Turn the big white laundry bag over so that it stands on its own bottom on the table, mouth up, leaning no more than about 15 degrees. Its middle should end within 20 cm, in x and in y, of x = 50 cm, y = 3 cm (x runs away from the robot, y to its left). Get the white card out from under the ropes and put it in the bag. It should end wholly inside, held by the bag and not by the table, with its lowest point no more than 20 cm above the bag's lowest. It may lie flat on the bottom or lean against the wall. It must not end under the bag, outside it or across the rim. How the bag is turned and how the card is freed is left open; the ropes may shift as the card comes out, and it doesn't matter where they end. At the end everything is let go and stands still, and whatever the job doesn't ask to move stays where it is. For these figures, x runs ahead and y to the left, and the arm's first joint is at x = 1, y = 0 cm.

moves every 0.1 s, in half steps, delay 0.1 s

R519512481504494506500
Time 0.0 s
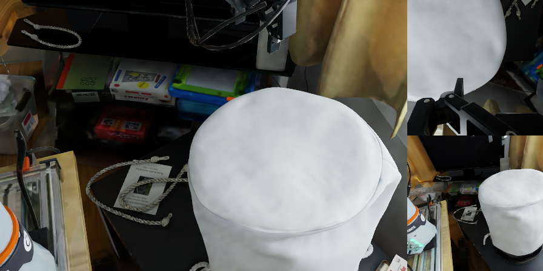C549 R521599388508599509445496583088e420503318

R536524462509488512500
R553536443513484517500
R548530454511488515500
R552530455511486517500
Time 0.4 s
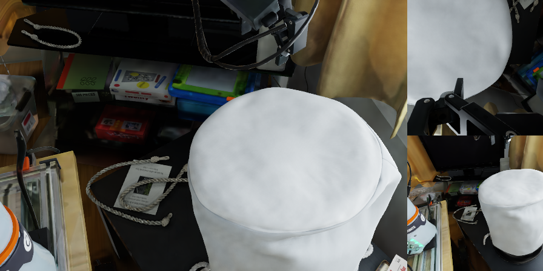C549 R525602383503599513442491581088e423503318

R552528457511482519500
R558530453513480521500
R550520463511484515500
R554524461513484515500
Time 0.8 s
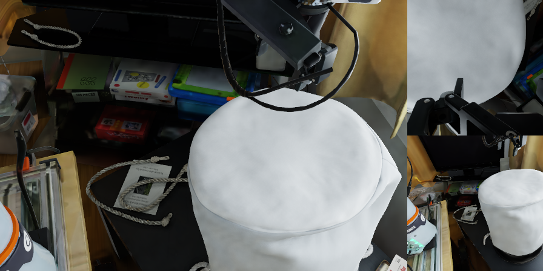C549 R532607375494598517438483576088e431504319

R554526461513482517500
R560530453515480521500
R552522463511484515500
R558524461513484515500
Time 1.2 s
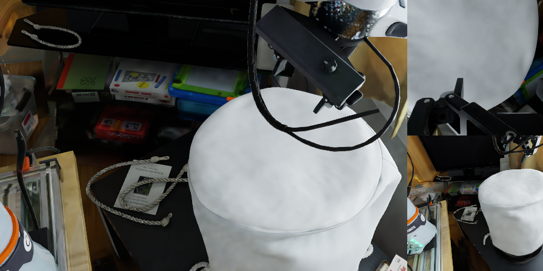C549 R538612368485597521434474570088e440506321

R558526459513484517500
R564530453515482519500
R554522463513486515500
R560526459513486515500
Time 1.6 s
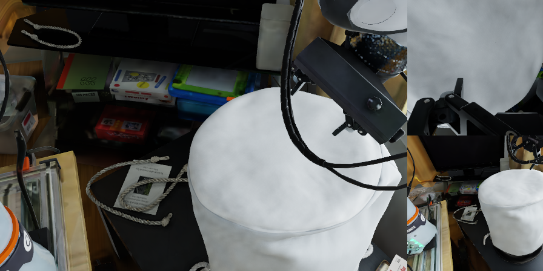C549 R545616361476594524432466564088e451510322

R562528459513484515500
R568530451515482517500
R556522463513488511500
R560526459513488513500
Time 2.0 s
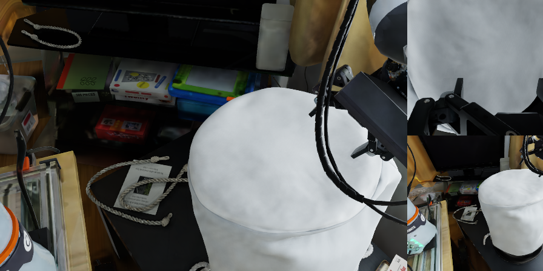C549 R552621353467591526430458558088e462516322

R562526457513486513500
R566526455513484515500
R558522463513488511500
R556522465513488511500
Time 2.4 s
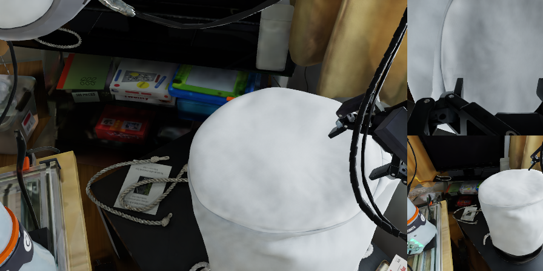C549 R558625346460587528430451552088e473524321

R549520472510490509500
R545514476510490509500
R541510480510492508500
R535508482508492506500
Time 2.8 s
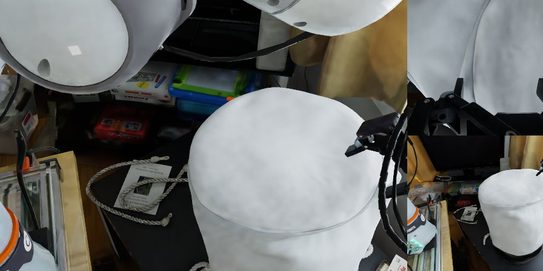C549 R564629341455584528430446548088e481533319

R531506486508494506500
R527504489508494504500
R526502491508494504500
R524502491508494504500
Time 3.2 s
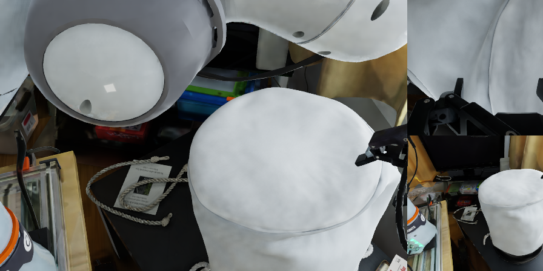C549 R567631338452583529431444545088e486539318

R522502491508496504500
R518500493506496504500
R514498495506498502500
R510496500506498502500
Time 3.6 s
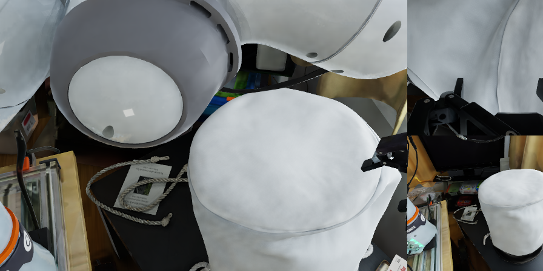C549 R569632337450582529431442544088e489543317

R508494502506498500500
R506492502506498500500
R506492502
R504494502
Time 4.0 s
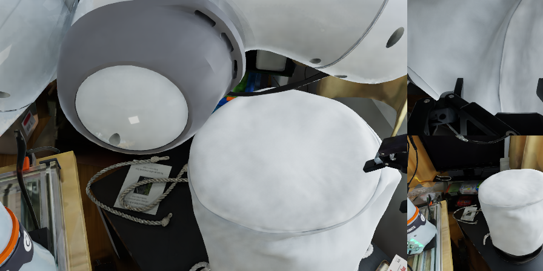C549 R569632337450581529431442543088e489544317

R504498502
hold
hold
hold
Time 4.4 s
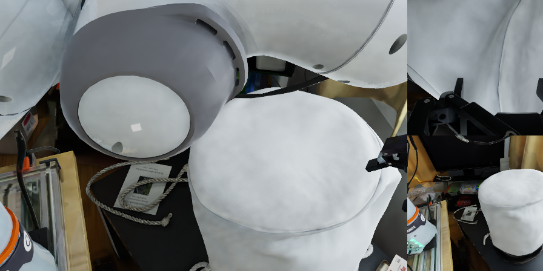C549 R570631337450581531431441542088e490545316

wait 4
R479516511
R459532522
R453538526
R451534524
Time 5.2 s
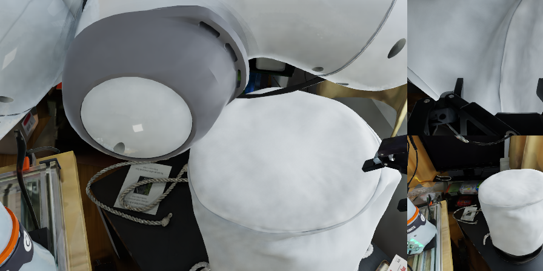C549 R568634338449580531431440541088e490545316

R453524520
R457516516
R459502514498502494500
R461492512496502492500
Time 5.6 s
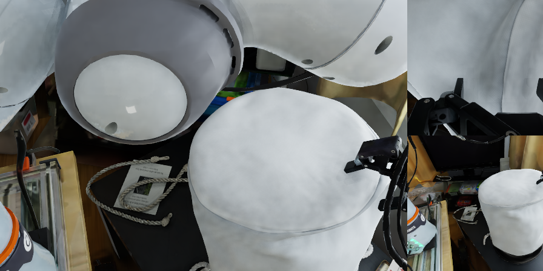C549 R564639342448580531432440541088e488542318

R453482516496502490500
R445474521493500486500
R422470512491512486500
R402470499489524487500
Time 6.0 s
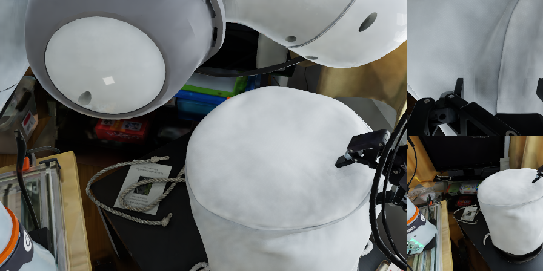C549 R561638344451582530430443542088e484536319

R391474481490536491500
R388478469492542492500
R390484465494546494500
R392488469494546496500
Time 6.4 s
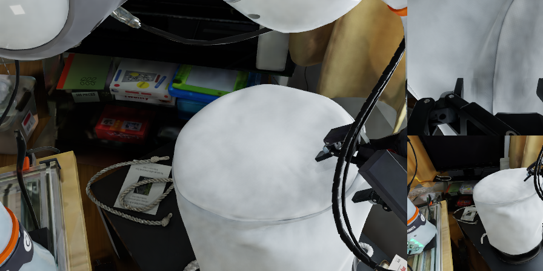C549 R552635343459585533434447553088e472524319

R395490477494548496500
R397492483494548496500
R397492491494548496500
R396490495494546496500
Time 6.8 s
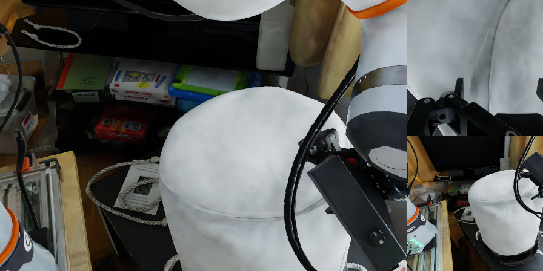C549 R541634339467586540446448566088e460515317

R400488501494544494500
R408488503494540494500
R418490506494534496500
R436492505494526496500
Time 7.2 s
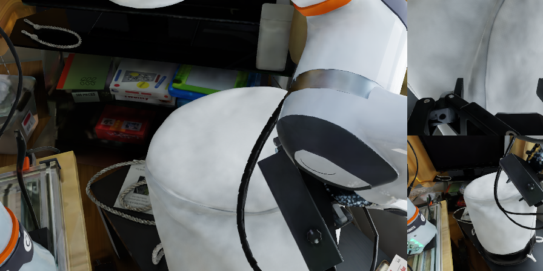C549 R532633339476587544459450576088e448508315

R446494509494522496500
R454496508494520496500
R458496510496518496500
R458496510496518498500
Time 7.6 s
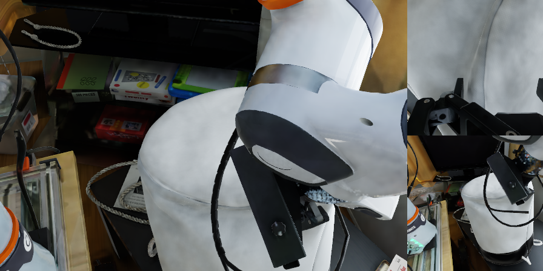C549 R526632339480587544465451580088e441506314

R458496510496518498500
R458498510496518498500
R462498510496516496500
R466498510496512496500
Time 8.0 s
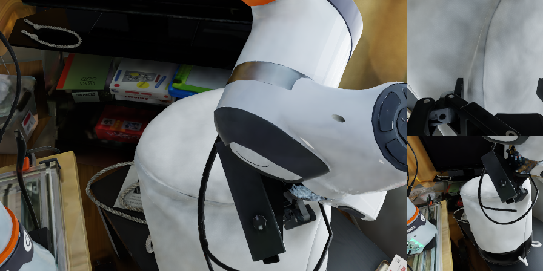C549 R524632340483588545470452582088e436505314

R472500507496508496500
R476500507496506498500
R480502505496506498500
R482502505496506498500
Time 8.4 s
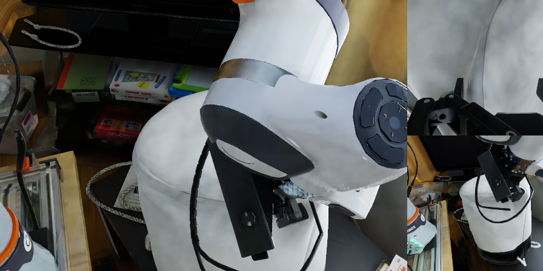C549 R522631340484588545472452583088e434504314

R482502505
R484500505
R490500502
R498500498
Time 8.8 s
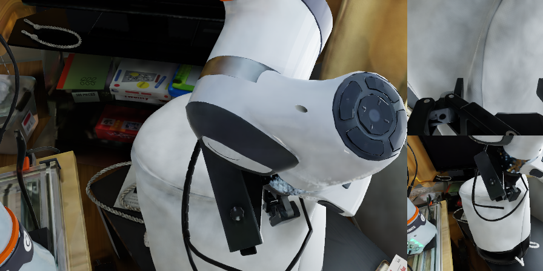C549 R520632341486589544474454585088e431504313

R502500498
R506500498
R506500498
R506500498
R506500498
R506500498
R506500498
R506500498
R506500498
R504502498
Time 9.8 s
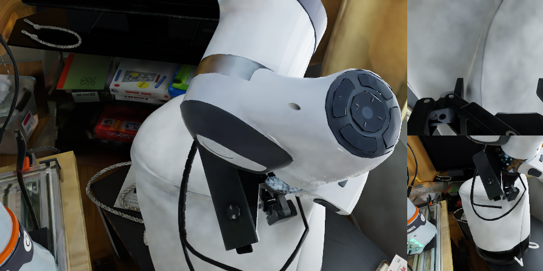C549 R519631341487589544474454585088e430504313

R502502498
R500504496
R500504498
R500504498
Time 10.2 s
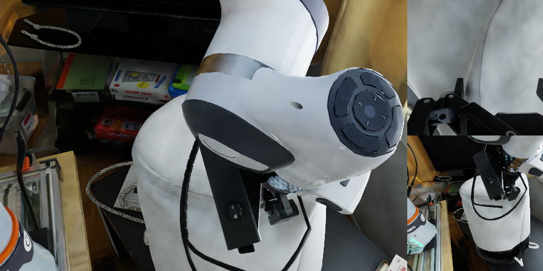C549 R520631341487589544473454585088e430504313

R498504498
R496502498
R496502498
hold
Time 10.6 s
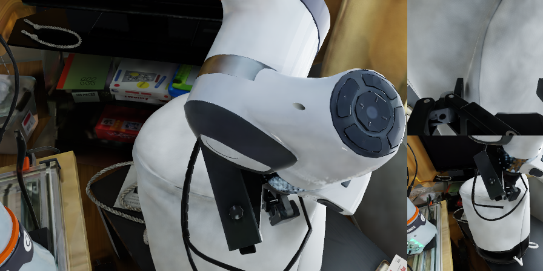C549 R520632341486589544473454585088e431504313

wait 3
R489492519498500498500
R482486537494498498500
R471480563488498497500
R462474584486498493500
R465476570488498493500
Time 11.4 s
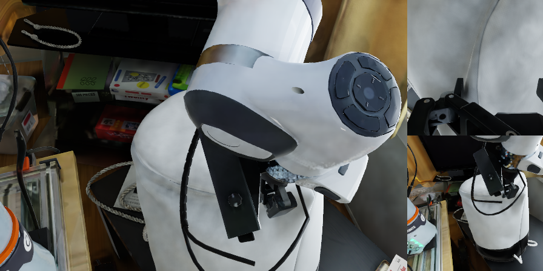C549 R519631345485590541473457586088e430504314

R461478570488500491500
R459480568485500489500
R465484558485502489500
R459486568483500489500
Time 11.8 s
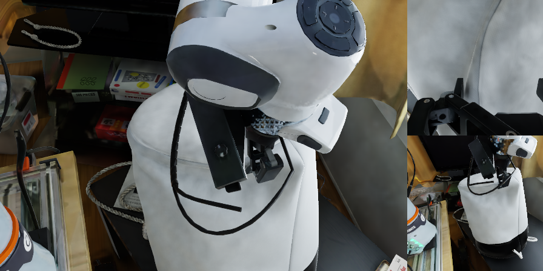C549 R515628356486593535471463588088e424503315

R458488574483500489500
R463490564486500491500
R463492570485500489500
R463494572485500489500
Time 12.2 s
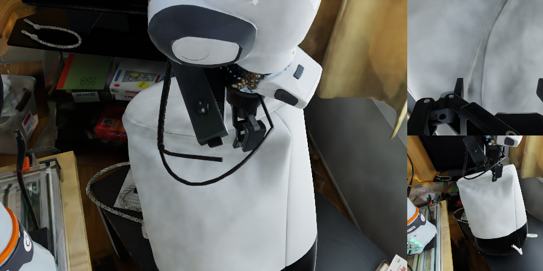C549 R510626367488596527469471590088e420503317

R469496562487500489500
R467496570485502489500
R470494574483502489500
R475494565485502489500
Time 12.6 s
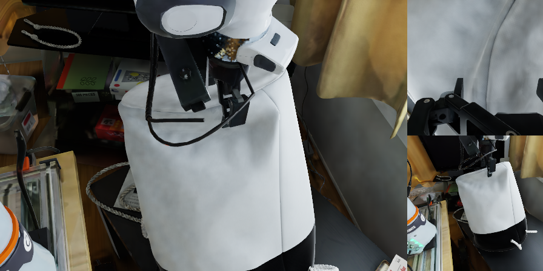C549 R505626377491598519468479592088e418503318

R478494575485502489500
R478496581483502489500
R486498573488502491500
R482504583486500491500
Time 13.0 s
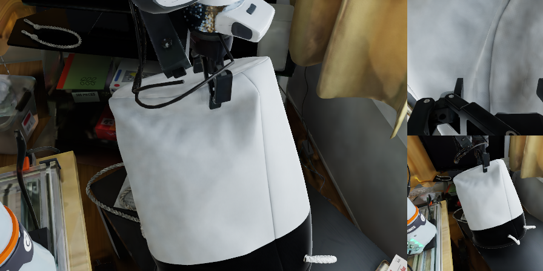C549 R500626387495599509467490594088e417503321

R482508587486500493500
R487508571490500494500
R486512573488500497500
R486514573486502497500
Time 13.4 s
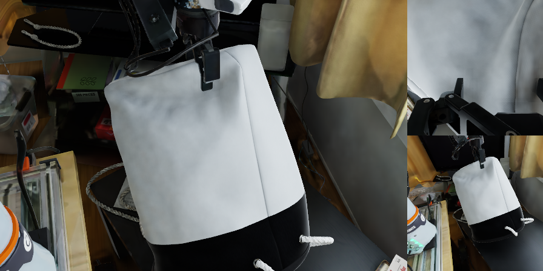C549 R497626397500600502467498594088e420504324

R480518579484502495500
R474522585482502497500
R472524583484500497500
R474526577484500499500
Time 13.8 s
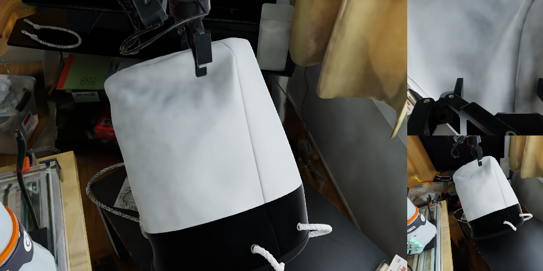C549 R494628408504600494467507594088e427505329

R485520555488500501500
R488520547488502501500
R490518541490502500500
R488518537490502500500
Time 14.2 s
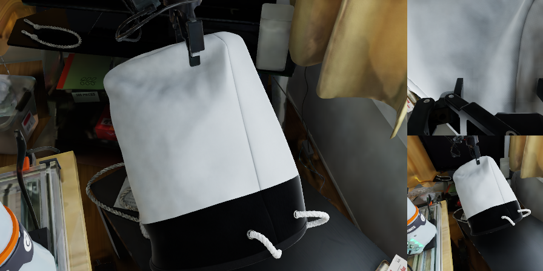C549 R491630416506599488467513594088e434507334

R485518531490500500500
R487516527492500500500
R489516523492500500500
R489514521492500500500
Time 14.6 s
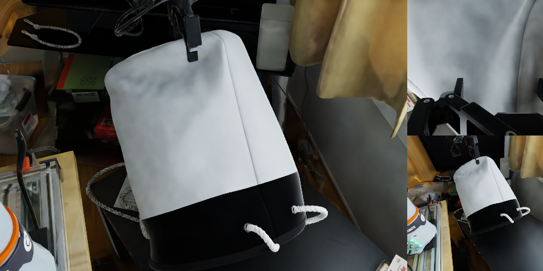C549 R490632421507599485468517593088e438509337

R489512519492500500500
R489510521494500500500
R489508521
R491504516
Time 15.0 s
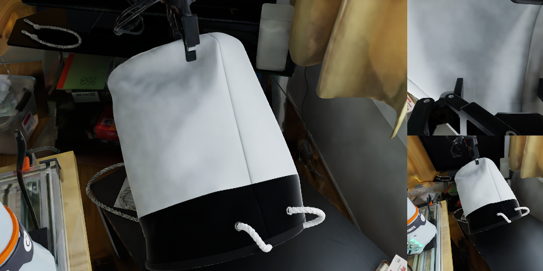C549 R489633423507598482468519593088e441510339

R492502510
R494500506
R494498506
R494498506
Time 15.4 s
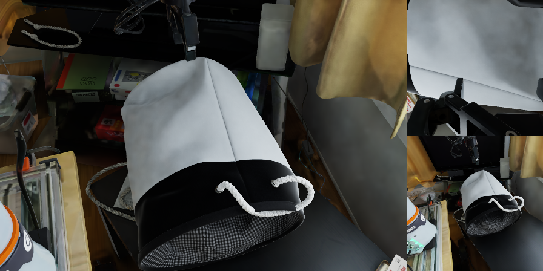C549 R489634424507598481468520593088e442511340

R494498506
R494500506
R494500506
R496500504
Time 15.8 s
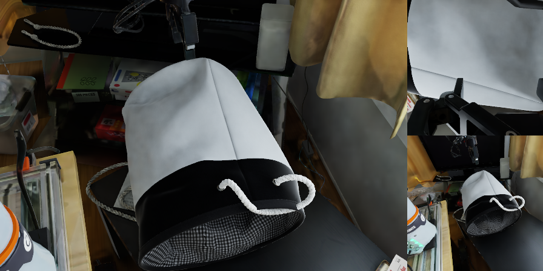C549 R488634425507598481468520593088e442511340

R500500500
hold
hold
hold
R505504470510494504480
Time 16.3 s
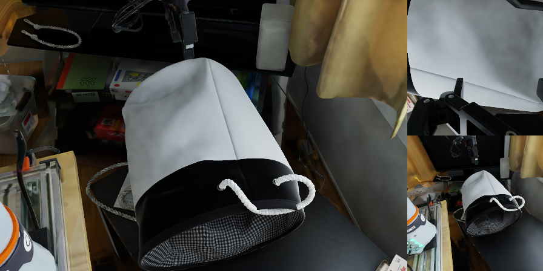C549 R488634425507598481468520592088e442511340

R507508442522486507480
R505508434524484507482
R507504408530480507492
R503498396534478506500
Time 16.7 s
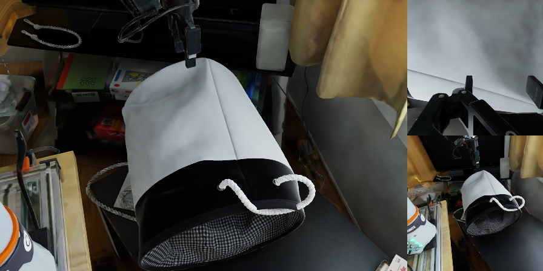C549 R489636421503599488463512592068e440510337

R499494406532480504500
R503494398534480502500
R505496394536478500500
R503496406532480498500
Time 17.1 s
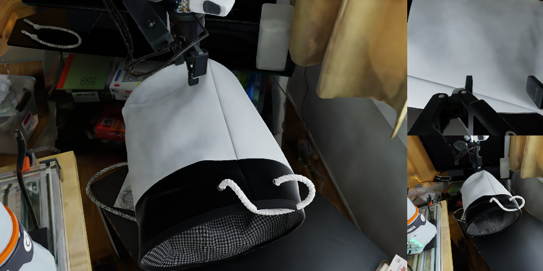C549 R490637410496600504454494589068e431506330

R509498397532480498500
R507498398536478498500
R506498412532482498500
R507500408534482498500
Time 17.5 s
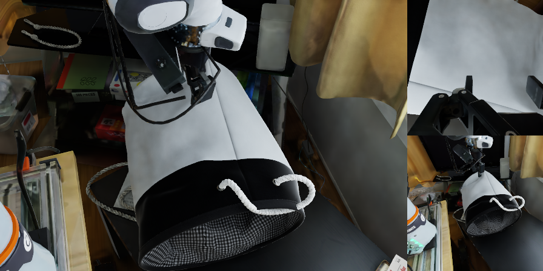C549 R491639398490597520447478582068e425504325

R505500406534480498500
R502500418530482499500
R500498414532480502500
R498498412536478504500
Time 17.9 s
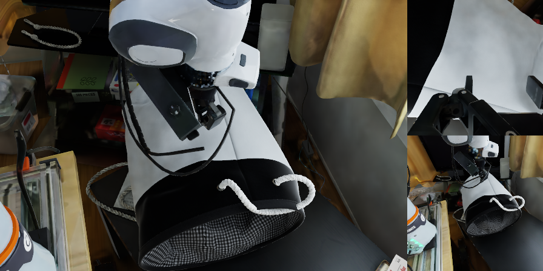C549 R493640386485593533441465572068e423503321

R498496424532482502500
R502498416534482502500
R504500412536482502500
R502502424532484502500
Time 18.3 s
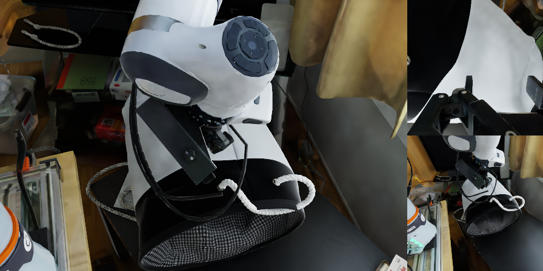C549 R493640374476586545436451559068e425503318

R506508420534484504500
R508514418536482504500
R513514429534484504500
R518520423534484504500
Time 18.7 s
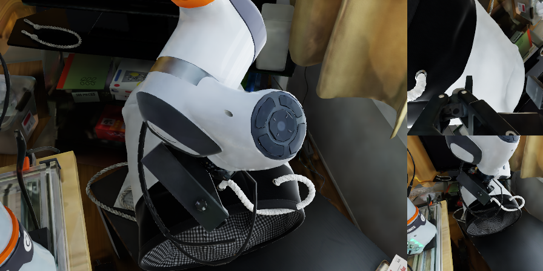C549 R492641362468577556433440544068e431504315

R520526417534482506500
R518528421530482505500
R520534415530480505500
R520540413530480505500
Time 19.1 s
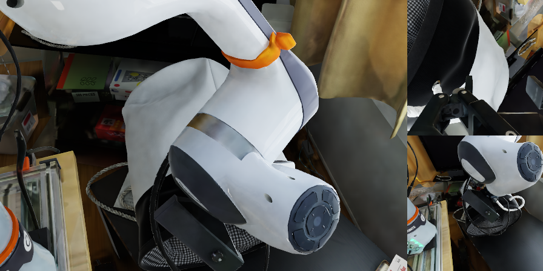C549 R493643351460565564433431529068e443507314

R518540415530480505500
R518548413532480506500
R516554413534478506500
R514552423532480504500
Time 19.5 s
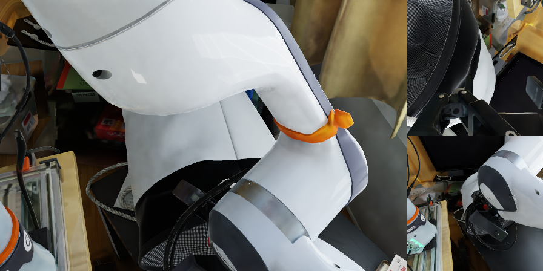C549 R494647339451554568435425512068e459514312

R507564434532482504500
R499570444530482505500
R498564456528486503500
R495562476522488501500
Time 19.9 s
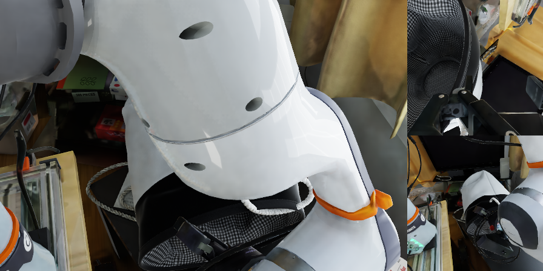C549 R493655330443542570438422497068e474525309

R494554492518492499500
R492544502516494497500
R494534504514494497500
R496526504512496495500
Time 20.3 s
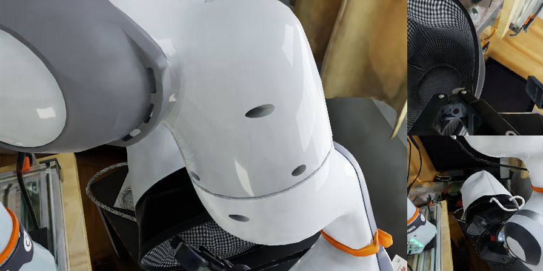C549 R491664328438536570441420489068e482534307

R498520502512498495500
R498518500510498494500
R498516500510500494500
R498516500510500494500
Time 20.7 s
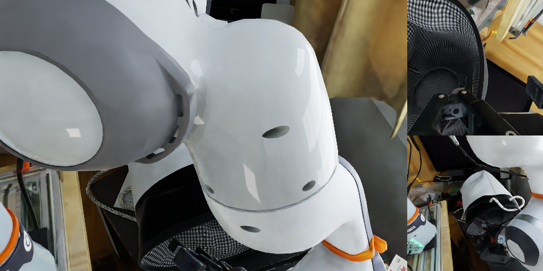C549 R490667328437534570442420486068e485538307

R498516500510500494500
R500512500508500494500
R502508500508500494500
R504504500506502494500
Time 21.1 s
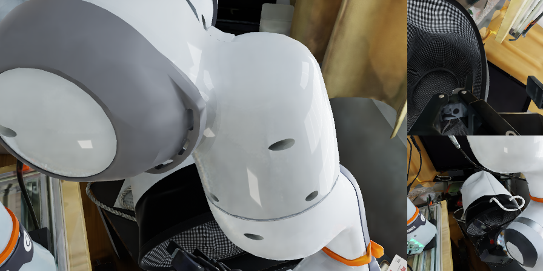C549 R489669328436533570442420484068e486540307

R506502500506502494500
R506500500506502494500
R506500500506502494500
R504500500506502494500
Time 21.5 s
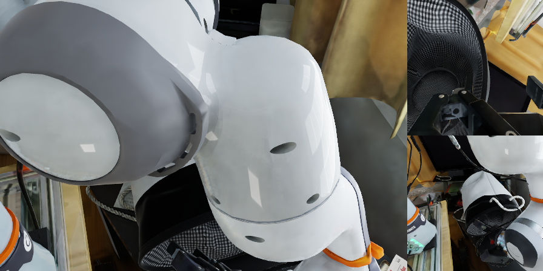C549 R489669329436532570442420484068e487540306

hold
hold
hold
hold
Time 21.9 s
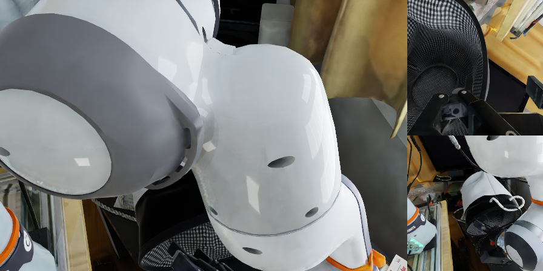C549 R490669328438531572440422482068e486540305

hold
hold
hold
hold
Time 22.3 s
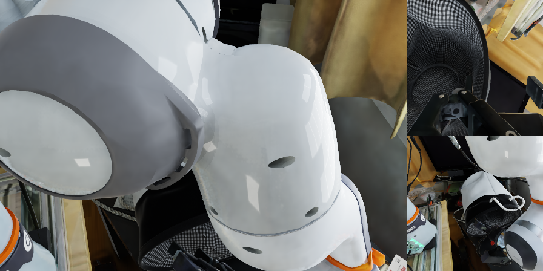C549 R490670329438532571440422482068e486540305

hold
R481514521502496500500
R466526540504492498500
R464528542504492498500
R460532546504490498500
R466530544504492496500
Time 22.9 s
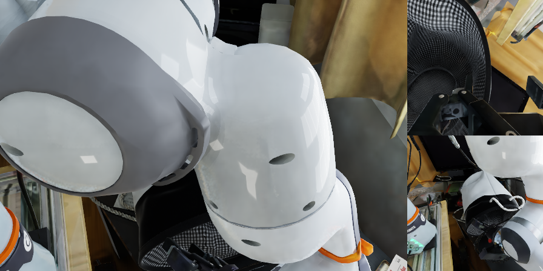C549 R486672332435532569440423479068e487541306

R470528540506494496500
R476524535506498498500
R481520531
R485518529
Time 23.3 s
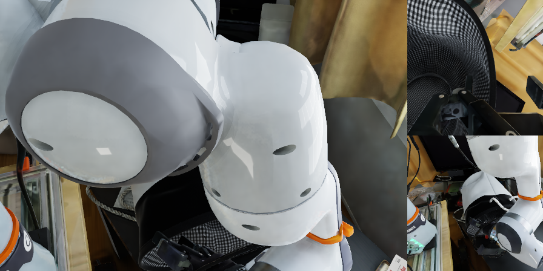C549 R481675337432532566440424474068e488542308

R489514527
R495510520
R495508520
R495510522
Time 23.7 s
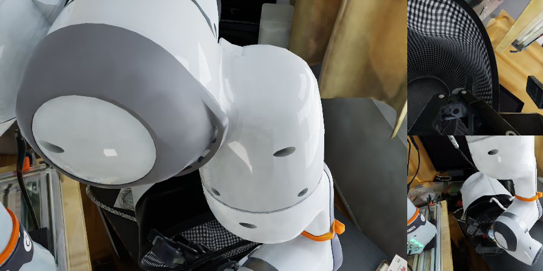C549 R479677339432531566440424474068e488543309

R493510524
R493510524
R495508520
R499506516
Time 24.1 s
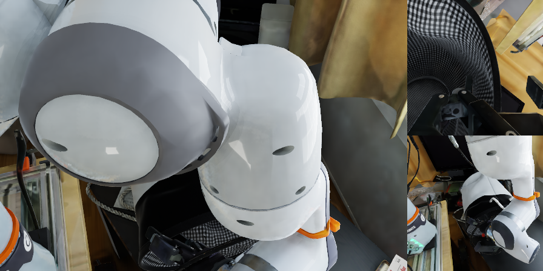C549 R478678341432531566440425474068e488543309

R503506514
R505506512
R505504512
R502504510
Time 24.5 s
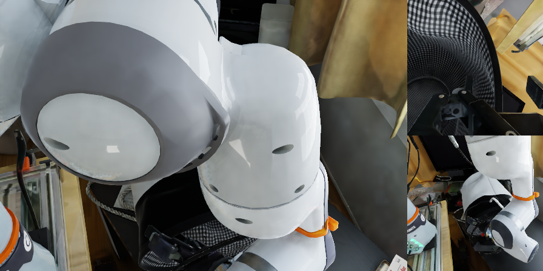C549 R477678342432531567440425474068e488543310

R500504506
hold
hold
hold
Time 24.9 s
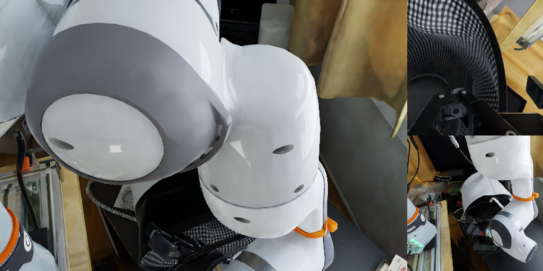C549 R477678343434531568439425475068e489543310

R502500496
R502500496
hold
hold
R500498500500498500460
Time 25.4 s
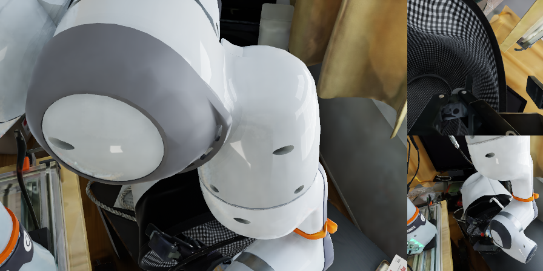C549 R477679343434531568439425475068e489543310

R500498500500498500460
R500498500500498500460
R502498500500500500460
R502498498500500500460
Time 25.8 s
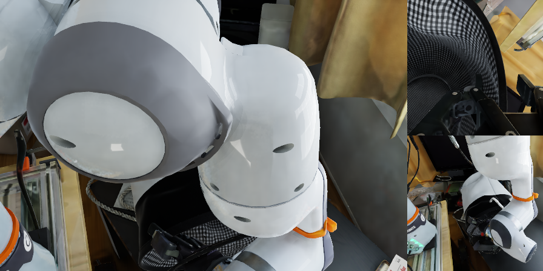C549 R477679343433531568439425475042e489543310

R502498498500500500463
R502498498500500500472
R502498500500500500482
R502498500500500500491
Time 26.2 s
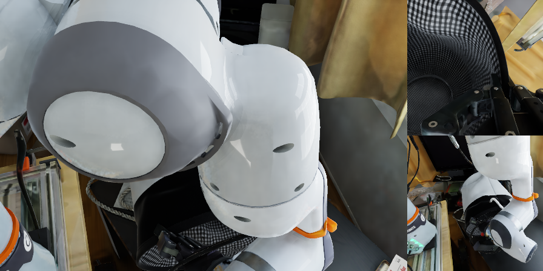C549 R477679343433531568439425475007e489543310

R500496500500500500495
R500496500500500500495
R500496500500500500495
hold
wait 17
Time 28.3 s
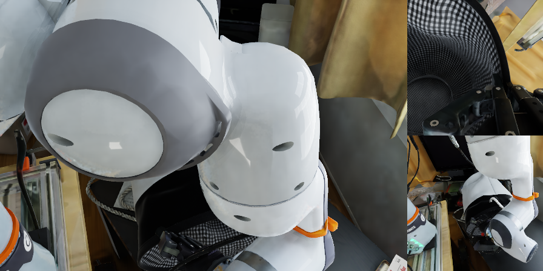C549 R478678343434532568439425475005e488542310

R494482510496500500495
R493466520494500498495
R500436540486496497495
R509414558480492493495
R516390579473488489495
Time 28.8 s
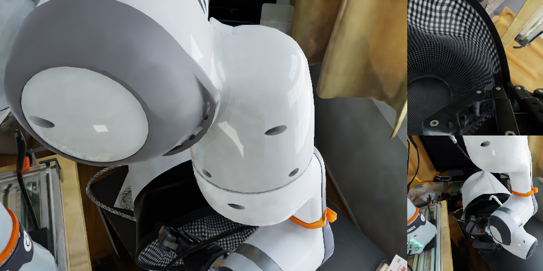C549 R478674344433533567440423478005e485538312

R517374593469486485495
R514382587471486485495
R512396572473488485495
R509414556477490487495
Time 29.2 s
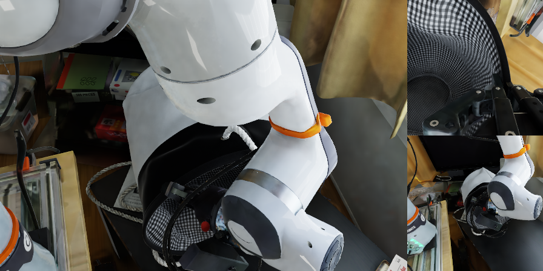C549 R481658357431545557438423484006e471523319

R512426545479492489495
R523416553475490487495
R533400564469488485495
R536386578465486482495
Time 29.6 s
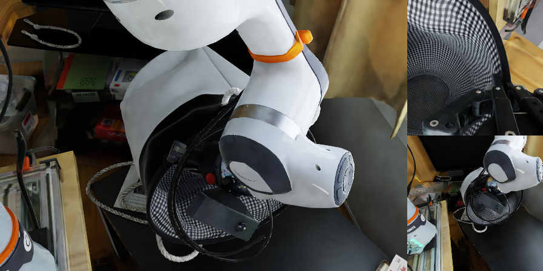C549 R483646364430554547435425491006e457513322

R538376590463484480495
R527378597461488480495
R515384599463490480495
R499398602463496482495
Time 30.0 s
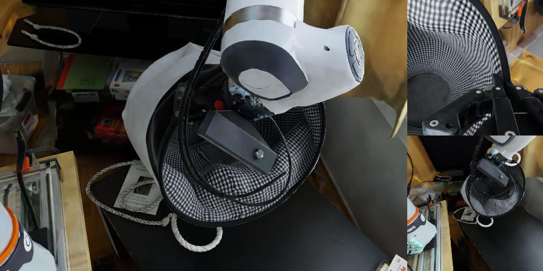C549 R486629376433569529428430500006e444508323

R489408605463498482495
R485424603465500482495
R485436599467502484495
R492448588473502485495
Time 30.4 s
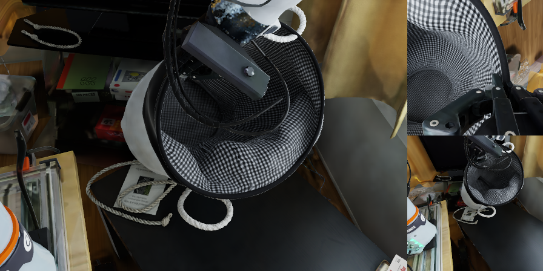C549 R482617389440579513422439511005e434505324

R492456588475502487495
R495460594475502487495
R496466588477502489495
R508492576471502487495
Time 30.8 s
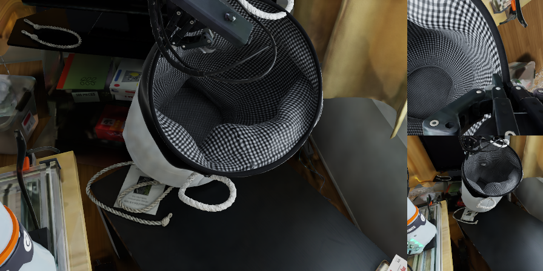C549 R478611399447585501417448520005e432505326

R519520563463502486495
R532540544457502486495
R538548534455504486495
R545546514453504486495
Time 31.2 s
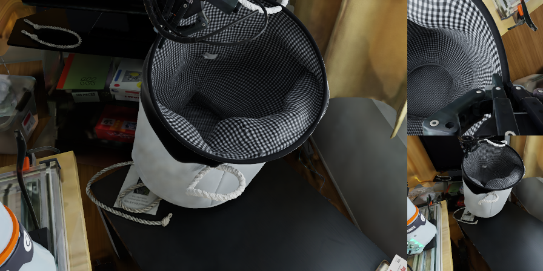C549 R478612403455588485413460528005e434506330

R548538496453504484495
R553530475453504484495
R554522461453504482495
R556518453459504484495
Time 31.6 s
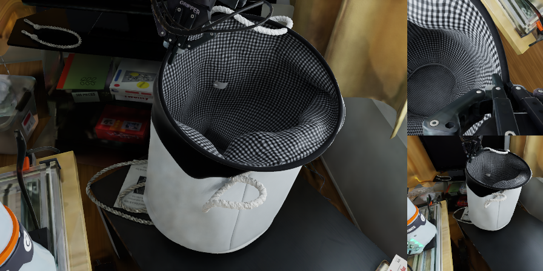C549 R483618397462585464410475536005e441509336

R557518447467504488495
R550516463478504491495
R550516461484504493495
R550516459490504494495
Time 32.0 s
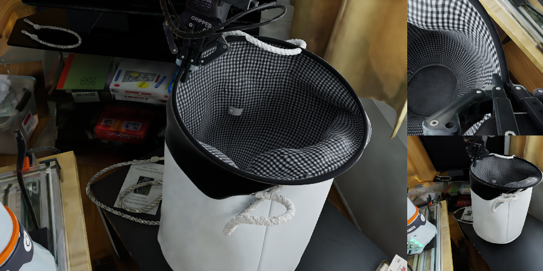C549 R490620386466581452409486540005e444511338

R550516456492504496495
R538514468494502498495
R535516472
R531516478
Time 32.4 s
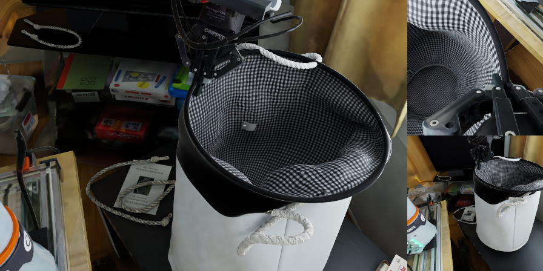C549 R496621379467579449410489543005e445511337

R529516481
R529516483
R527514487
R528514491
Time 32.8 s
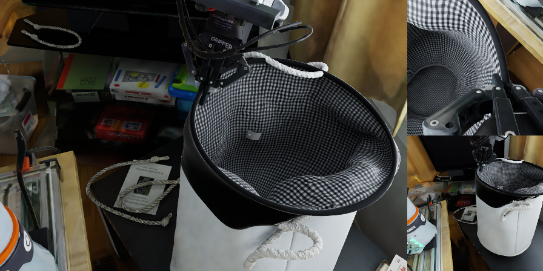C549 R498622374466578448410489543005e446511336

R526514495
R526514497
R524514497
R524512497
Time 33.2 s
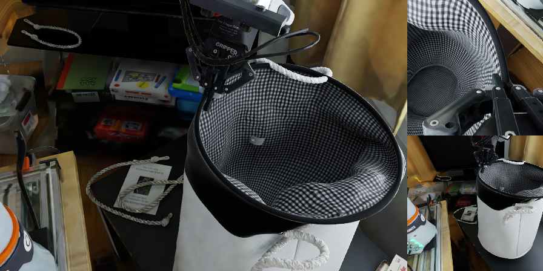C549 R500622371465578448410489543005e446511336

R520512501
R518510505
R514510509
R515510511504496496495
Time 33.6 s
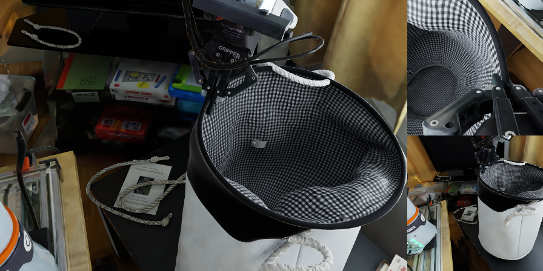C549 R501622370465578448410489543005e446511335

R515508511504496496495
R515508511
R510506509
R506504508
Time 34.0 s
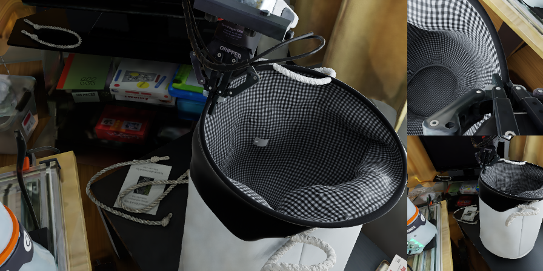C549 R502623370467579449410489542005e446511335

R504504506
R502502504
R500502504
hold
hold
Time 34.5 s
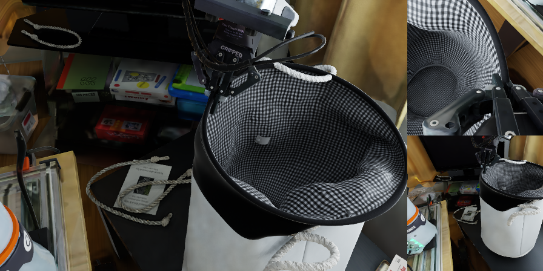C549 R502623371468580449409490541005e446511335

hold
hold
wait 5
R504504502506502496495
R506508500514502491495
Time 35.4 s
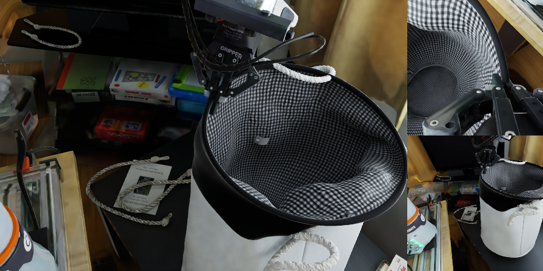C549 R502624371468580449409490541005e447511336

R506512496519502489495
R500514490521502489495
R489512487521500489495
R483510485522502491495
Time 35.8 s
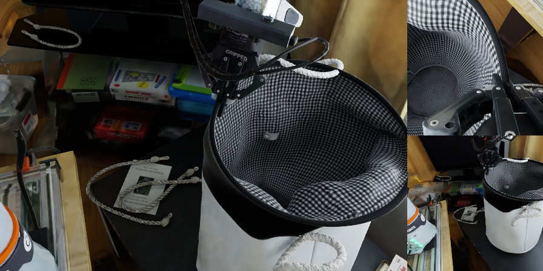C549 R506627372473584454409492540005e446511335

R479514487518502495495
R477516489514502497495
R480516491510502500495
R482516493508502504495
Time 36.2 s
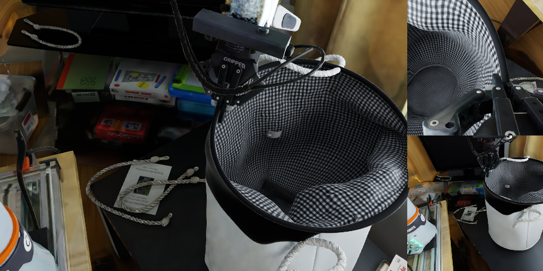C549 R506630371476588458408494539005e443509332

R484514495508502506495
R486512495508504506495
R488516499508504508495
R488520499508502510495
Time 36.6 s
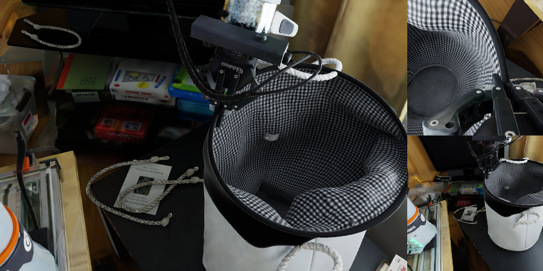C549 R505631370475588459408493539005e443509332

R488518501508502510495
R490514500508502508495
R490508502508504506495
R490506502508504506495
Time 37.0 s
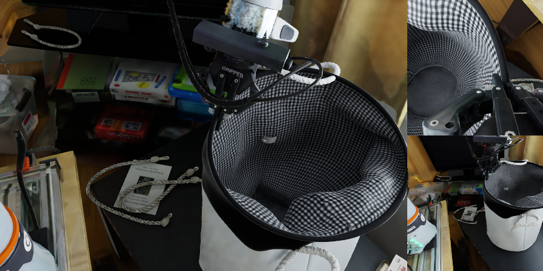C549 R505633370474588459408491539005e444509333

R490506504508504506495
R490506504506504504495
R490506502506502504495
R490504500
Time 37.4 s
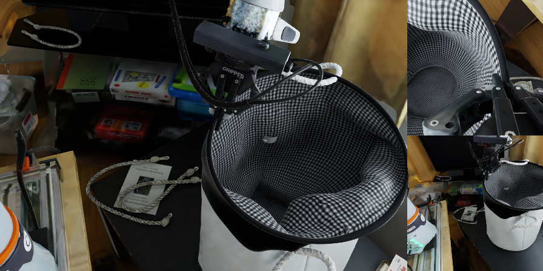C549 R505633370472588461409489540005e444509332

R492504500
R492502500
R494500500
hold
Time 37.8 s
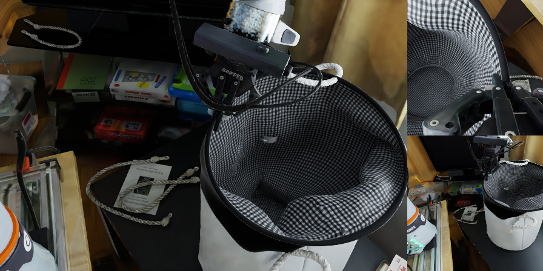C549 R504634370471588463409487540005e444509332

hold
R500496498
R500496498
R500496498
R500496498
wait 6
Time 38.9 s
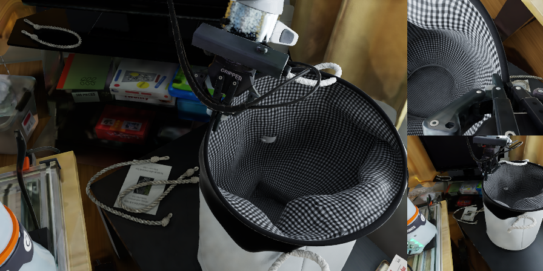C549 R504634370471588463409487540005e444509332

hold
R500500500498500500540
R500500500498500500540
R500500500498500500540
R500502500498500500539
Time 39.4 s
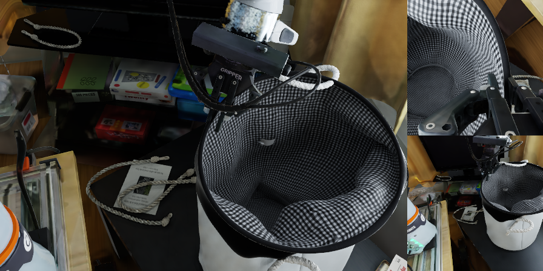C549 R504633370472589463409487540020e444509332

R500504498498500500530
R500504498498500502521
R500504498498500502512
R500504498
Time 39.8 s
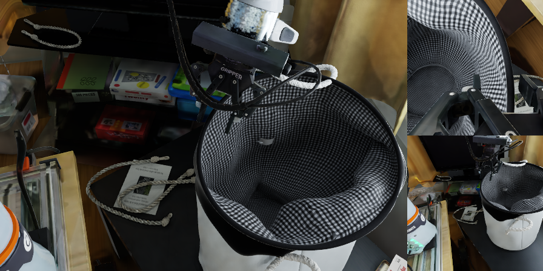C549 R504633370472589463409487540053e443509332

R500504500
R500504500
R502504500
R502504502
R502502502
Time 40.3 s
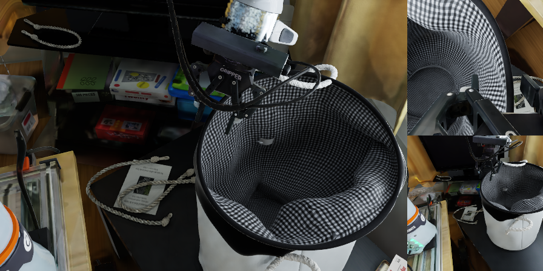C549 R503633370471588463409487540055e444509332

R504502502
R504500502
R504498502
R504498502
R504498502
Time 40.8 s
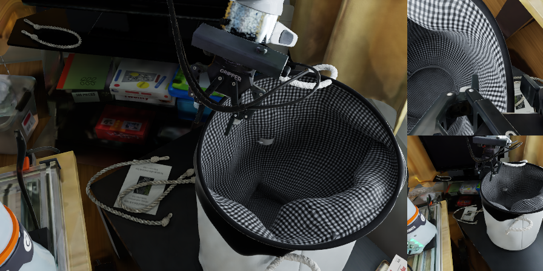C549 R503634370471588463409487540055e444509332

hold
hold
hold
R506468508
R513434517
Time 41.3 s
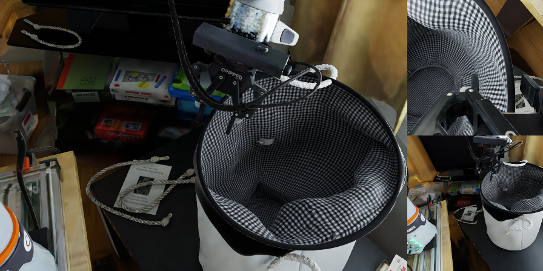C549 R504633370471588463409487540055e444509332

R509418526502506496500
R501414530504510494500
R477434529503522488500
R455452528505532486500
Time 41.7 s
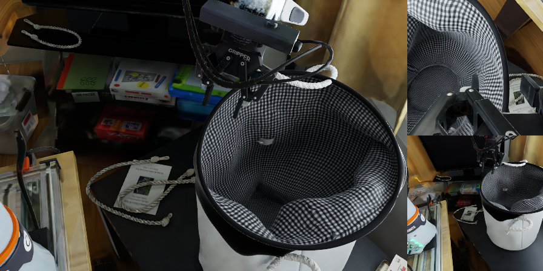C549 R507624373472588463410489542055e443509331

R433476525507542482500
R419492520509548480500
R411504514511550477500
R409510512511552473500
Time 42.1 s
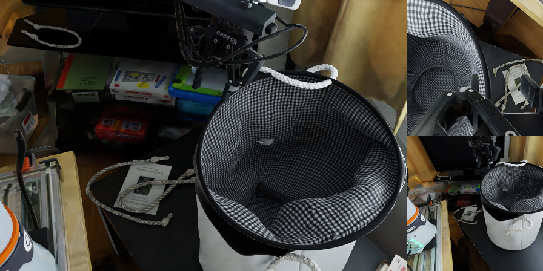C549 R501620378472591469419495558055e437506329

R408512510511554473500
R410510510511554471500
R410510510513556471500
R412510508513556471500
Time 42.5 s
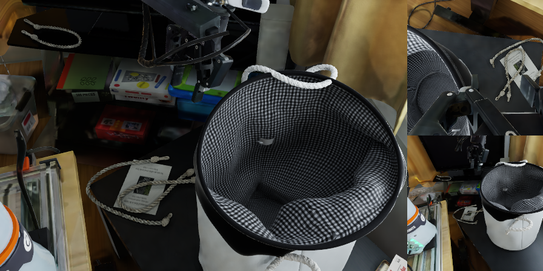C549 R490622381475594477435502576055e426504324

R414518512513556471500
R419526516513556471500
R429542526511554471500
R438558533511552473500
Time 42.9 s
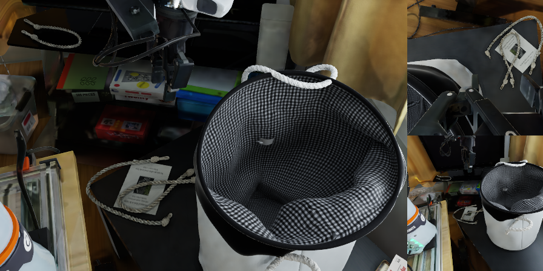C549 R479624385483597486458506590055e416503319

R453552528509540480500
R462560532509538482500
R470564538509536484500
R470574546509538484500
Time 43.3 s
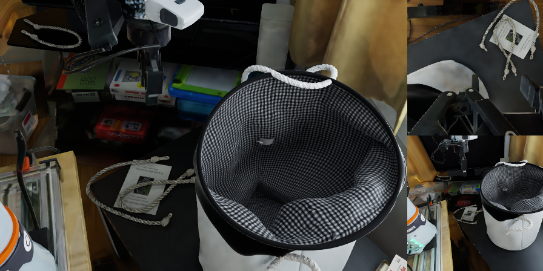C549 R472632390491599491476507597055e413503319

R468584552509538486500
R471588554507538486500
R475590553507538484500
R486568535505528488500
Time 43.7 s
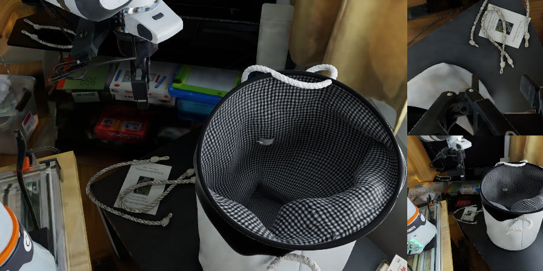C549 R468643398498600495494505600055e417504324

R488568533506526490500
R490572533506528490500
R488580541505530488500
R488564533506524494500
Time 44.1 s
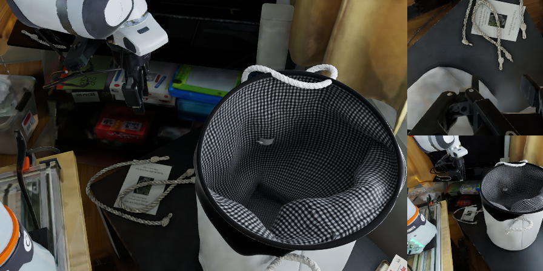C549 R465652404505600496507504600055e426505331

R486572533506520498500
R490578533506518498500
R492590534506518496500
R489572527506514500500
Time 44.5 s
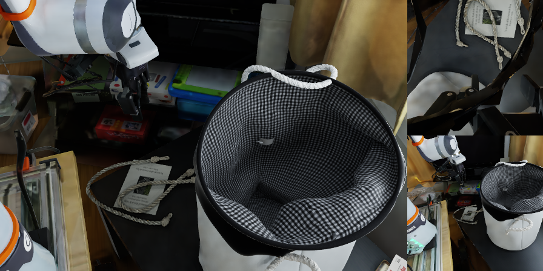C549 R464662408509600496516502599055e436509338

R487580523504510502500
R489584521504506502500
R491594518504504500500
R491578514
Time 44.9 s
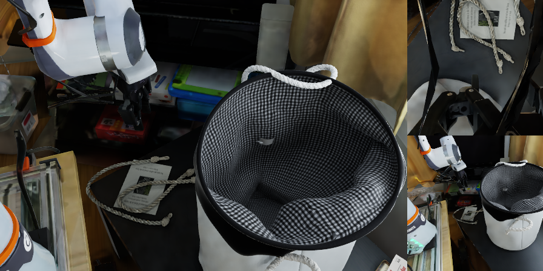C549 R463673410510599497520501598055e445515347

R489584515
R491586514
R493590514
R491578512
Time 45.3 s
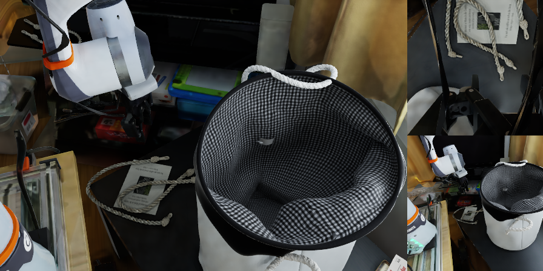C549 R463685411510599497520501598055e450523356

R491572512
R491562512
R493554512
R492546510
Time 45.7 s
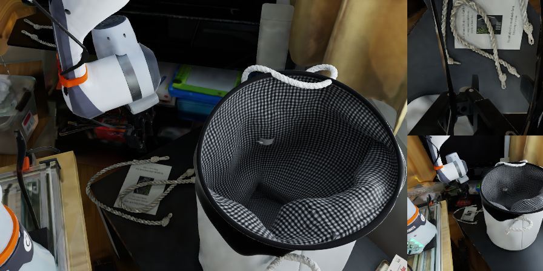C549 R462696412510599496521502598055e452531365

R492538508
R492530508
R490524506
R490520506
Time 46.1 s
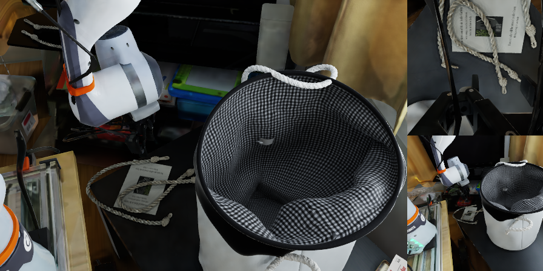C549 R462702413510599496521502598055e452536369

R490520504
R490520504
R492514502
R492508502
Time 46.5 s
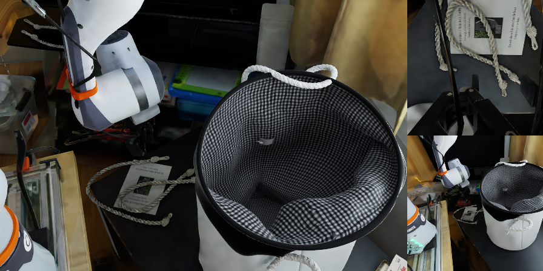C549 R462705413510599496521502598055e452538372

R492502502
R492500502
R492498500
R492498498
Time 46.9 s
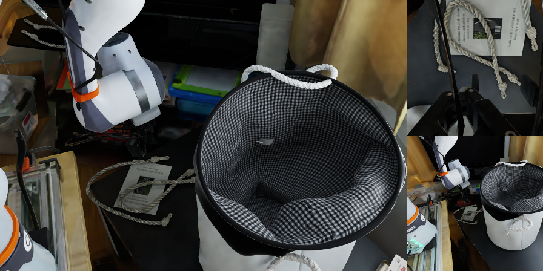C549 R462706414510599497521501598055e452540373

R492498496
R494498494
R496498494
R498496494
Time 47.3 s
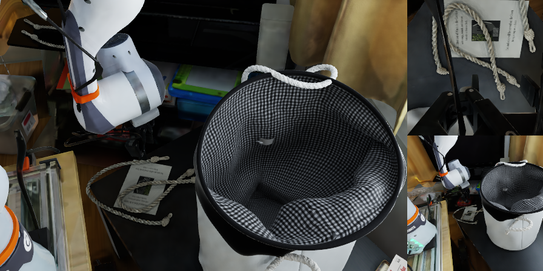C549 R461706414509600498521500598055e451540373

R500496496
R500496498
R500496500
R502496500
R502496500
R502496500
R502496500
R502496500
R502496500
R500496500
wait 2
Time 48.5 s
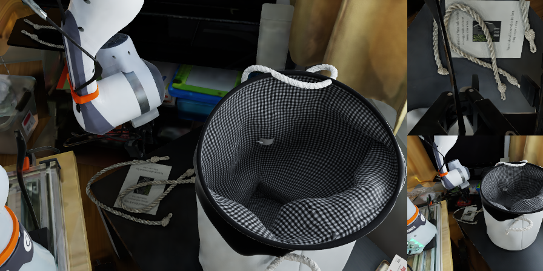C549 R461706414509600498521500598055e451540373

hold
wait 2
R512528491500510500500
R521554483500518500500
R527574481500522500500
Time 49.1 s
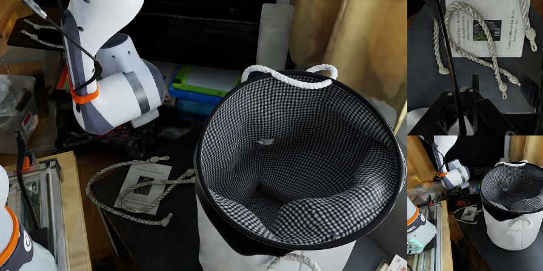C549 R462706413509600498523500597055e451540373

R529596479500524500500
R529610485500524500500
R530612491500524500500
R532616492500524498500
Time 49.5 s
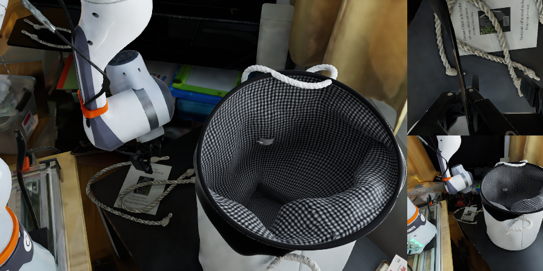C549 R466714407509600496535500594055e451547378

R534618492500526498500
R534612492500524498500
R530610493500524498500
R528604495502522498500
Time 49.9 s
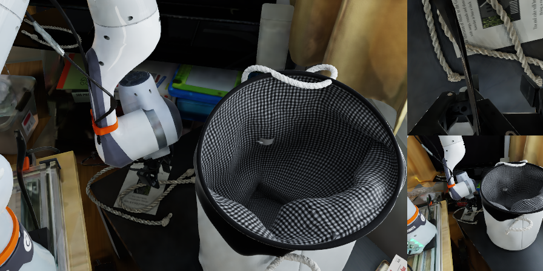C549 R471727404509599494547501589055e453559383

R524594495502520498500
R522584497502516498500
R514574501502510500500
R508564506502506500500
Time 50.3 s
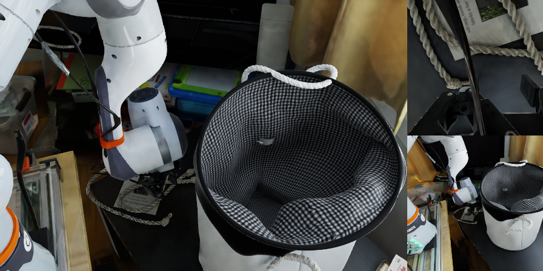C549 R474737402509599493555501584055e454568385

R504558508
R502548508
R500546506
R500546506
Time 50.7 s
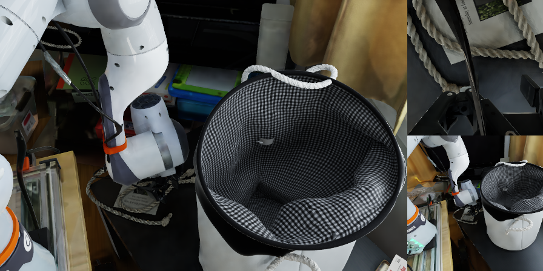C549 R475741402509599493556501583055e454573386

R498546504
R498548504
R498542504
R498536504
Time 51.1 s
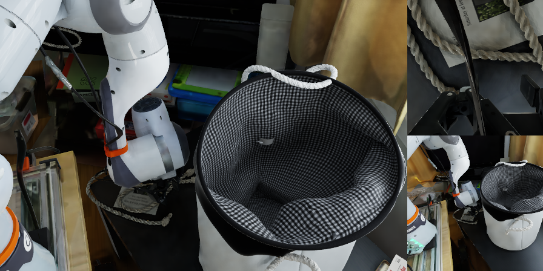C549 R476744402509599493556501583055e455576386

R496532504
R496528504
R496526504
R496524502
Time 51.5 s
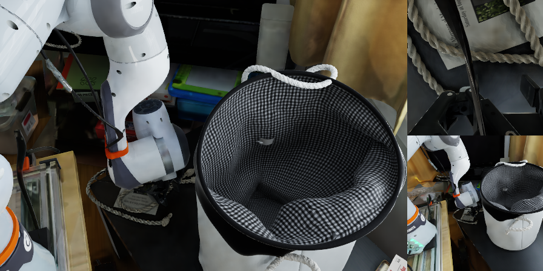C549 R476745402509599493556500583055e455577386

R496518502
R496510502
R498504504
R498498504
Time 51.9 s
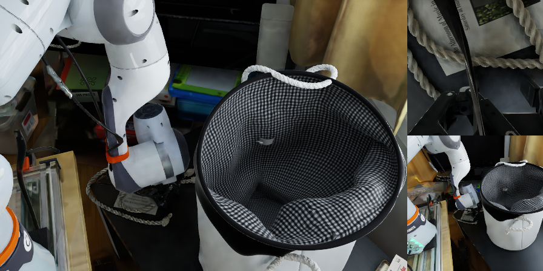C549 R475748402508599494557500582055e455580386

R498494502
R500494498
R500494496
R500494496
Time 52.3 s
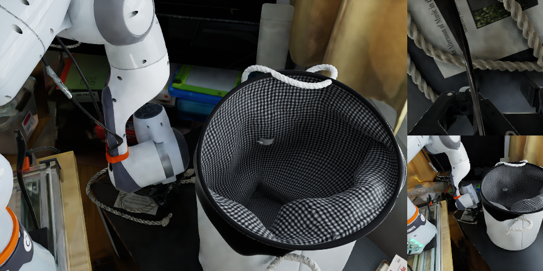C549 R475749403509599494557500582055e455581386

R500494496
R500494496
R500494496
R500494496
R500494496
R500494496
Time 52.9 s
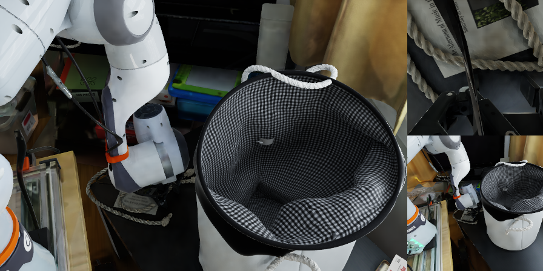C549 R475749403508599494556500583055e455581386

R500494498
R500496498
R502498500
hold
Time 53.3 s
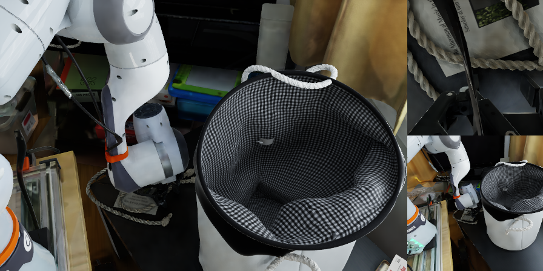C549 R475748402508599494556500583055e455580386

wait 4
R502504498
R502508500
R500510500
R500514500
R500516500
R498520500
R498522500
R496526500
R496528502
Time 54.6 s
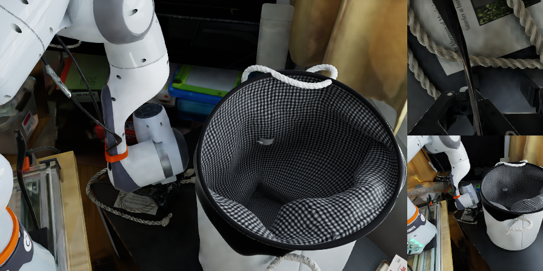C549 R475748402509599493557501582055e455580386

R494526506
R494526508
R491524510
R489524511
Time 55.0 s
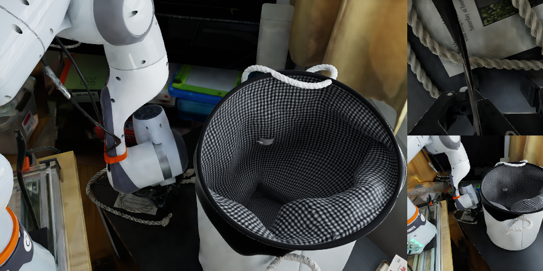C549 R475749401509599493557501582055e454581386

R481522511
R475520511
R465520514502502500500
R457520512502506500500
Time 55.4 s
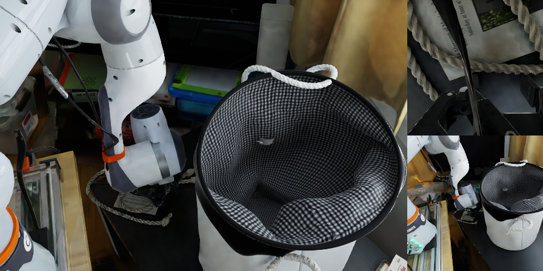C549 R473749402509599493556501583055e453581387

R449522513502510500500
R441522513502514502500
R435524515502516502500
R431518515502518502500e453514516
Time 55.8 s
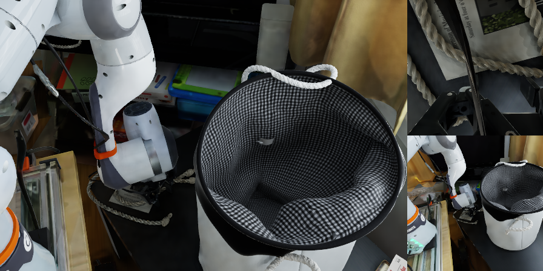C549 R469749404510599493559500581055e448581389

R427514520502520502500e453508516
R417512524502520502500
R431506519502512504500
R431508521502516504500e463502512
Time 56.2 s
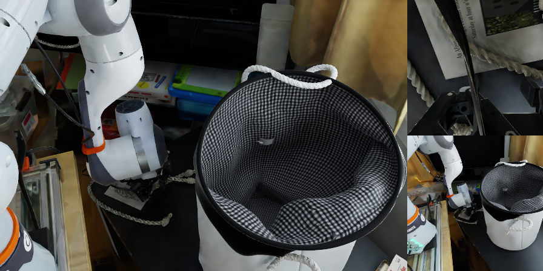C549 R465749405510599492564500577055e444580391

R425504528502518504500
R437506521502510502500
R455506516500506500500
R468510510500508500500
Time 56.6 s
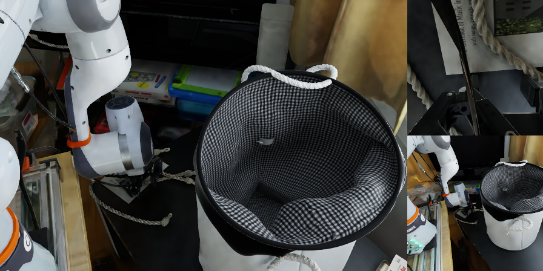C549 R458749409508599493569500573055e440580392

R462516510500510502500
R457520512500510502500
R449522515500510502500
R449526515500510502500
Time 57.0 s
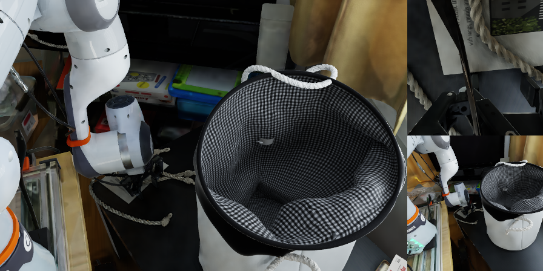C549 R458749409509599492570499572055e439580392

R449526515500510504500e476522507
R449528515500510504500
R444532511500506504500e476522507
R446534511500506504500e476522507
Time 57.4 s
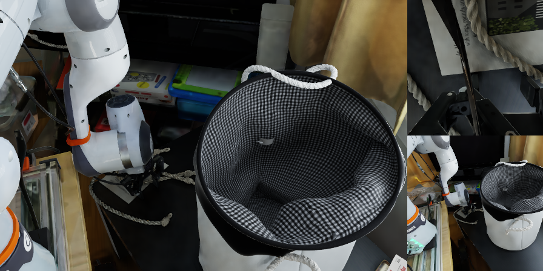C549 R458749410509599492571499571055e439580392

R500500500500500500500
R500500500
hold
hold
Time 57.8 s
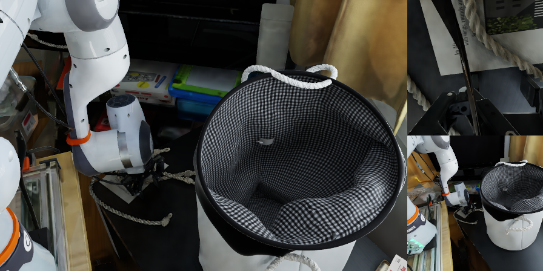C549 R459749410509599492571499570055e439580392

hold
hold
hold
hold
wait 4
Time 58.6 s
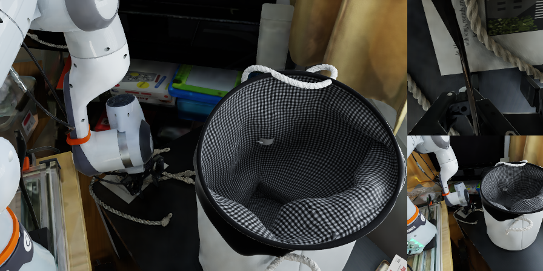C549 R459749410509599492570499571055e439580392

hold
hold
hold
hold
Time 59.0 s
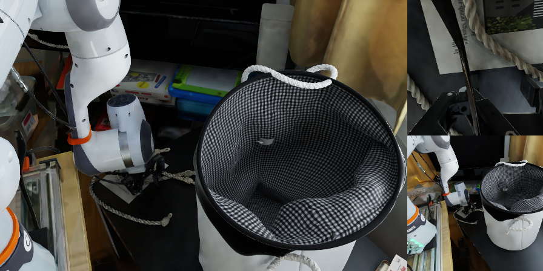C549 R459749410509599492570499571055e440580392

hold
hold
hold
hold
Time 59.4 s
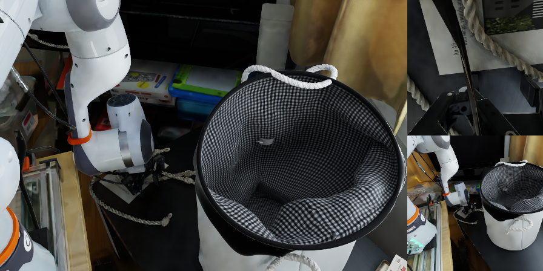C549 R459749410509599492571499571055e440580392

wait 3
R500506500500502500500
R500508500
R498512500
R496514502
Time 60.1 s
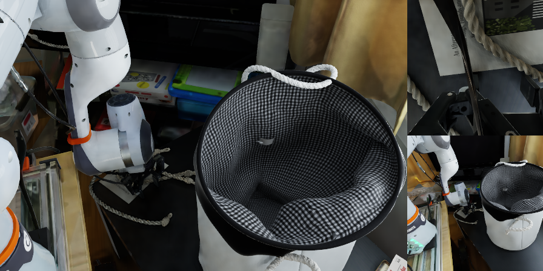C549 R459749410509599492571499570055e440580392

R492518502
R488518505502502502500
R484518507502504502500
R486516507
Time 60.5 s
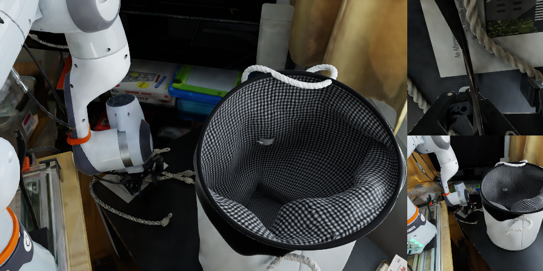C549 R458749410509599492572499570055e440580392

R480512509
R475510513502504504500
R473508515502506504500
R473512511
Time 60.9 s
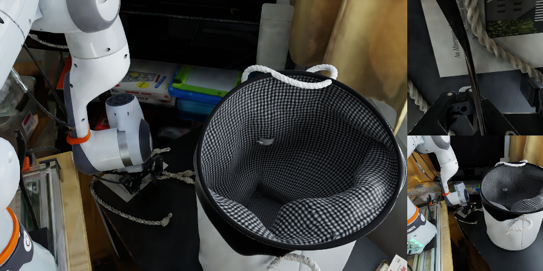C549 R457749411508599492572499569055e440580392

R470514507
R474514503
R474514503
R474512503
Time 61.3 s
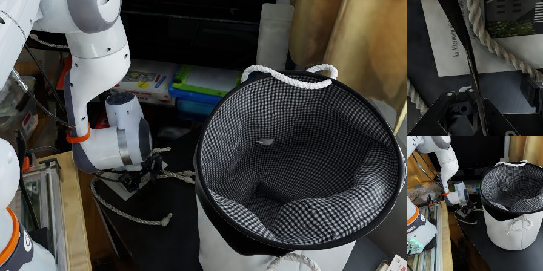C549 R457749412508599492573499568055e440580392

R474510503
R500500500500500500500
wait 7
R500482500
R498466500
R496452502498494500500
R494442500496490500500
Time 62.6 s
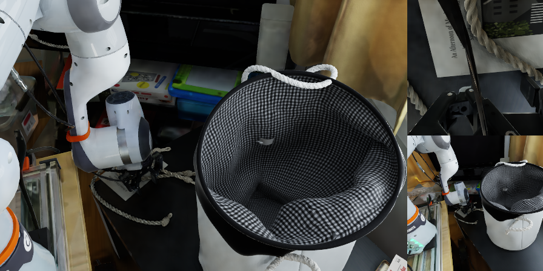C549 R457748413508599493574499568055e440579392

R486444505490476502500
R480450509486464503500
R477456513482454503500
R477462517480448503500
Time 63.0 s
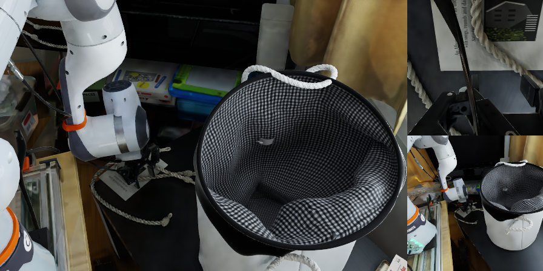C549 R455743415508599489566503575055e439573391

R481468521480446503500
R483472525482446505500
R485474525482446505500
R487476525482446505500e494486498
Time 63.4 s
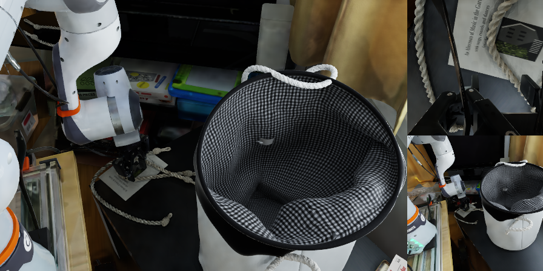C549 R450738418510598481545512588055e439569391

R487478527482446503500e490490500
R487478527482446503500
R485478529482446501500
R485478529482446501500
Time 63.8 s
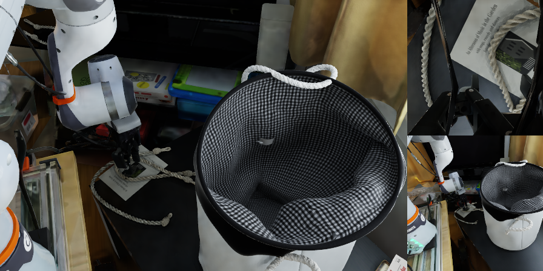C549 R446735422512596475521522595055e438568391

R487484531482444501500
R488490533482444499500
R486500535482444499500
R484510537482444499500
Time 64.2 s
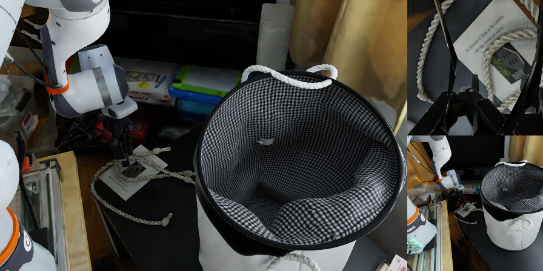C549 R443732426516594470495531595055e436568391

R482520539482444499500
R482530539482444499500
R482534541484444499500
R482536541484444501500
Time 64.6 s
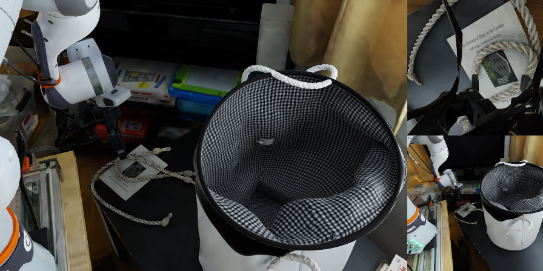C549 R438732431523591466471540587055e433571392

R492532532488458499500
R495530530490462498500
R497528530490464496500
R497526528490464496500
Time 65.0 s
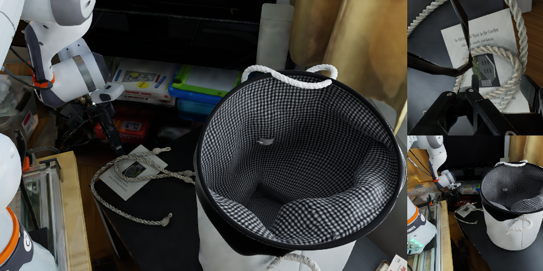C549 R435734435528589465453544576055e429576394

R499522524494472496500
R499522522494474496500
R501522520494476496500
R501522522494474496500
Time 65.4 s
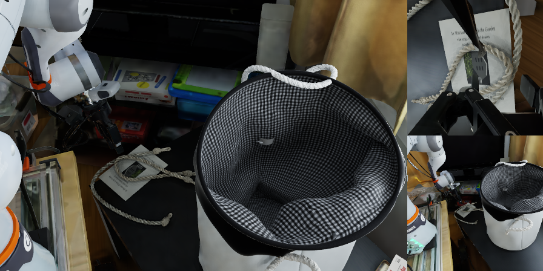C549 R433735437532588465444547568055e427579394

R499522522494474496500
R499522522494474496500
R501520518496480496500
R505518514500486496500
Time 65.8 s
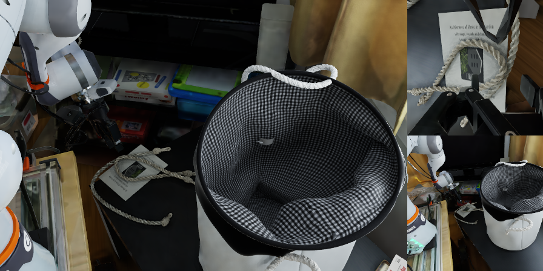C549 R432736439534587465437549561055e426581394

R508516510502490496500
R510514508502492494500
R510514508502492494500
R510514508502492494500
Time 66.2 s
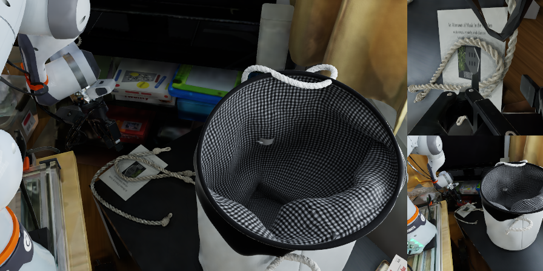C549 R431736440535587465436549559055e425582394

R508514506502494496500
R506510504
R506506504
R504500504
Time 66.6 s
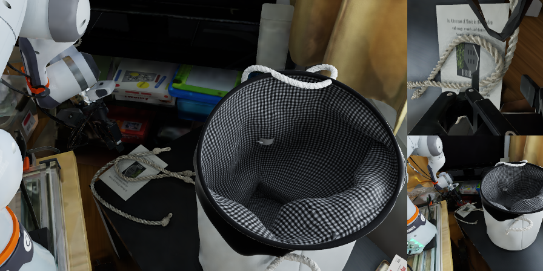C549 R432738440537587467434550557055e425584395

hold
hold
hold
hold
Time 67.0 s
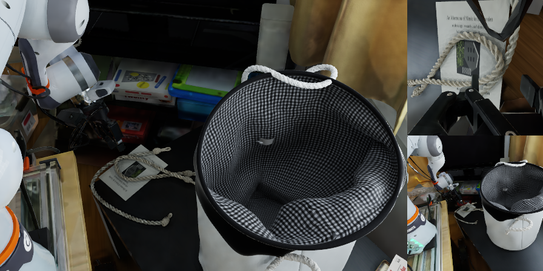C549 R433738441538586467435550557055e424584395

hold
R517506511500502500482
R533514526500502500482
R548522540500502500485
R556530543498500502494
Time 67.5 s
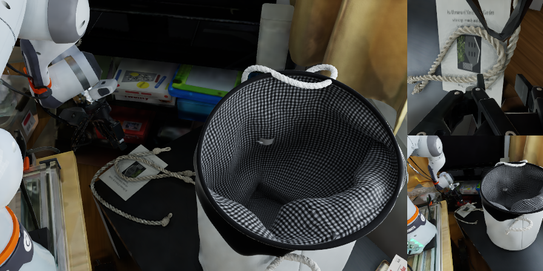C549 R435738443539586468435550557040e425586395

R556534543
R550536540496500504500
R540532530494502506500
R529534519494502506500
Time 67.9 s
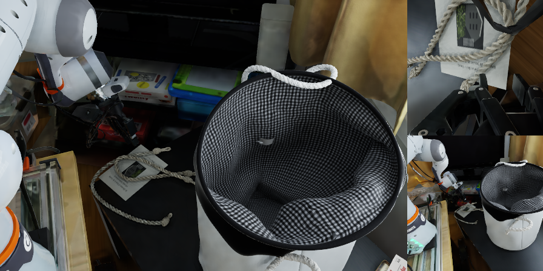C549 R444741450540586469436551557037e427592394

R520534509494502506500
R510528502494502506500
R506528496494502506500
R504524492494502506500
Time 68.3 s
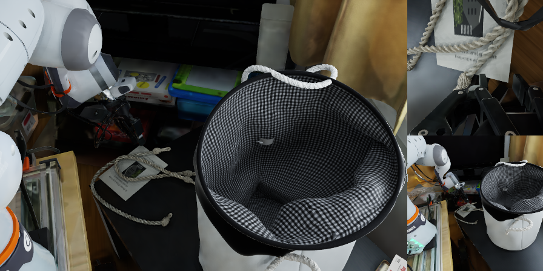C549 R447744452540586469435551557037e428598393

R506522490494504506500
R505522488494504506500
R507522488494504506500
R507524486496502506500
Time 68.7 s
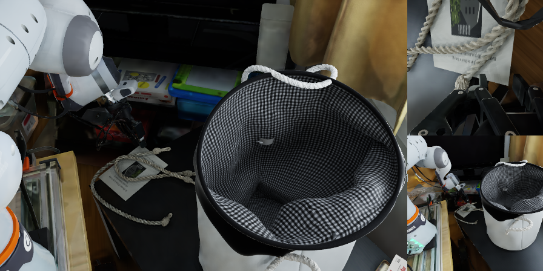C549 R448747452540586469436551557037e428601393

R503520488496502506500
R502516490496502506500
R500512496496502506500
R500508498496502506500
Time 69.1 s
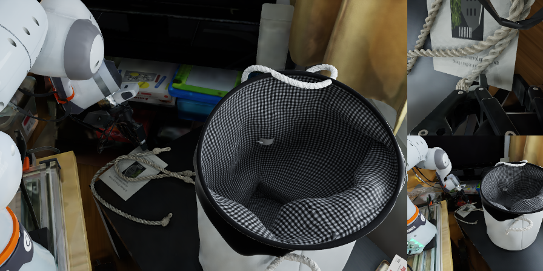C549 R449749450541586468436551557037e428602392

R498508496496502506500
R498506494496502506500
R498506494496502506500
R500504494
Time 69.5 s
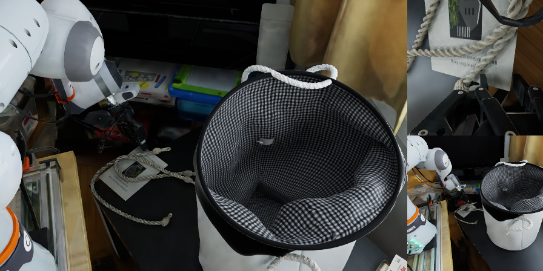C549 R449749451539586468435551557037e428603392

hold
hold
R496498498
R494498500
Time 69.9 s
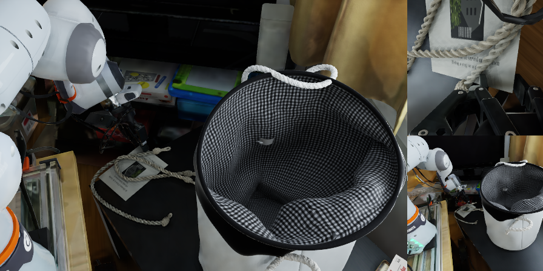C549 R450750450538586467435550557037e429604392

R496498500
hold
hold
hold
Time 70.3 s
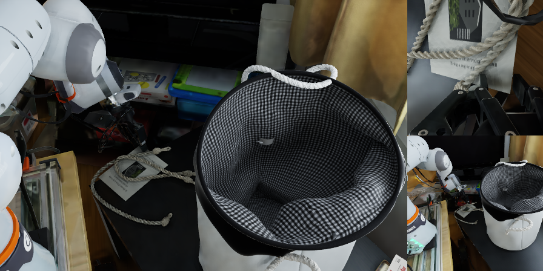C549 R449750450538587467435550557037e429604392

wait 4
R500500500500500500463
R500500500500500500463
R500500500500500500465
R500500500500500500475
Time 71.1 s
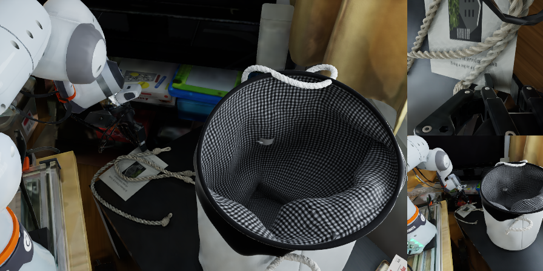C549 R449750450538586467435550557025e429604392

R500502500500500500477
R500504498502498500477
R500504498502498500477
R500504498
R500504498
R500504498
R500504498
R500504498
R500504498
R500504498
R500504498
R500504498
R500504498
R500504498
R500504498
R500490498
R502478496
R504462494
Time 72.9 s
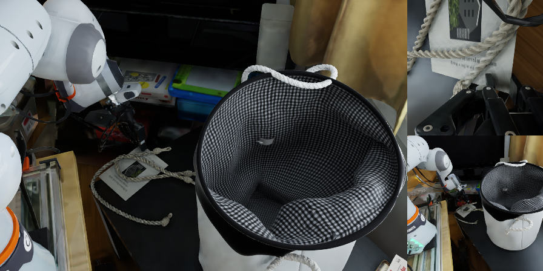C549 R449749450538586466435551557023e429603392

R506450494
R511438487502500500479
R515430483502500500481
R521422477502500500484
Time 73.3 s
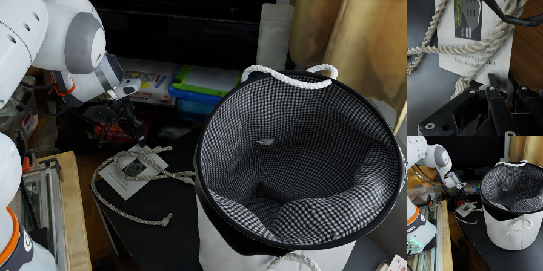C549 R449744451538586466435551556016e430597393

R523414471502500500486
R526406467502500500488
R528400463504498498490
R532392468510494494492
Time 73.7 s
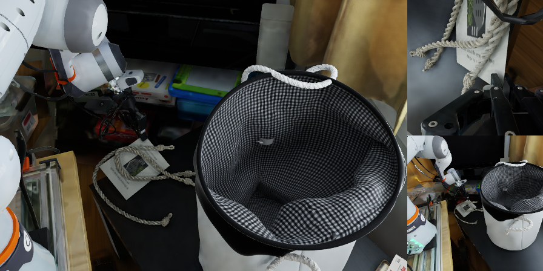C549 R453734449537586465435551557008e432586393

R533388476513490489493
R536382490523486481495
R536378500531480474500
R541378512535478470500
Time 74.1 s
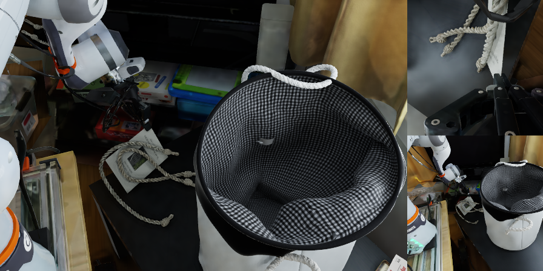C549 R458721449542587473433550556002e434571392

R545378520534478468500
R550380530536478468500e433398475
R554382539536478468499e435412475
R556386543536476468499
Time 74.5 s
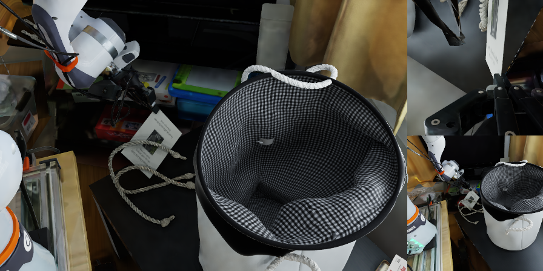C549 R466707455557582493434550556002e428558390

R556388547537476470499
R535418528527484481499
R517446511518492491499
R500470498510498498499
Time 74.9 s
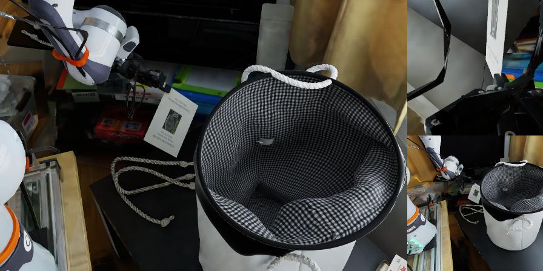C549 R474694462568573511435552555002e422552388

R494480494508498500499
R494482496508498500499
R494482496506498500499
R496482496
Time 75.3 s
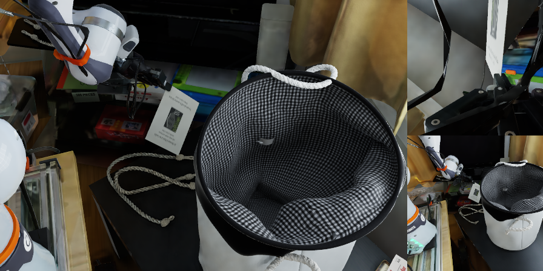C549 R474693462568572513435551556002e421551388

R496486496
R498490498
hold
hold
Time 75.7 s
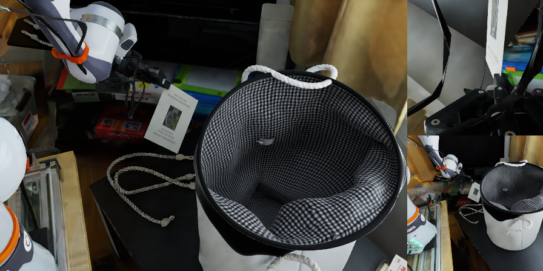C549 R474690462568572515435550557002e420549387

R502504502
R502504502
R502504502
R502504502
R500504502
R500504502
R500504502
R500504502
R500504502
R500504502
R500504502
R500504502
R500504504
R500504504
R500502504
R500502504
R500502504
hold
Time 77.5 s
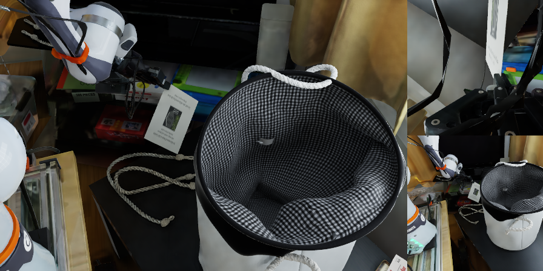C549 R474691462568572515435550557002e420549387

hold
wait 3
R503454484502508510499
R507410470503518520499
R510366451503524528499
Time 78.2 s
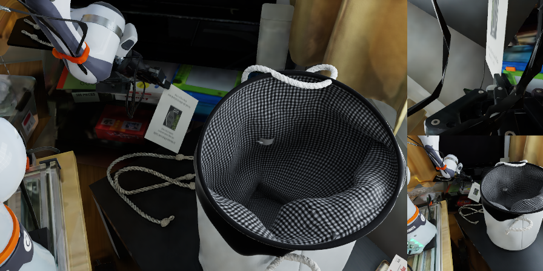C549 R474690462568572515435549558002e421547386

R507334436502528534499
R499366438499518526499
R492366428499518528499
R486370421499520530499
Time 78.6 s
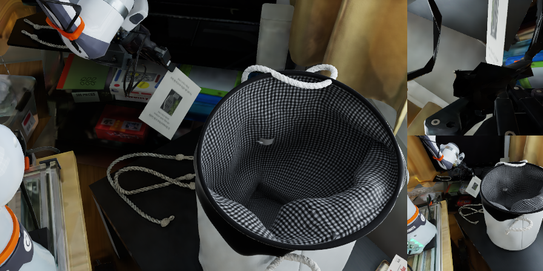C549 R478671460560579510437539567002e427534376

R486360415500524534499
R490344412500524536499
R490380424497518526499
R490380418497516524499
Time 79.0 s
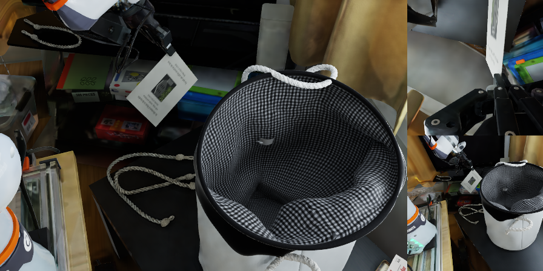C549 R479653454548587506441528576002e430521363

R490380414497518526499
R495370408497522530499
R503356404498522532499
R511354397498522532499
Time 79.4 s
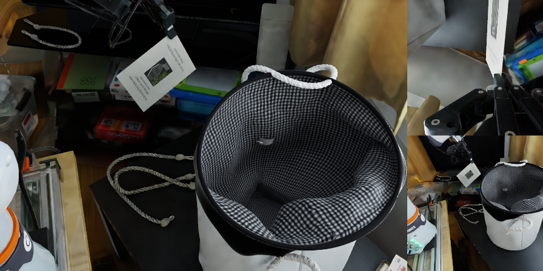C549 R481635447538593502446520582002e429512349

R513358395500520532499
R517366393499518530499
R521372393501518530499
R525376393501518530499
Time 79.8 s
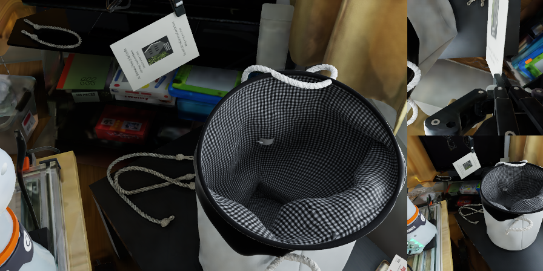C549 R488613435525597500455512588002e427506333

R527376399501518530499
R531382402501516530499
R534388408503514530499
R536412416503512526499
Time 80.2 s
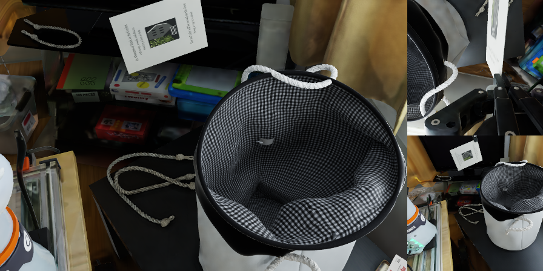C549 R496595421514599499463507593002e425504322

R536434424503508522499
R531454436501506520499
R533470440501502518499
R537478442501502516499
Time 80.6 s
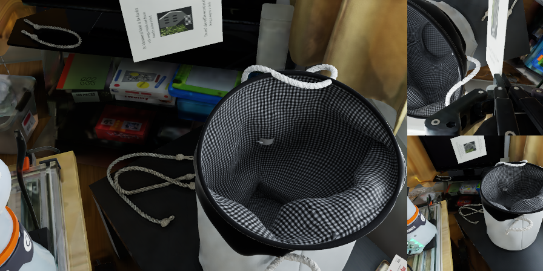C549 R505584409507600499469503595002e425503317

R541484442501500514499
R547494442501500514499
R551502443501498512499
R555508445501498512499
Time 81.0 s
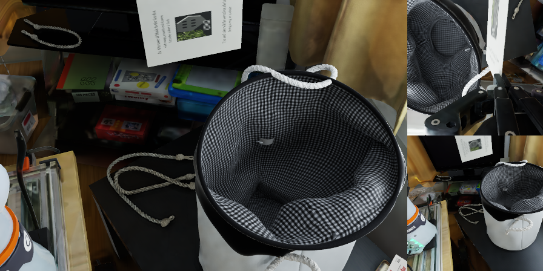C549 R514582400505600499471502596002e426503316

R538510462500496510499
R540512464500496510499
R544512464502496508499
R554514457502496508499
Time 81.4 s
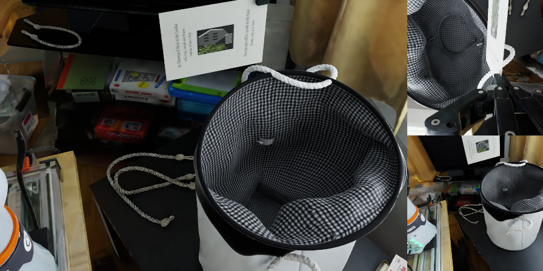C549 R523583392504600499471502596002e428503317

R544512468502496508499
R548512466504498508499
R554512467504498506499
R560514463504496506499
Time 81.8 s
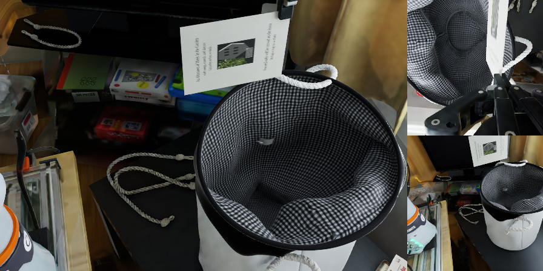C549 R532584384503600498471503596002e431504318

R551512471504496506499
R547512476504496506499
R539510482504496506499
R535508486504496504499
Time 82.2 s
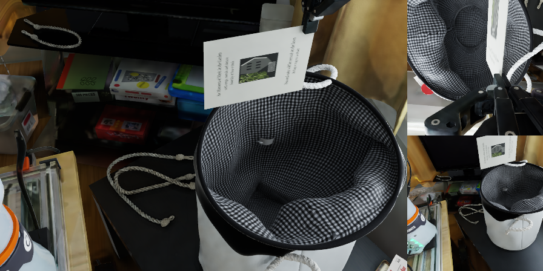C549 R540586377502600498471503596002e434505321

R529508489504498504499
R524506493504498504499
R520506497506498506499
R516506499506496506499
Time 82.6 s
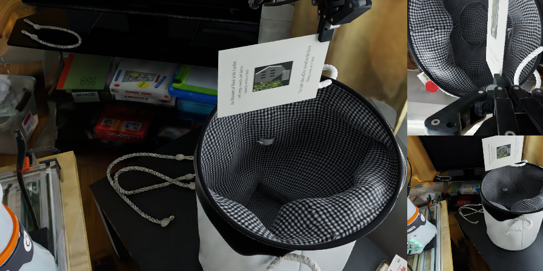C549 R545587374502600497471503596002e436505322

R514506499506496504499
R514506499504496504499
R512504499504498504499
R508504504504498504499
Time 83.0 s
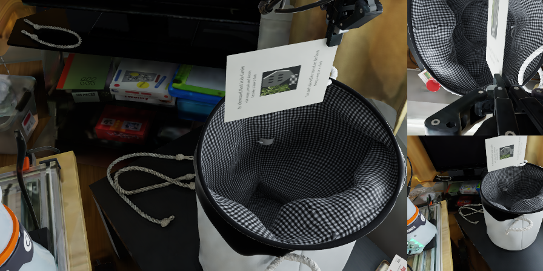C549 R548587372502600498471503596002e438506323

R504502506506498504499
R500502510506496504499
R498502510506496506499
R496502510506496504499
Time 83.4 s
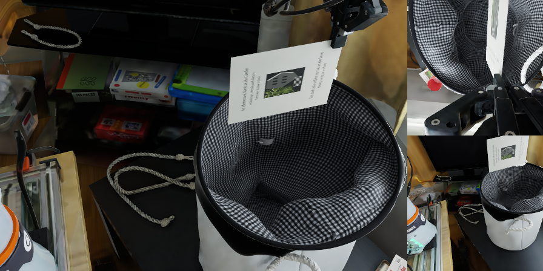C549 R549587371502600498471503596002e438506324

R496502510504498504499
R496502508
R496502506
R498500502
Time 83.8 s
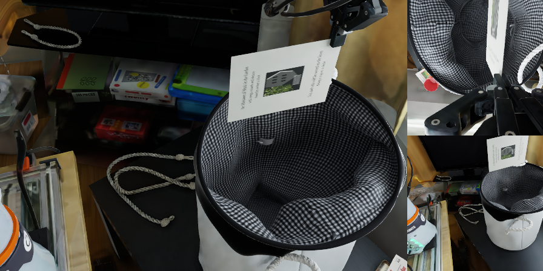C549 R549588372501600499470501595002e439506324

R498500500
hold
R496498500
R496498500
R496500500
R496500500
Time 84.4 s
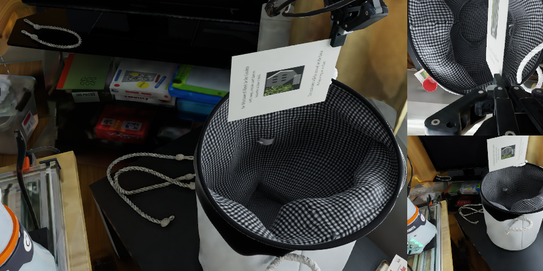C549 R549588372501600500470500595002e439506325

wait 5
R504528494500500502499
R507558488
R509586484500500504499
R513604483500500504499
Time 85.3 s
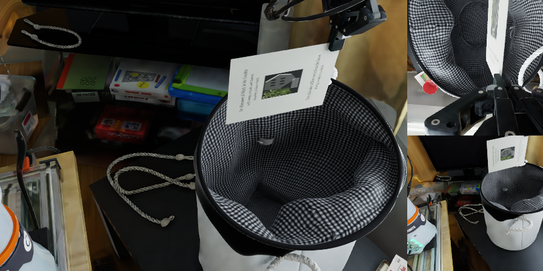C549 R549591371499600499470501595002e440507326

R515610483500498504499
R517610483
R519606481500498502499
R519606479
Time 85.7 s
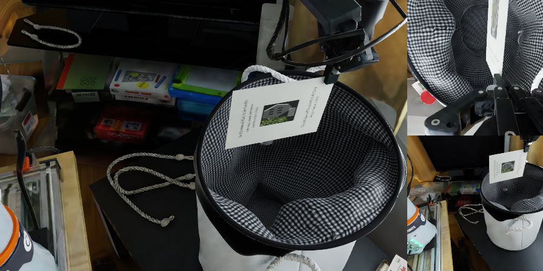C549 R550606369495600498470501595002e444509330

R519604479502500502499
R517604481
R515604483502500502499
R513606487
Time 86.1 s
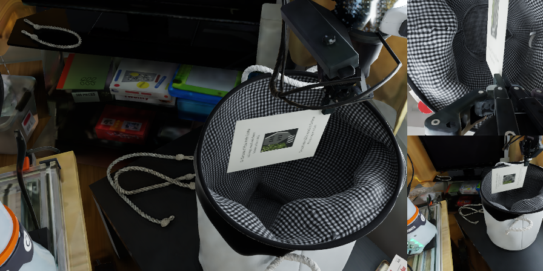C549 R552620367493600497470501595002e449512335

R510606492
R508608496
R506608498
R504606500
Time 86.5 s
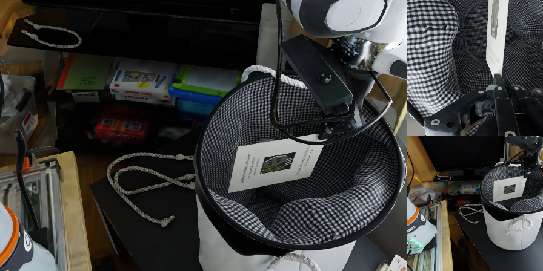C549 R553635365492600496470501596002e454516340

R504606500
R504606500
R502608500
R502608500
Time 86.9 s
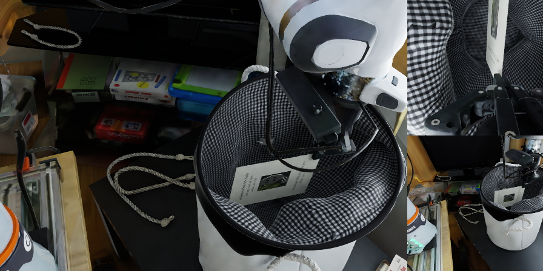C549 R554650365492600496470501595002e460522345

R502608500
R502606500
R504606502
R506604504
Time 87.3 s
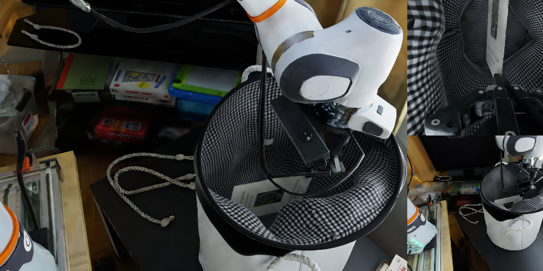C549 R553665365492600496470501595002e465528349

R508604504
R510606506
R510606506
R510608506
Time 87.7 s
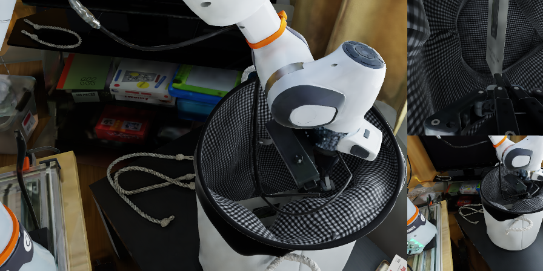C549 R553680365492600496470501595002e471536352

R512608505
R512598507
R512594507
R512584507
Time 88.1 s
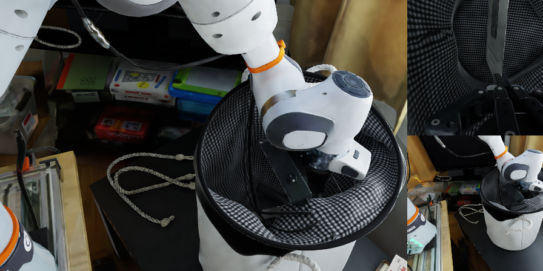C549 R553695365492600495470502595002e477545355

R510570508
R510560508
R510552508
R508544508
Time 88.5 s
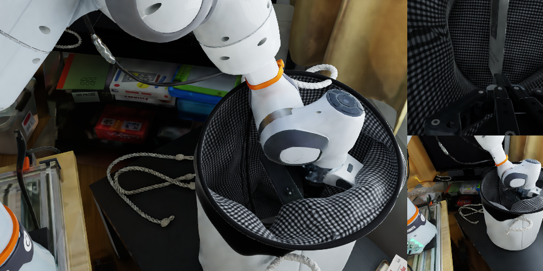C549 R553705366492600495470502595002e481553356

R508532506
R506528506
R506524506
R504524506
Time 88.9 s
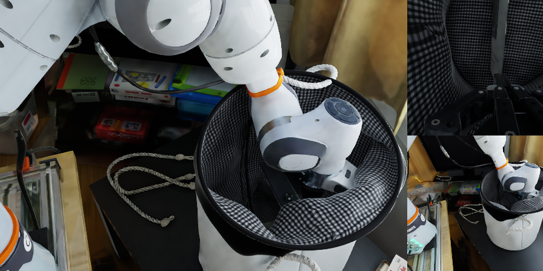C549 R553709366492600495470502595002e482557356

R504526506
R504526506
R504524506
R504518506
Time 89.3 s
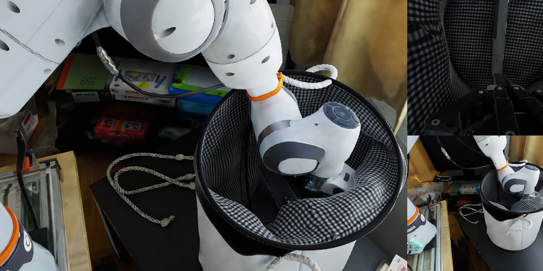C549 R554712366492600495470502595002e483559356

R504512506
R504508506
R502504506
R502504504
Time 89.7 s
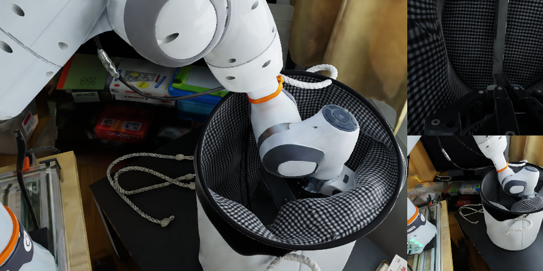C549 R554713366492600496470502595002e484560355

hold
hold
hold
R496500500
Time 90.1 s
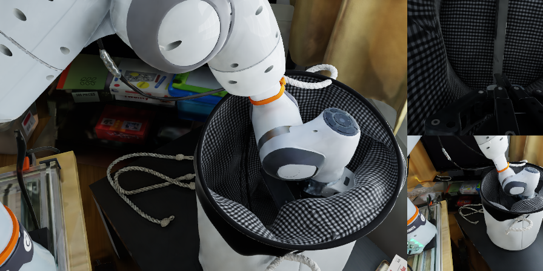C549 R555714366493600498470500595002e485560354

R496500500
R496500498
R496498498
R496498498
R496498498
R496498498
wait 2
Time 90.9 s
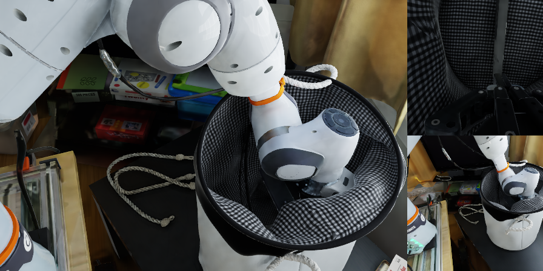C549 R554714366493600498470500595002e485560354

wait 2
R500496500
R500496498
R502496498
R502496498
R502496498
R500496498
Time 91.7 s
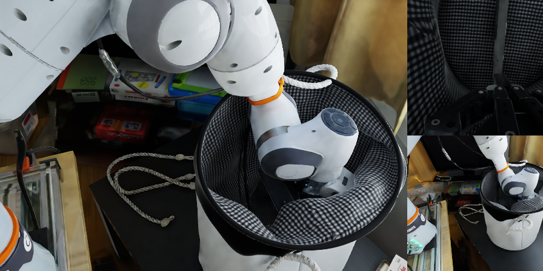C549 R554714367493600498470500595002e485560354

hold
hold
hold
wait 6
R500500500498500502534
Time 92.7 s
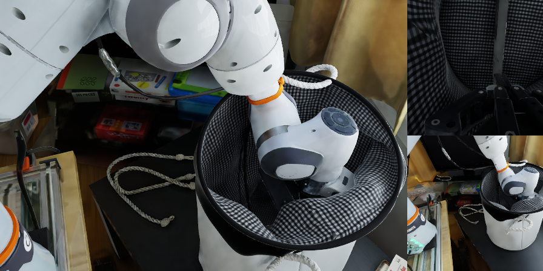C549 R554714366493600498470500595002e484560354

R500500500498500502534
R500500500500500502531
R500500502500500502522
R500502500500500502513
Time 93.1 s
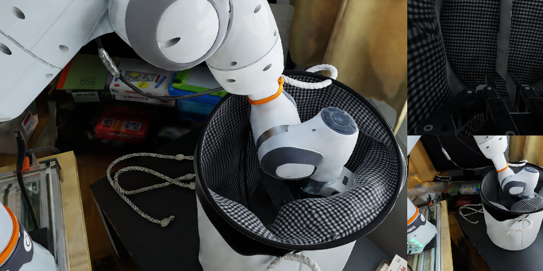C549 R554714366493600498470500595026e484560354

hold
hold
R504500502
R504500502
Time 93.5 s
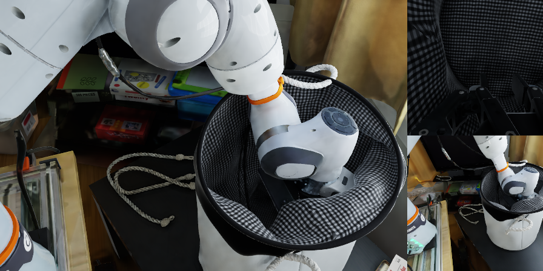C549 R553714366492600497470500595036e484560354

R504500502
hold
hold
hold
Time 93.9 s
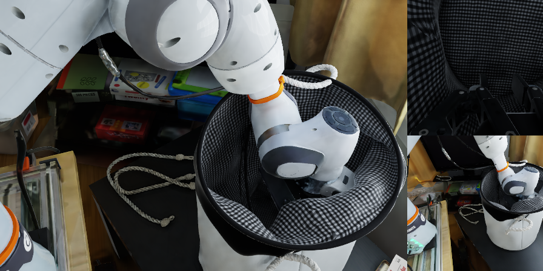C549 R554714367492600498470500595036e484560354

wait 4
R502476500
R500448500
R498416500
R492392498
R480368495
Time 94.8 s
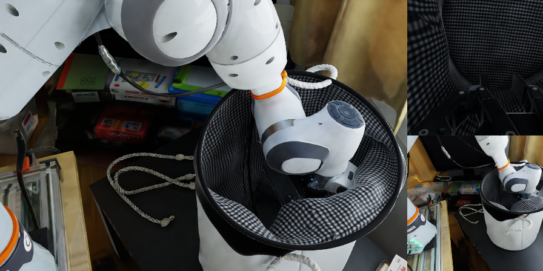C549 R556708367493600498469500595036e483556353

R468356494
R458346494
R452342494
R450342494
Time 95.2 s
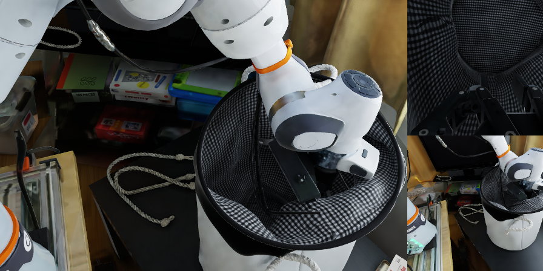C549 R556689367492600498470500595036e478543350

R448342495
R450344494
R450346494
R450348496
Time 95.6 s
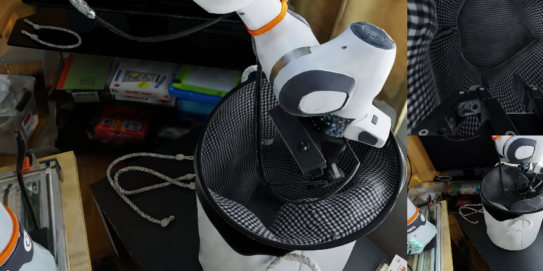C549 R553667366492600497470500595036e467528345

R448350497
R448352497
R450352498500500502500
R450352498
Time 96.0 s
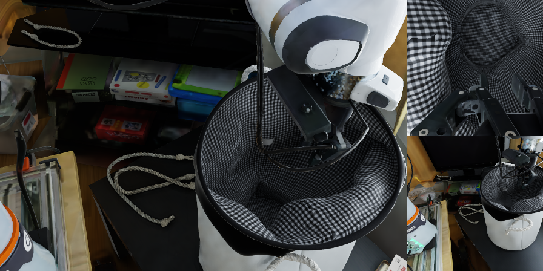C549 R549644365492600496470501595036e456517338

R452354500
R456356502
R458356504
R460356504502500500500
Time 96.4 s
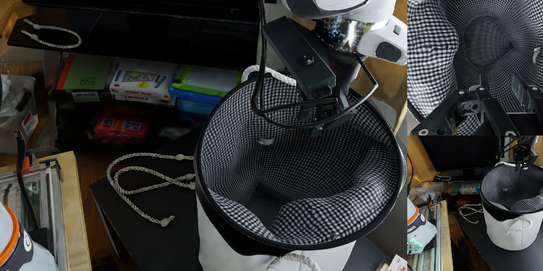C549 R544622364491599496470501595036e446509329

R464354506
R474398509
R485442513
R493482514
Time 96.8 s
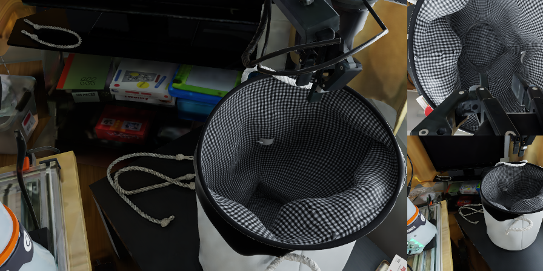C549 R540602362490599496471501596036e438506322

R497504514
R499508514
R500508510
R502506504
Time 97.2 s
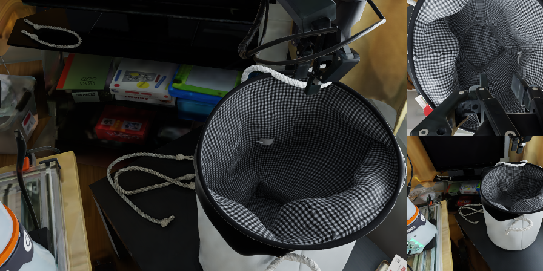C549 R538601364490599496470501595036e437505321

R504502502
R506500500
R506498502
R504498502
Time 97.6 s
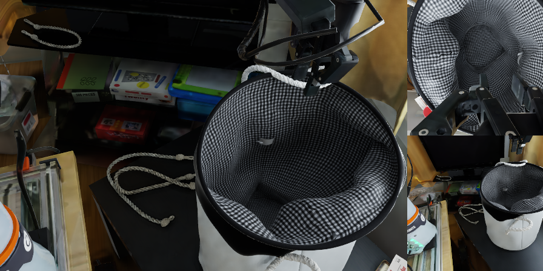C549 R538602364490599496470501595036e437505322

R504498504
R502498502
hold
hold
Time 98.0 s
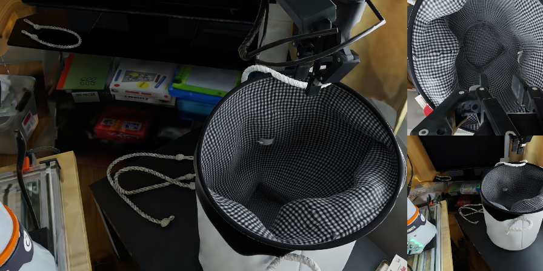C549 R539602364491599496470501595036e437505322

hold
hold
hold
hold
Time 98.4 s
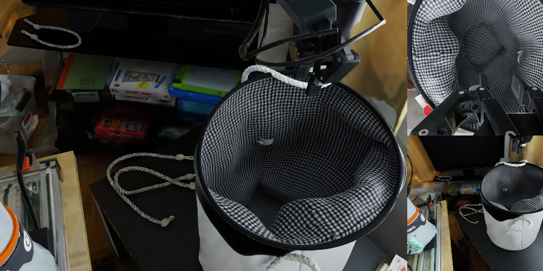C549 R539601364491599496470501595036e437505322

hold
hold
hold
hold
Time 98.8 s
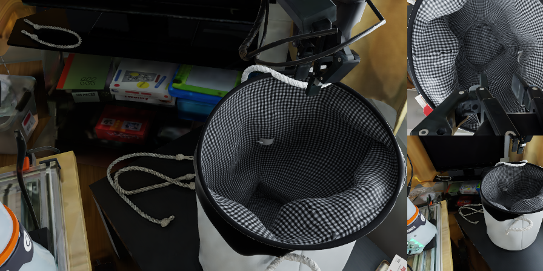C549 R539601364491599496470501595036e437505322

hold
hold
hold
hold
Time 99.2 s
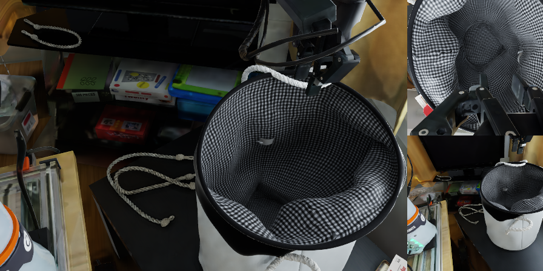C549 R539601364491599496470501595036e437505322

done
